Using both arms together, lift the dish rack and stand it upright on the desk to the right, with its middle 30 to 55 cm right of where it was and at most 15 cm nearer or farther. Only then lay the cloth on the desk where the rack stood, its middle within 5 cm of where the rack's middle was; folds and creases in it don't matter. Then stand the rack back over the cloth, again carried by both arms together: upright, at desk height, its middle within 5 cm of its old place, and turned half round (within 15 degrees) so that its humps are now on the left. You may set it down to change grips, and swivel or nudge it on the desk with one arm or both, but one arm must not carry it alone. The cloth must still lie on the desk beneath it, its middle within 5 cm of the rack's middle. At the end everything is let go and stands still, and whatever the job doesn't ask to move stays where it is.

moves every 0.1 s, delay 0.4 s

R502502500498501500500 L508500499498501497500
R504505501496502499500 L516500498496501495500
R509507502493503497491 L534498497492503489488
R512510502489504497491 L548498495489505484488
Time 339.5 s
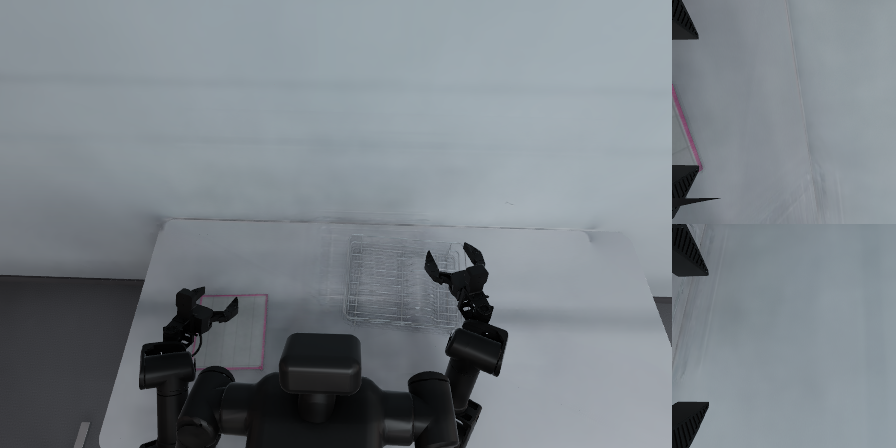C560 R580770390478526594597499523108e569799268 L410810368526559577595499469108e404794243

R516513504485506496481 L557495496487506480480
R520516505485506494485 L562496495485505478485
R511506504490504496490 L532497500491502489491e471491519
R512512503486506497486e570453506 L538499495486502485486e472491521
R523520502478510496489e579437517 L555497493482504478489e483497528
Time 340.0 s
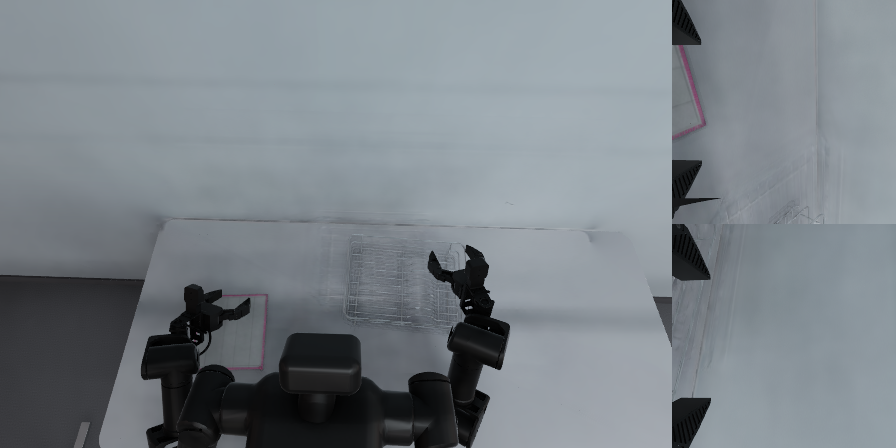C560 R586777390486544589599499515098e577796273 L429811364545563563589471466096e403797252

R533526500471513494480e580425529 L570497491478505472482e486497528
R541528497466516493485e580411535 L577498490476506470487e486496524
R549532495462518492480e577399538 L576503490475507471483e489496522
R559536492459521491487e566393544 L568510491477507476488
R569541490458524490484e547402548 L559509493482506481485
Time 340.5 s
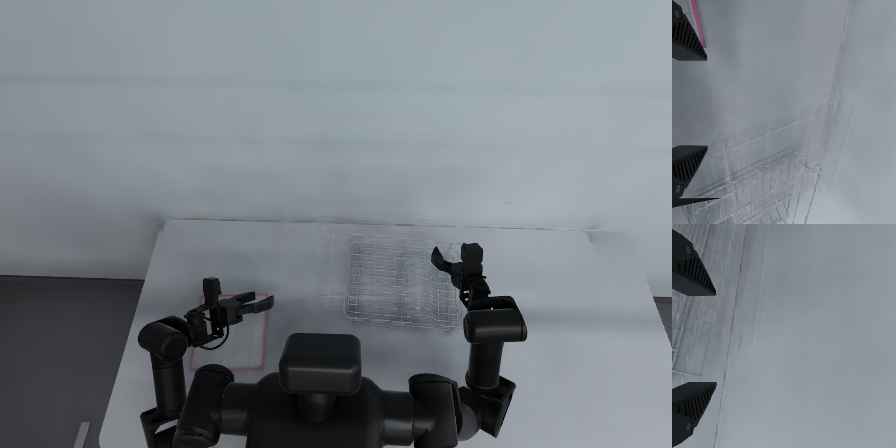C560 R588785394493558581599496511076e593784281 L450810363564560549577445468075e399797263

R575544489460525489489e525420551 L556506495485505482490e513507516
R566536492470520490491e507447541 L550505497488504485489e513506514
R543525498482512493495e497471530 L544505497490504487493
R516511504493505497500 L531503499493502490495
R502506504497501499500 L519503501496501494500
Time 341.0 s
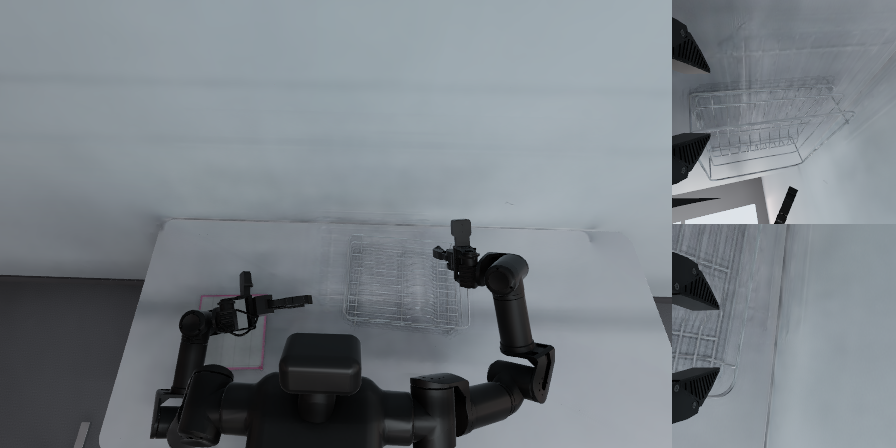C560 R597800396509586550600490499051e609762295 L484811359589539523542410489054e400798272

R499503502 L508501502
Re503494500 L503500501e497499503
Re503494498
R502499500
hold
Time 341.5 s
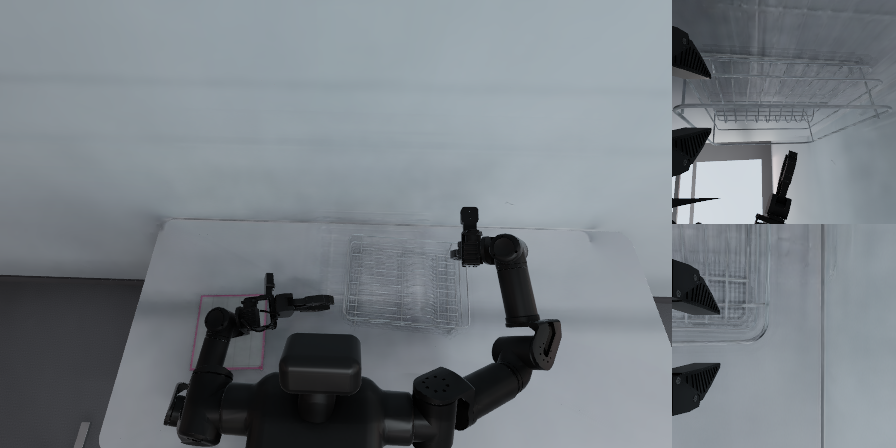C560 R608808396520593532598483491047e610751305 L497813359595528516529404497047e405800276

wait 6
R504510505 L512503501
R508521511 L524506503
R506527511 L530506502
R505528510e497500504 L528506503
R503521506499500500460e500496502 L520504502499500500460e505501507
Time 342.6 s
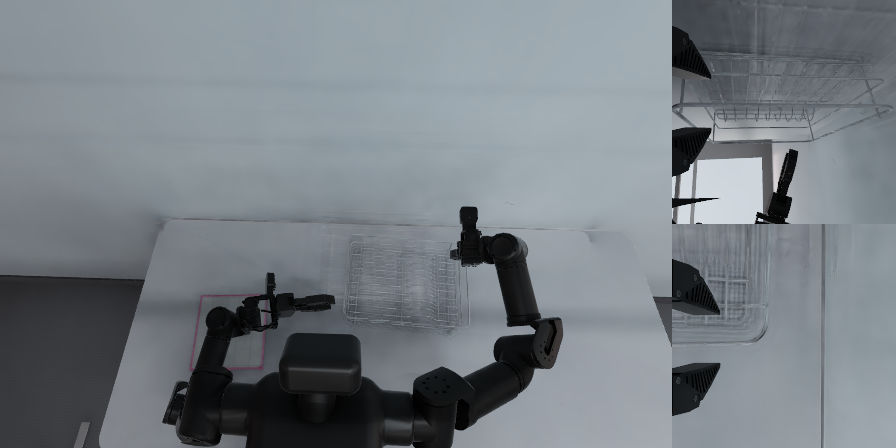C560 R609809397520592533598482491047e610750306 L498814359595528516529404497047e406801277

R504511502500500499460 L512502501499500500460e498499506
R502503501500501500463 L505501500500501500462
R501502499499500500482 L502500500500501500481
L500501500500500500495
R500502499500500500495
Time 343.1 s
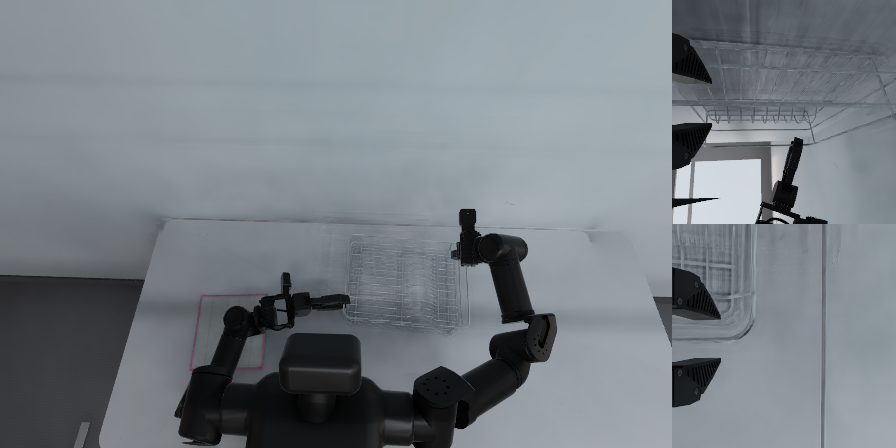C560 R612819402519592533598483491018e608750308 L510816361595528516529404498019e411802279

R500502499500500500495
R500502498
R500502498
R500502498
R500495498 L500494499
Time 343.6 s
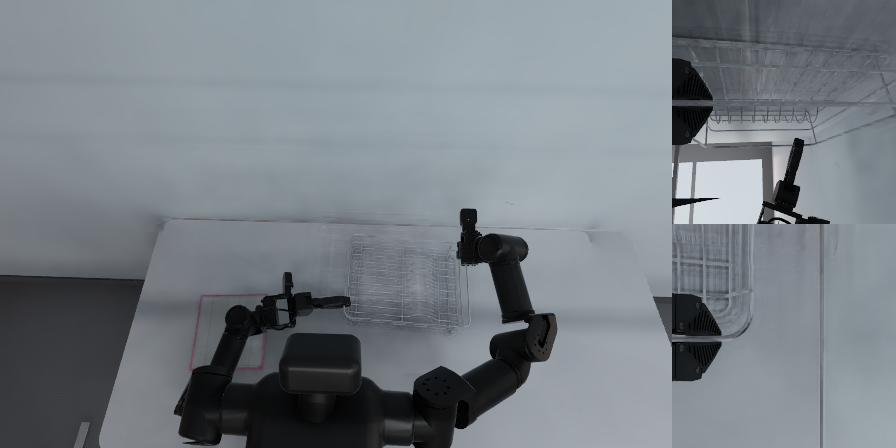C560 R612819402519592533598483490006e608750308 L511816361595528516529404497005e411802280

R501489497 L500488499
R508474494 L507473497
R514461492501501500495 L513461495501501499496
R531461485501503500495 L529463491501502499496e505501507
R544469479501503500495e521472476 L541470488501503499496e511502510
R552481474501504500495e522472469 L549481483501504499496
R555489472501504499495 L551489483501504499496
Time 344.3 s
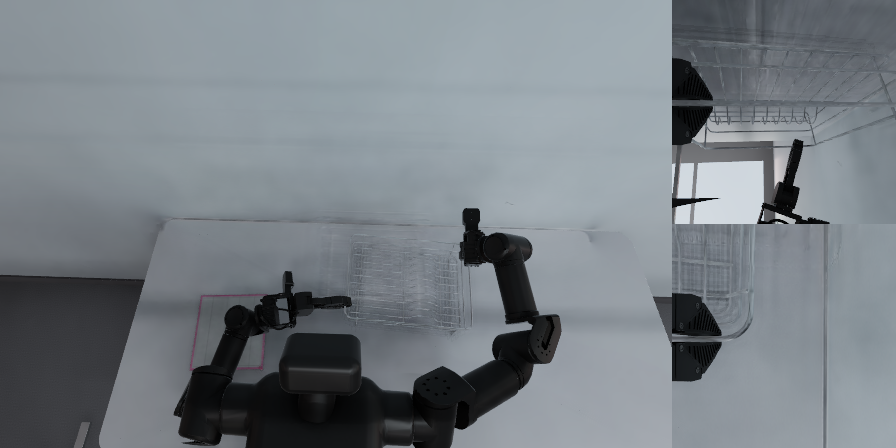C560 R615812398520593531598482490006e611747305 L513809358595529515529404498005e413802280

R557495471501504499495 L553493483500505499496
R557497471501504499495 L553495483500505499496e517500516
R556497471500504499495 L553496483500504499496e514498519
R555497471500504499495 L552497483500504499496
R556498470500504500495 L552496483500505499496
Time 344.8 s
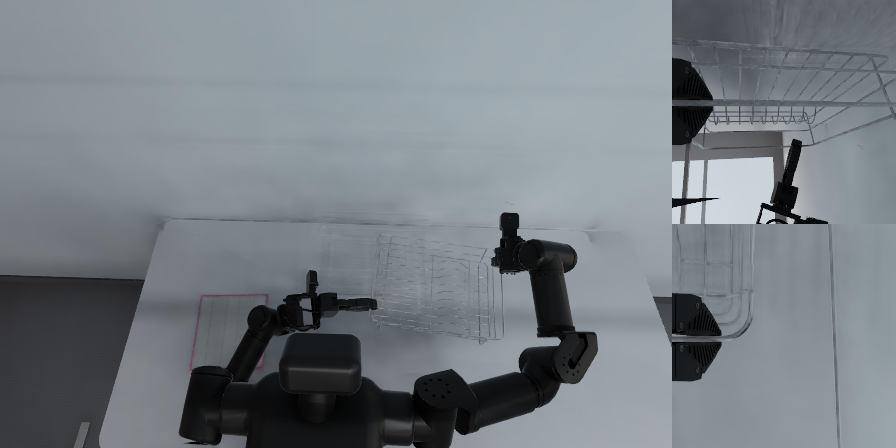C560 R640805385521593531597483484006e619736293 L536801351595529509529404495005e422804283

R556498470500504500495 L552495484500504499496
R554499471500505499495 L551497484500504499496e523494520
R554501471500505499495 L550499485500504499496e521492524
R548510475500504499495 L546507488501504499496
R544516478500503499495 L542514489500504499496
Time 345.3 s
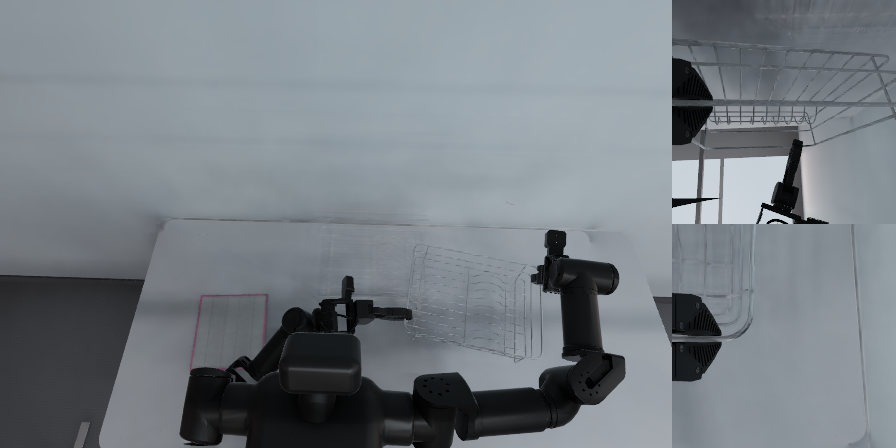C560 R668804370523593529596484478006e623730283 L562801343596529503529404494005e434803291

R531524485 L530522492
R521528492500502500495 L521526496
R511526497 L511524499e501491519
R505521499 L505519501e500493515
R502513502 L502511502
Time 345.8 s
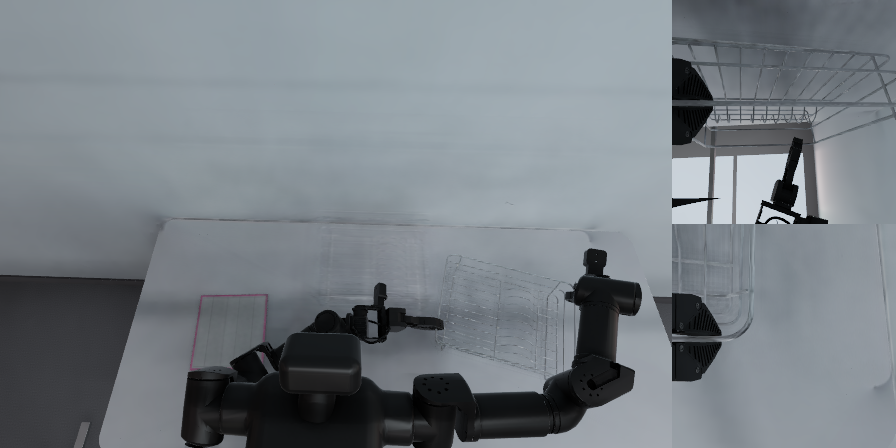C560 R691810358525593528595483472006e623730281 L583808337596527497527404493005e443799300

R501507501 L501506501
R500503502 L500502502501501500540
R500503501 L500501501501501500540e496495511
R499503501 L500500501500500500535e496496509
R499503501 L499502499500500501517
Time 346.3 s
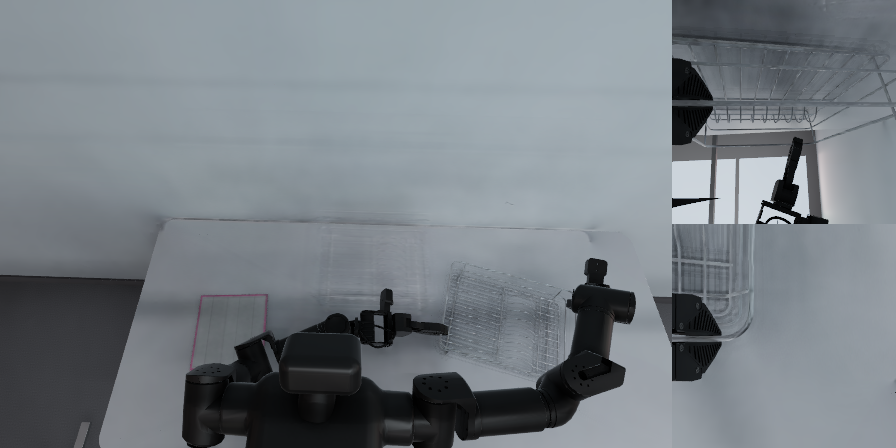C560 R694819357525593528594483471006e622733284 L586816337596527497527404492005e443796307

R498503501 L500501499500500500506
R498503500
R498503500
R498503501
R498503500
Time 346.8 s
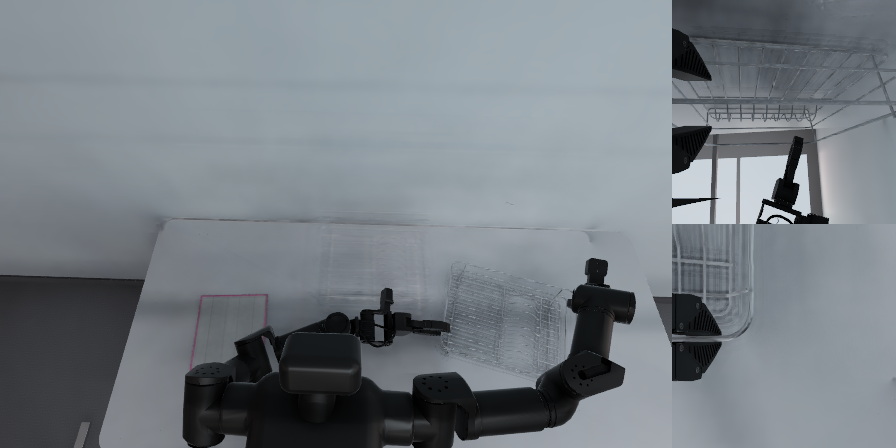C560 R694819358526593528594483471006e622734284 L586816337596527497527404492045e443795309

R498503500
R498495500 L494498501
R498488500 L489497501
R498488510500496498495 L480495501500499502500
R499489520501491495495 L472493500
R491493538500482490495 L462491502502499503500e462500502
R486495549500476487495 L456492503503498505500e457498501
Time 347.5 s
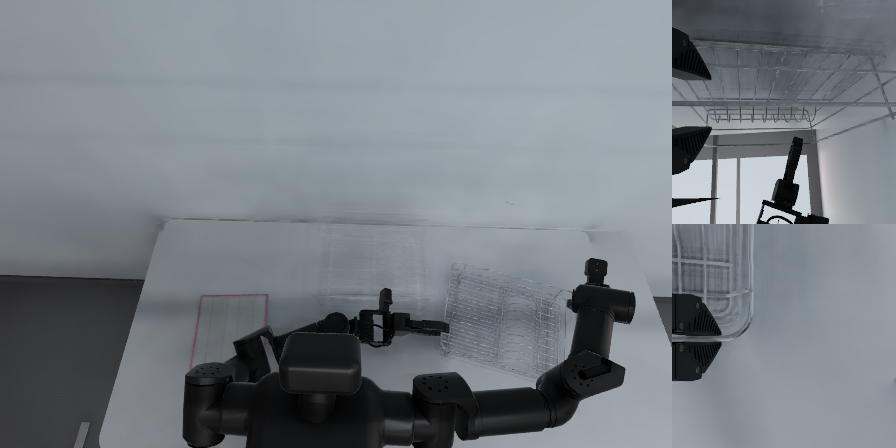C560 R694818357526593526594482472006e622734284 L583816338596528497528404492045e437795309

R475497557501472487496 L453491503504497507500
R471497556502470486496 L453490502503497508500
R465498552503469487496 L452491504503497508500
R460500547503470489496 L452492505504496509500
R456500540503470491496 L452494506505495510500e466495486
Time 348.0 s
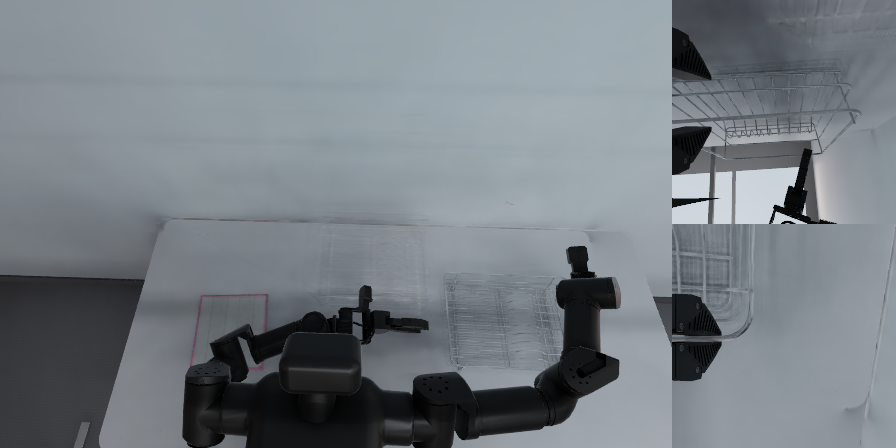C560 R690815375532588535594465503005e622735285 L564814339593536501536407490045e422795308

R452499537504470493496 L453494504505496510500e469494485
R448499530504470495496 L451496504505495511500
R447498525504471496496 L451496504505495512500
R444499518502471498496 L452496502505495512500
R443499513501470499496 L451497503505495512500
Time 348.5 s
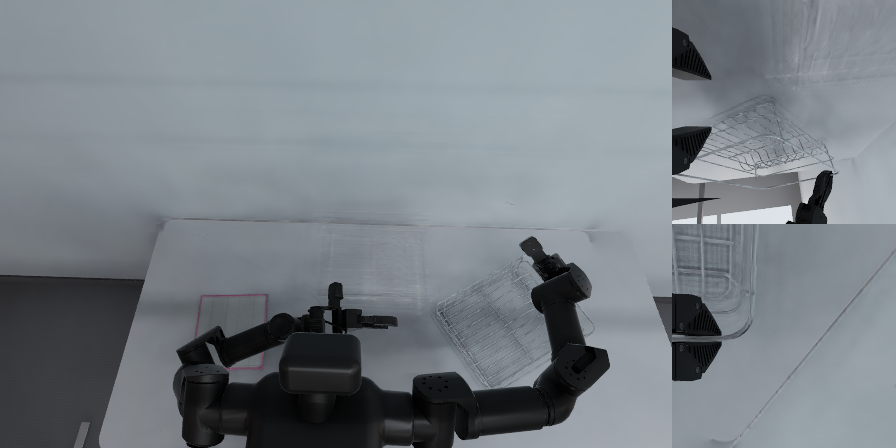C560 R665815400520579558567446551006e622737285 L536812342584553512555417487045e401790303

R442498506501471500495 L451499500505495513505
R442496502500471501495 L451500500505494513505e474485482
R442495495499471501495e495514508 L452500498506495513500e475485480
R443494492499471501495e494516510 L451502496506495514500
R445496483498471501496 L450503495506494514500
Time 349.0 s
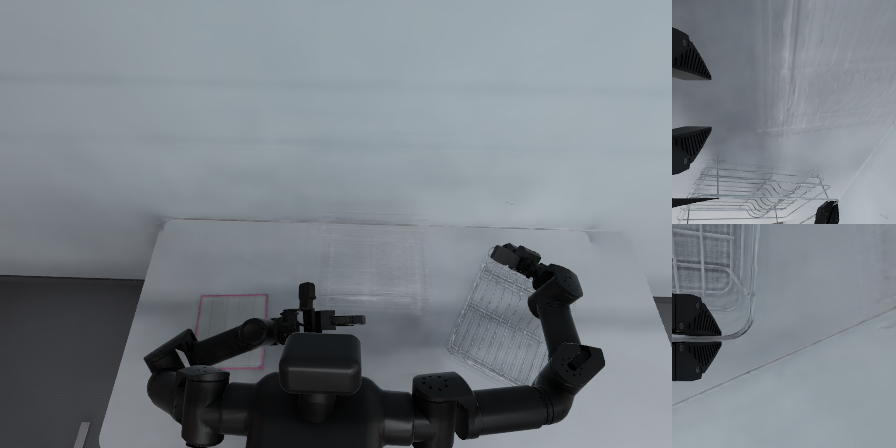C560 R638816406491578562534444575006e621739286 L513812344569568523572432486046e386783298

R447495479497471501496 L451503494506494514500
R451492474497472500496 L452505491505494515500
R453493470497472500496 L452505490505494515500
R458494463495471498496 L453507489505494515500
R461494460494470497496 L453508488506494515500e484475481
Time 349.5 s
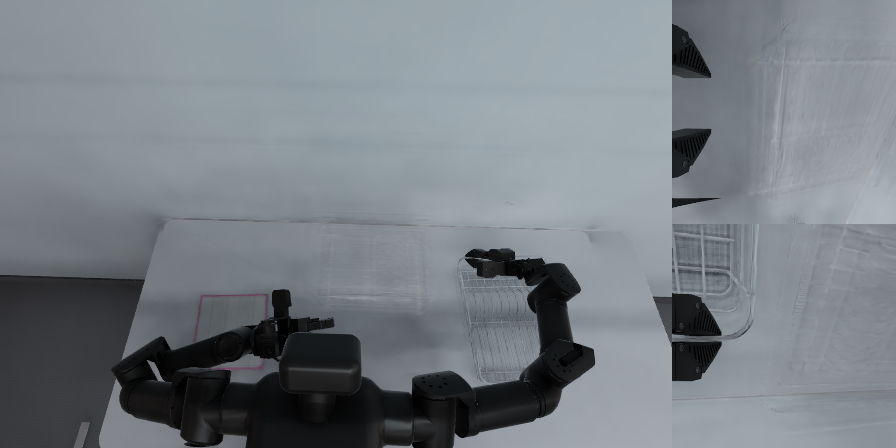C560 R609817397461582542489450586006e618745291 L487813342547580538588453488049e373773289

R467493456494470496496 L455511486505495514500e485474482
R471494452493470495496 L455514486504495514500
R479495448493470492496 L457517488503495513500
R484495447494470490496 L460519487502495511500
R493495448494472489496 L464522490502496509500
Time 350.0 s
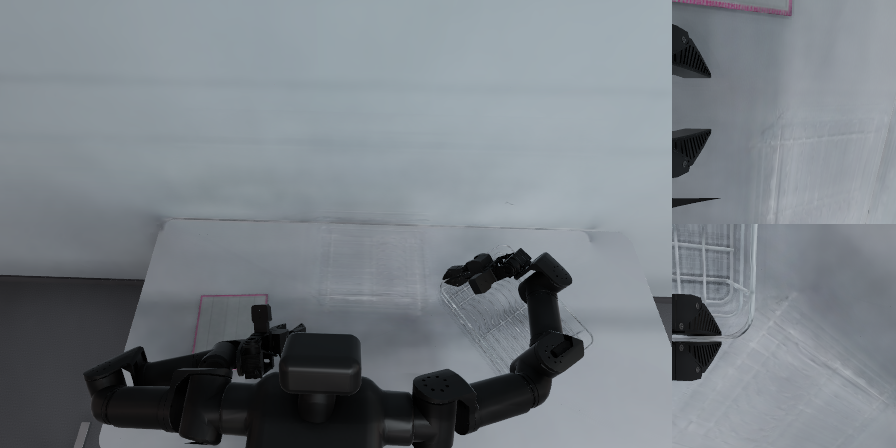C560 R588816375451587507443462573005e616747296 L462817338520584551598479495049e363759282

R497496451495474488496 L468525491501497508500
R500496465497481491495 L478523494500498505500
R501496478499487494495 L486520495
R501500490500493497495 L492513498
R500503498 L495509498
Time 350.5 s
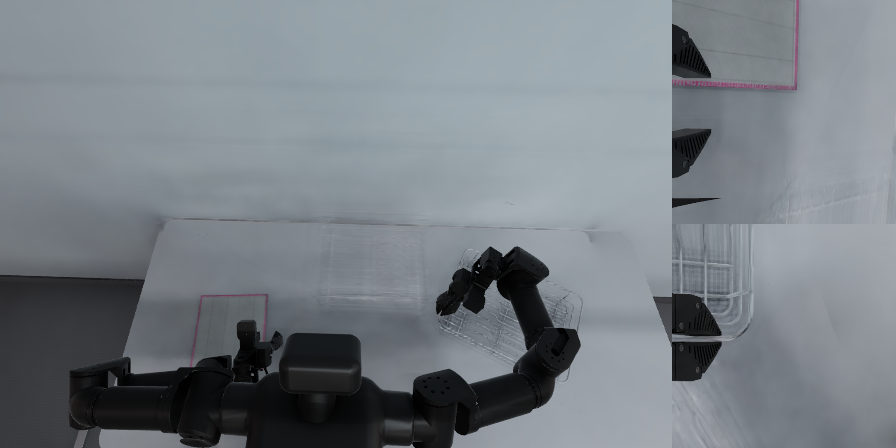C560 R583816346475593473409486538006e617745295 L442826335501582558600498502049e359749278

R500505502501499500540e500493505 L498504500
R499505502501500501540e500492505
R502500502501500500535
R501498502500500500516
R500498502500500500505
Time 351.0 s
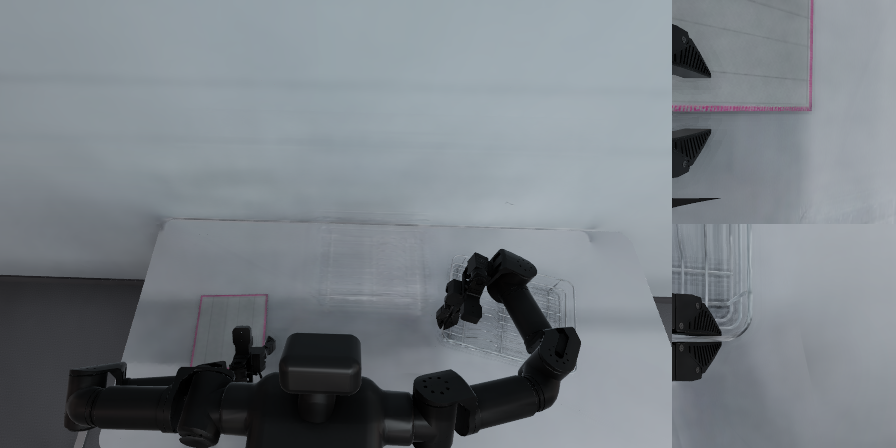C560 R582818340483593469404491527011e618743293 L438832334499582557600500503049e359748277

R499499502
R499499502
R499499502
R499499501
hold
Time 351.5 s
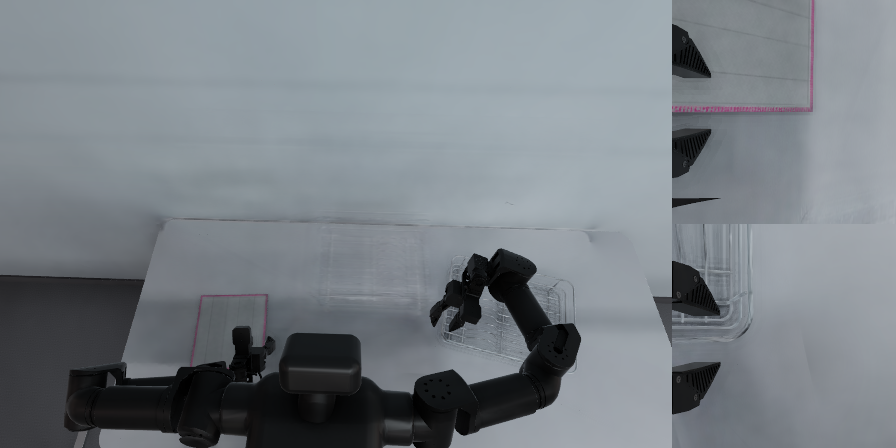C560 R583818340483593469404492528046e618741294 L438832334499582557600500503049e359748277

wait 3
L501502500
L501505500
L501505499
L501505499
L502506499
L501505499
L501506499
L501506499
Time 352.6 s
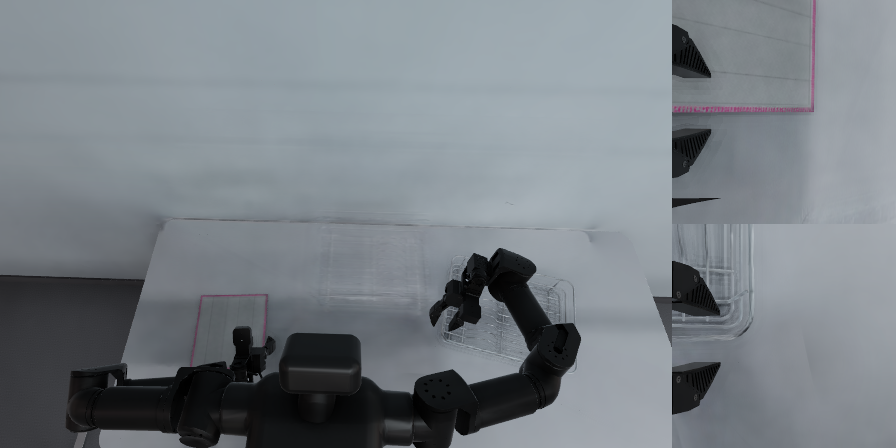C560 R583818341483594469404491528046e618741294 L438834334499582557600500503049e359750277

L501507498
L501507498
L501507498
L500500500500500500500
L500500500
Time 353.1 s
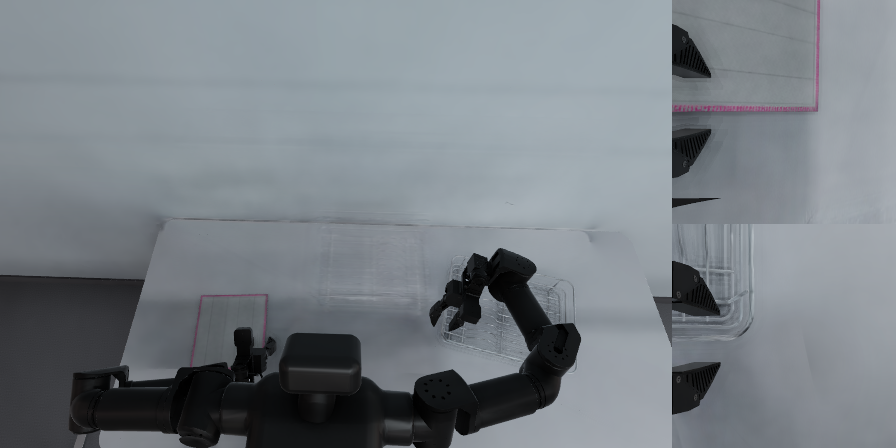C560 R583818341483594469404491528046e618741294 L439836334499582558600500503049e360751276

hold
hold
L500500499500500500460
L500500499500500500460
L500501499500500500460
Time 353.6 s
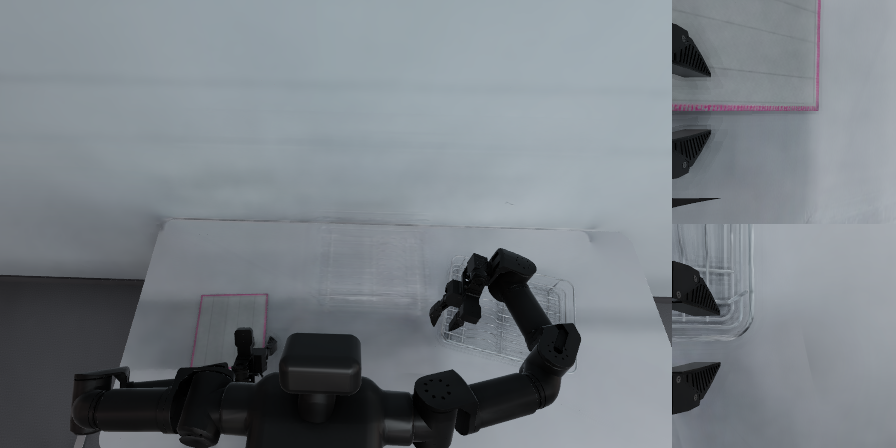C560 R583818341483594469404491528046e618741294 L439836335499581558600499503051e360752276

L499503498499500500475
L498503497499500501487
L498503497499500501492
L498503497499500501492
L498503498499500501492
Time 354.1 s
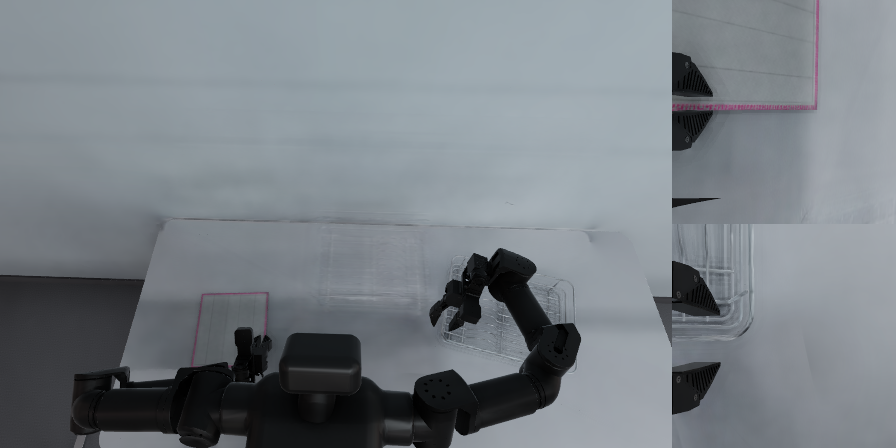C560 R583818341483594469404491528046e618741294 L439836335500581559600499502008e360752276

L499503498
L499503498
R502493503 L502498498
R503486505 L506493499499501500492
R513475510502499498500 L525485500499508499492
R522466514502499496500 L540477502501514500492
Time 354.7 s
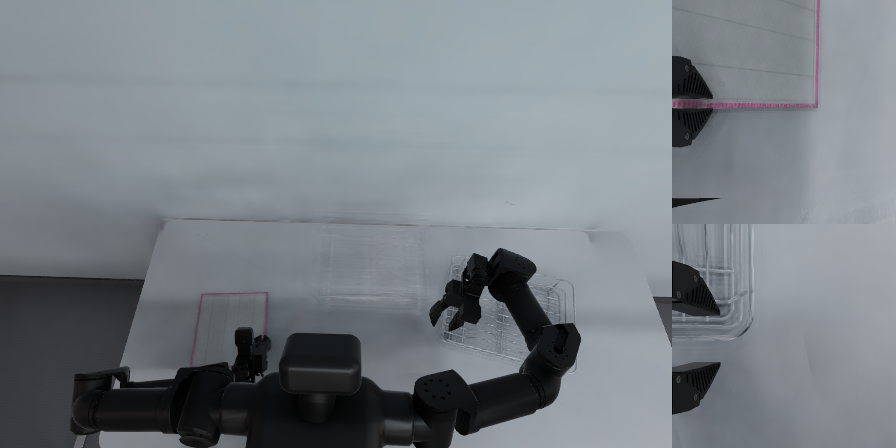C560 R583817341483593469404491527046e618740295 L439836335499581559600499502008e360753276

R539467517504499492500 L554477505502523499492
R554471518506498488500 L562482504502531498492
R561481517508498486500 L561486508503534498492
R561490514508498485500 L557490509503535498492
R561497511507498485500 L553493515503535499492
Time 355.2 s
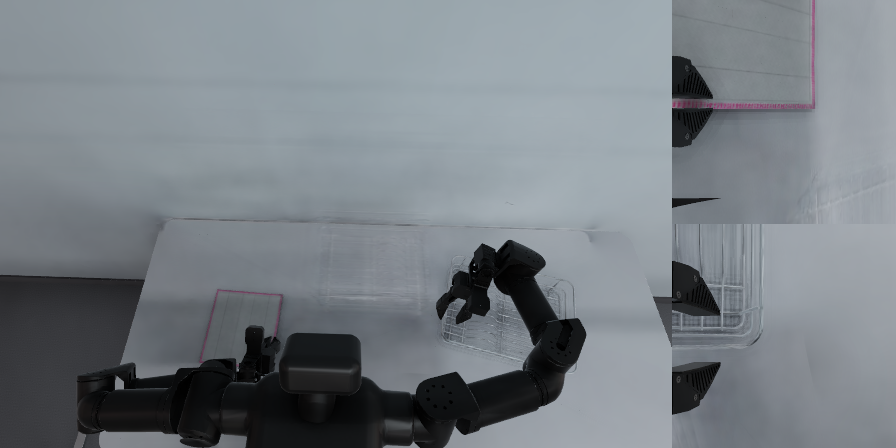C560 R591806345488595471403496525046e618735296 L454831333511583555598500481008e363758279

R561500510507498486500 L551494518503534499492e533533540
R559501510507498486500 L552495523503534498492e540530547
R559502509507498486500 L552496525502534499492
R558502509507497487500e500479500 L553497528502534500492
R561499510507497487500e501481496 L555498528502535499492
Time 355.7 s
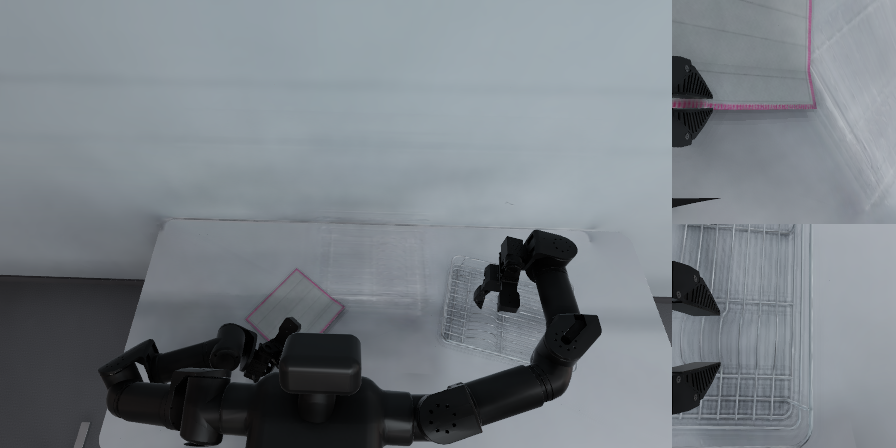C560 R624801352515598484404518521046e618726298 L484829333545582535565497424008e374770294

R571496512508496483500e503490492 L556502529502534500492
R575497513509496482500 L559505531502534501492e557473561
R574501512510496483500 L554508530502527501492
R568505511509496485500 L547510528502519501492
R553510506505497489500 L538511522501512501492
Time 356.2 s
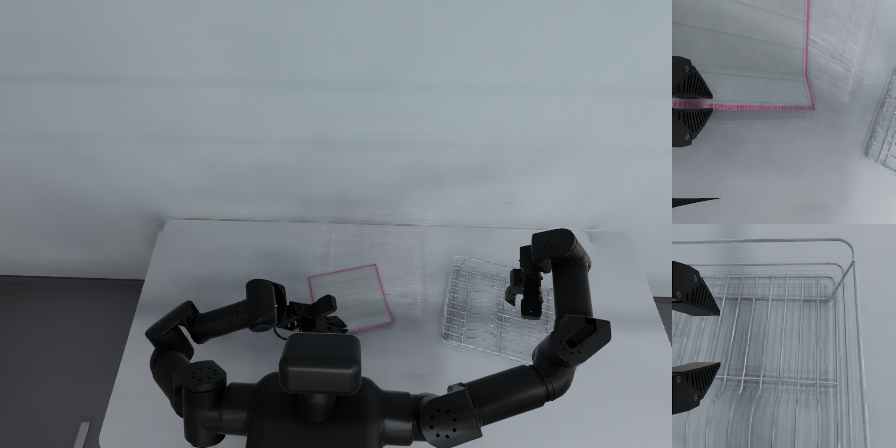C560 R652803355538592496410538520046e619723297 L512829344560580502508496400008e396774320

R541514504503498492500 L532509518501508501492
R526514501501500495500 L520507512501504501492
R515512498 L512504508
R506507501 L505501504500501500522
R502503500 L502498501500501499522
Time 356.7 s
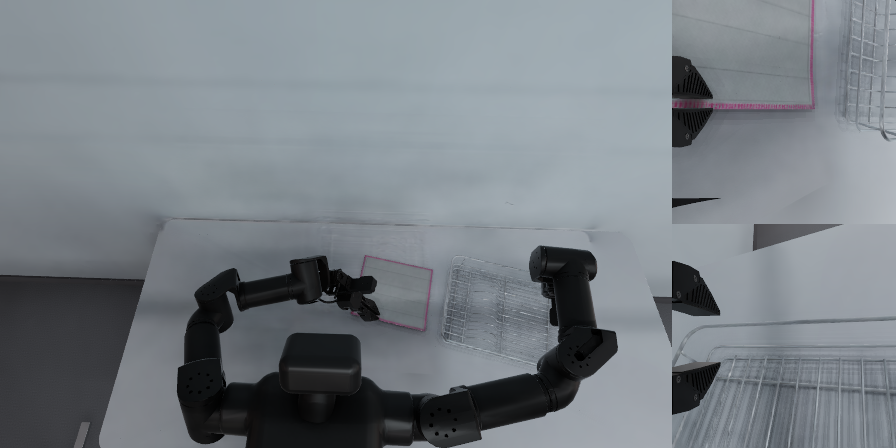C560 R683805361559580511420556521046e620725292 L536834355557581483474497403008e420767337

L501497501501501499519
L501498501501501500508
L501498500
L501498500
hold
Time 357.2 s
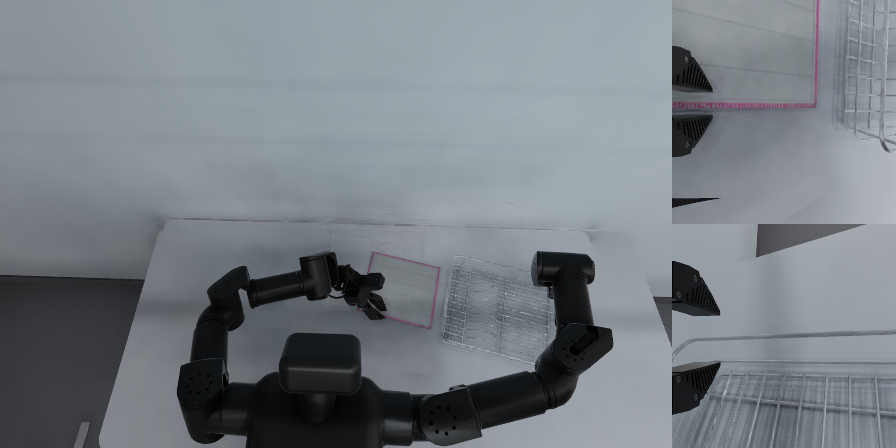C560 R687808361560579510421557522046e620726294 L539835357556581482473497404028e426766338

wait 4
L500491500498498499500
L500484500495496498500
L504471500488489496505
L507463498482483495505
L514465496479480494507
L517472495477479493505
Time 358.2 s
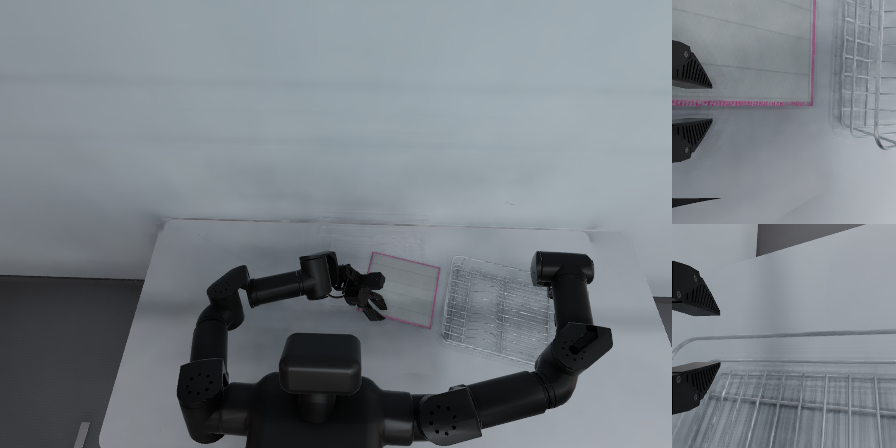C560 R687808361560579510421557522046e620726294 L539831356557580481475495403029e426767337

L521480492475478492506
L522486492475478493500
L523492490474478493505
L523494490474478492500
L523497491474478493500
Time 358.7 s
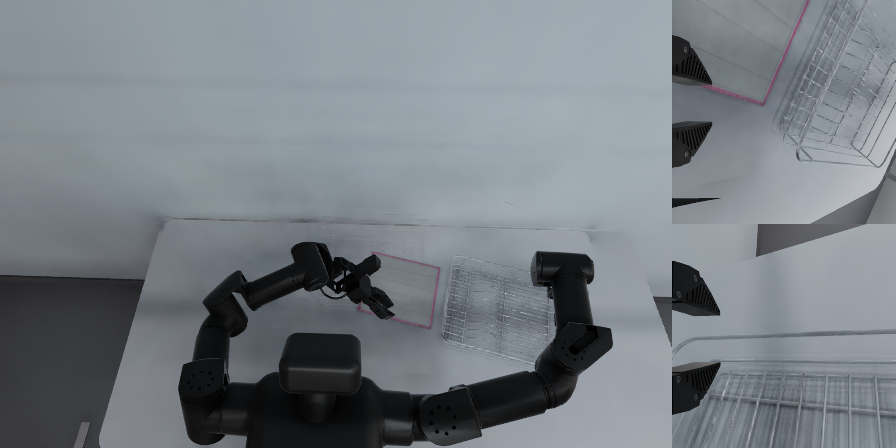C560 R687808361560579510421557522046e620726294 L546816352573564475505458409037e428775332

L524498490474478493500e513531458
L525498490474478493500e510528456
L525504490474478494500
L527502489476481493505
L526504491477482494505e504512469
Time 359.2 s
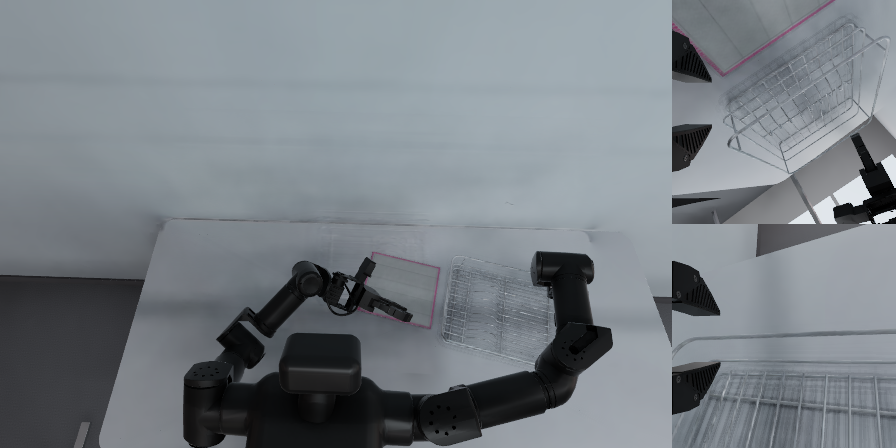C560 R687808361560579510421557522046e620726294 L560811346589542482526421445041e437792314

L520506494484488497500
L515509491491494499500
L508505498495496500500
L502504497
L499503499
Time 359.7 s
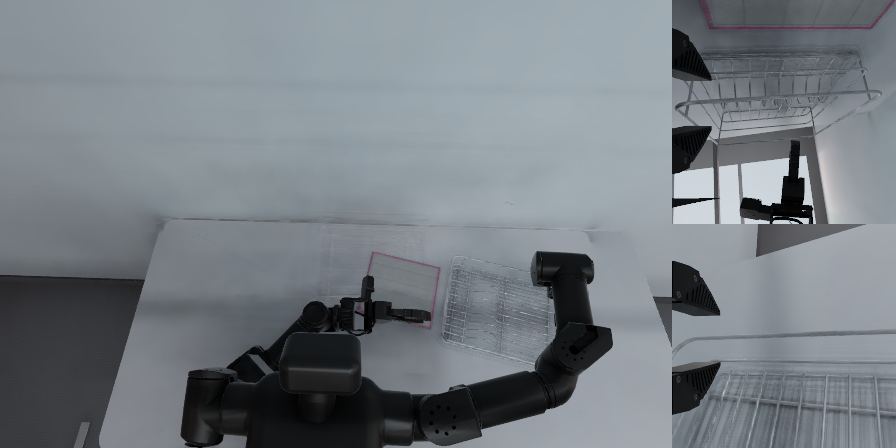C560 R687808361560579510421557522046e620726294 L573811343596528499528405489045e441801297

L499503500
L499503500
L499503500
L499503500
L499502500
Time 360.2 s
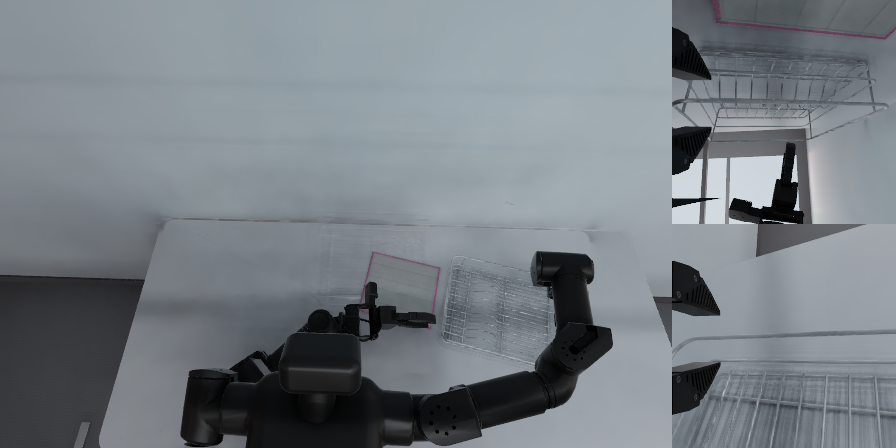C560 R687808361560579510421557522046e620726294 L575812343596528501528404494045e442801295

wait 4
R508510502500499500500 L512505499
R516520504 L525510497501501500500
R519524501 L531510495e505485535
R519524500 L531509496
R514517499499500499460 L521508497502501500460
R508511498499500499460 L512505497502501500460
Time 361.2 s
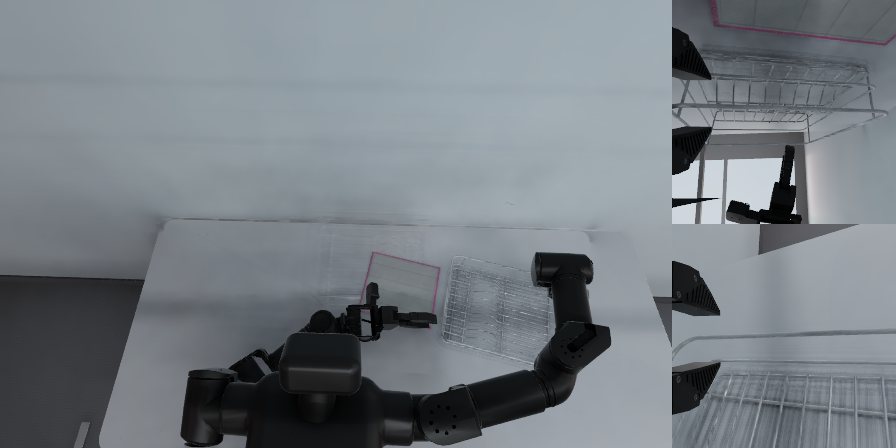C560 R690812362560579511420557521046e619727296 L579815343596528501528404495045e443800298

R503505499500500500464 L507501497501501500464
R501502499500500500484 L503498498501501500482
R499501500500500501495 L500503498
R498501500500500501495 L500503498
R498501500500500501495 L500503498
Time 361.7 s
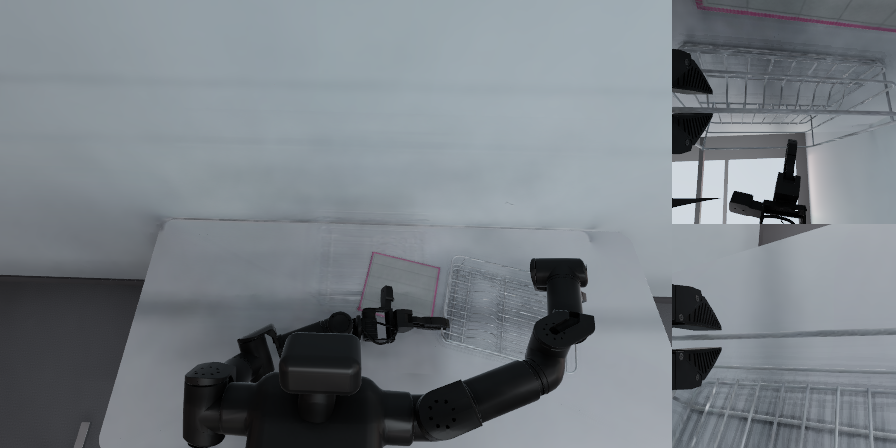C560 R696819362561579511421558521006e616730301 L588817342596527501527404494005e445794310

R498501500 L500503498
R498501500 L500503498
R498501500 L500503498
R498495500 L499497498
R498489499 L499490497
R491474502 L492475498
R485463506501499500496 L487460500
R469463518502497500495 L472457506501498497496e468499506
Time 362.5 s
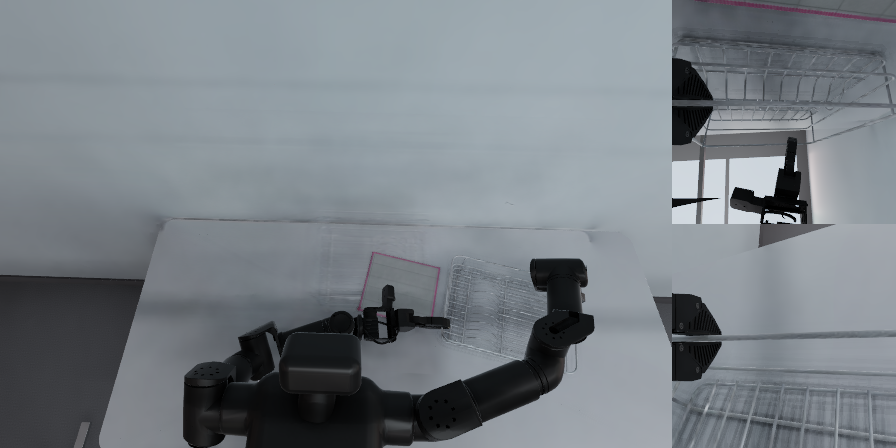C560 R696819362560579510421558521006e617729301 L588817342596528501528404493005e443793312

R456469523502497499495 L459463509501497497496e458500504
R447481527502496500495 L451477511501497498496
R445490527502496500495 L450484511501497498496
R444495528501496500495 L448490512501497498496
R443497528501496500495 L448491512501497498496
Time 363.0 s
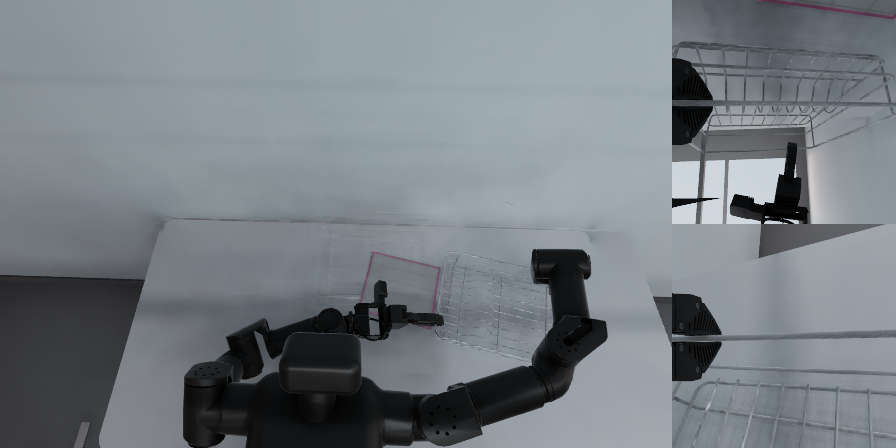C560 R683806365560579511421558518006e618725298 L576805343595530503530405494005e432793312

R444497527501496500495 L448491512500497498496
R445498526501496500495 L449490511500497498496
R445498527501497500495 L450490512501497498496e463492481
R446498527501497499496 L451491512501498498496e465491480
R447500526501496499495 L452493512501498497496
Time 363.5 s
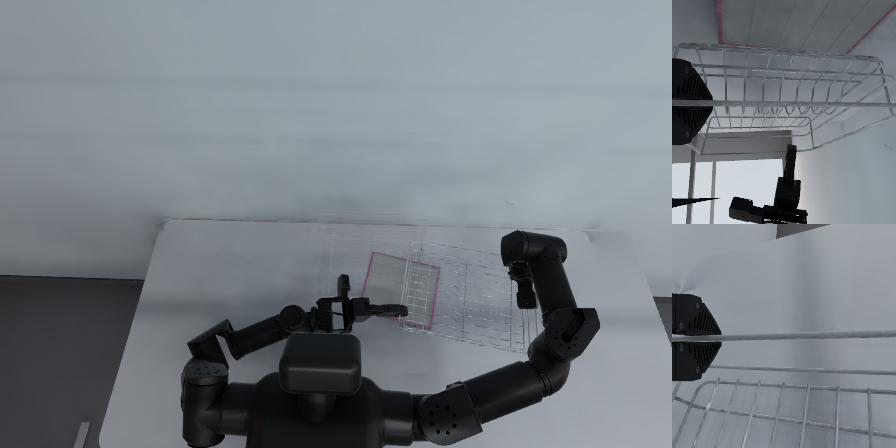C560 R654804377559579515419557514006e616725303 L548804349595530508530405496005e408791308

R448503525501496500495 L453495511501497497496
R454511522 L459504510501498498496
R460517521500498499495e481514523 L464511510501498499496
R472524515e484517518 L475518508
R481528512 L484522506
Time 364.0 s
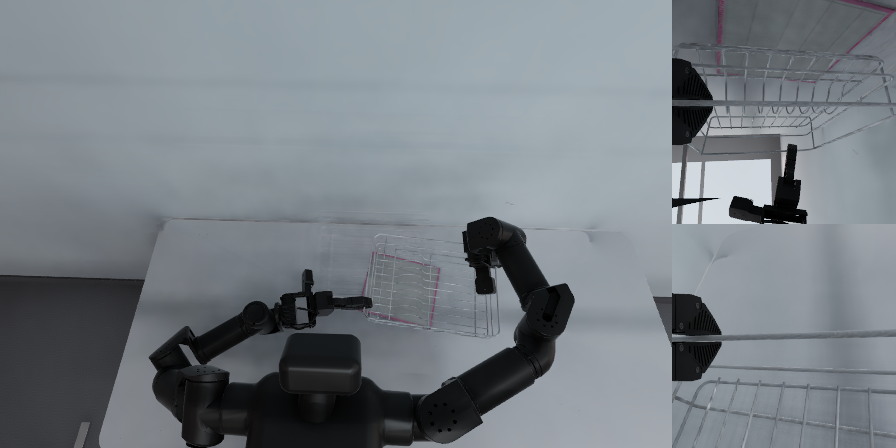C560 R626805390558580519418557510006e609726313 L522804356595529513530405497005e390785301

R491524507 L493519503e504506495
R496519505501499500495 L498514501e506508495
R501511503 L502506500
R500506502 L501503501
R500502502500500500540 L500503501500499499540
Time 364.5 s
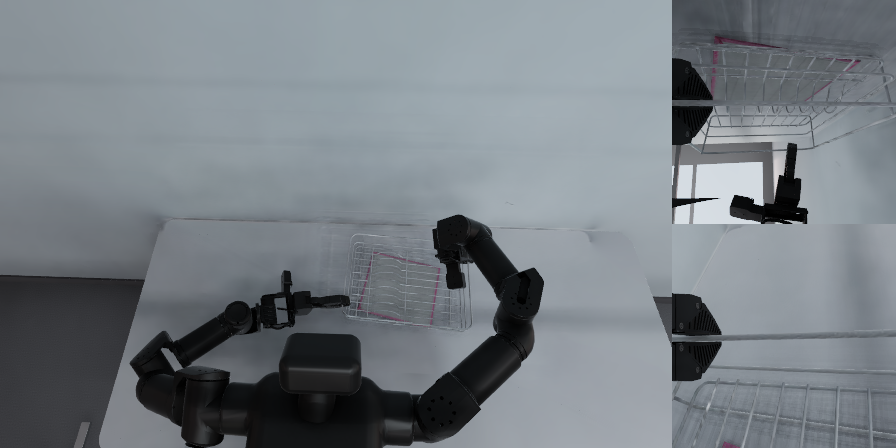C560 R612816397558579520418557508006e602731321 L509816360594530516531405497005e383781297

R499500501500500500540 L500503500500499500540
R500500500500500500535 L500501500500500500535
R501500500500500499516 L501498500500501500517
R501500500500500499505 L501498500500500499506
hold
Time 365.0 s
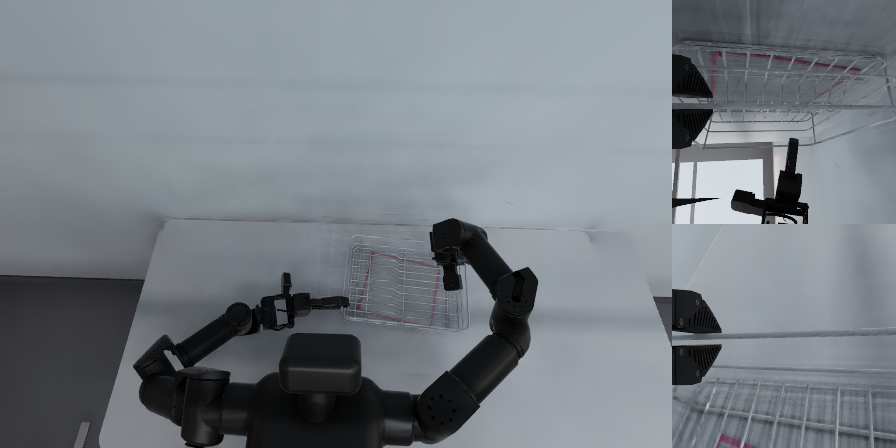C560 R612820397557579520418557508030e601733322 L509818360595528516529404498029e384783296

L501498499
L501497500
L501498501
hold
hold
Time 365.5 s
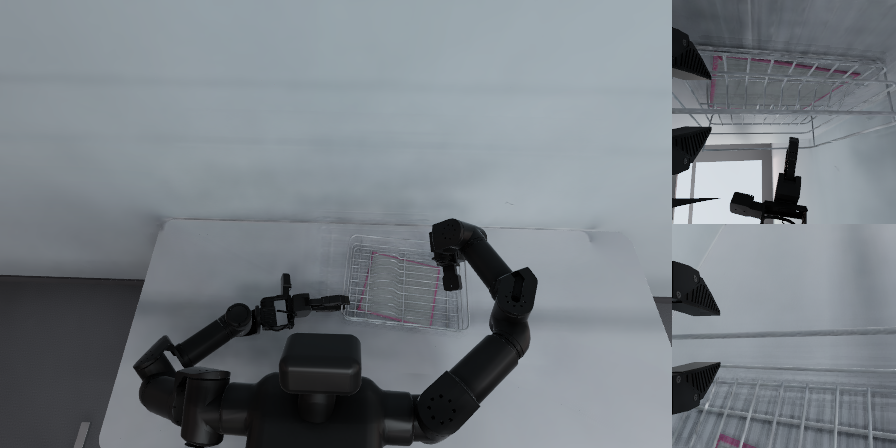C560 R612820397558579520419557508046e601733322 L509818360595528516529404498045e384783296

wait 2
R496493499 L494498499
R491486497 L488496498
R485472494 L474491496
R483460492 L464486493
R488464495 L460482494
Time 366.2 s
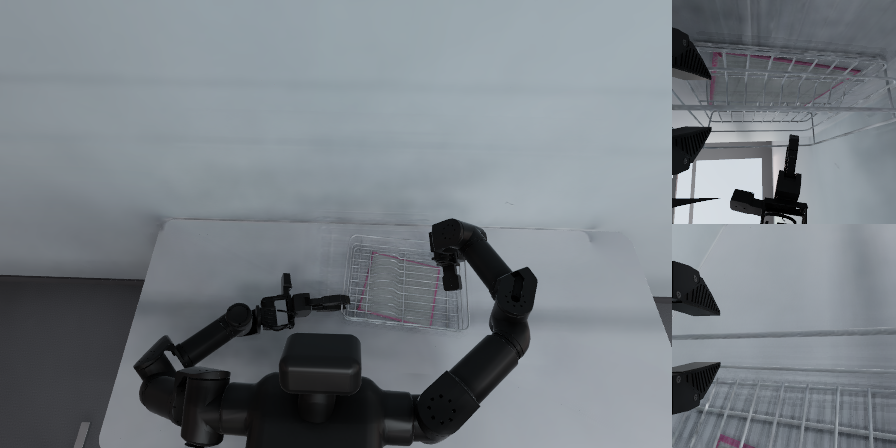C560 R612819397558579520419558508046e602732321 L509817360595527516528404498045e382781295

R496474497 L463480493
R500487498 L474484495
R501494500 L484490497
R500498500 L493495497
R500498501e500493500 L497499499
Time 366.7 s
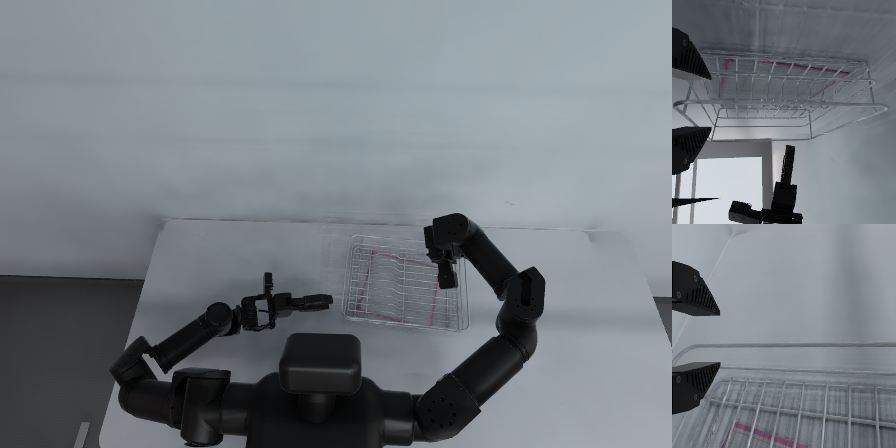C560 R606805393558579520419558508046e604729320 L492809358595527516528404498045e373772292

R500498501e500493500 L500500498
R500497501
hold
hold
hold
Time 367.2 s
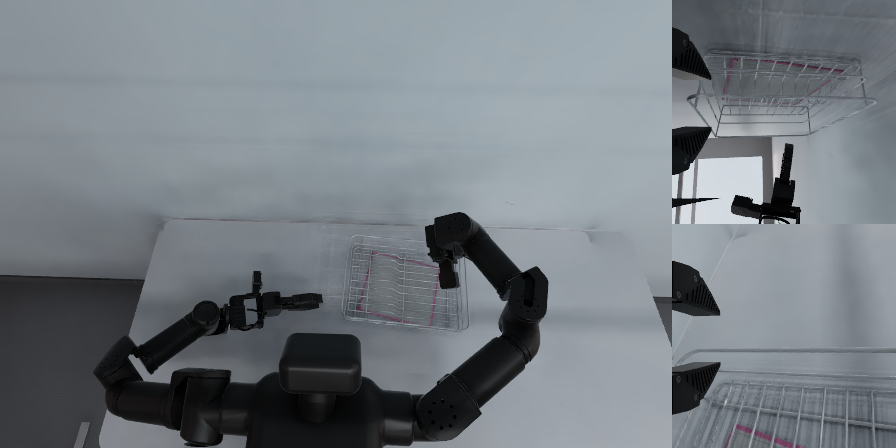C560 R606804393558579520419558508046e604727319 L488807358595527516528404497045e369767290

hold
hold
hold
hold
hold
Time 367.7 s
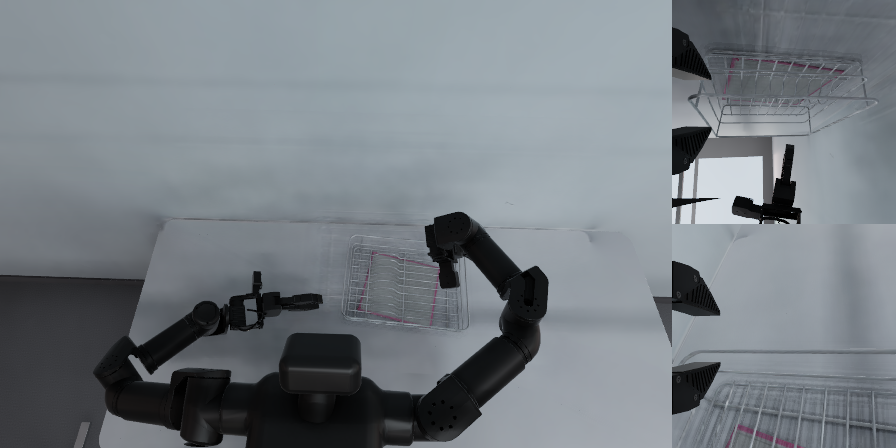C560 R606804393558579520419558508046e604727319 L488807357595527516528404498045e368767290

hold
hold
hold
hold
hold
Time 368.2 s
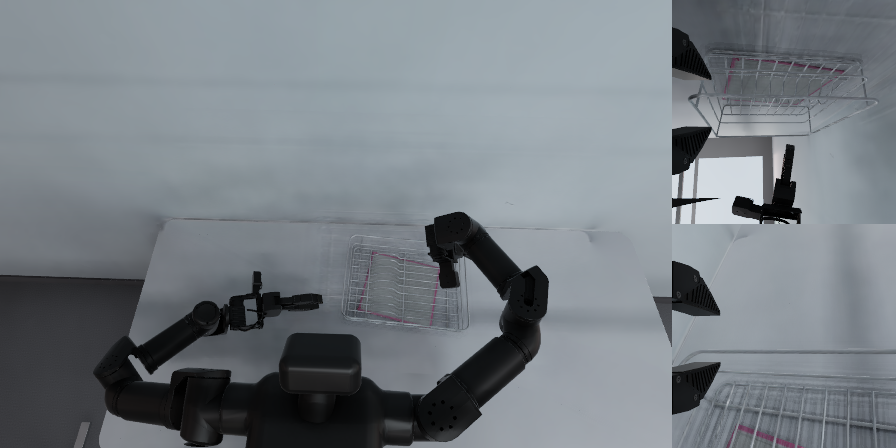C560 R606804393558579520419558508046e604726319 L488807357595527516528404498045e368766290

hold
hold
hold
hold
hold
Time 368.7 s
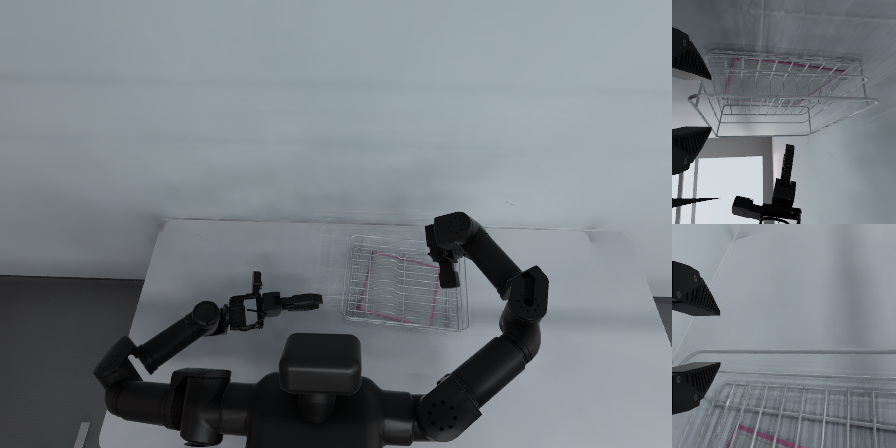C560 R606804393558579520419558508046e604726319 L488807357595527516528404498045e368766290

done
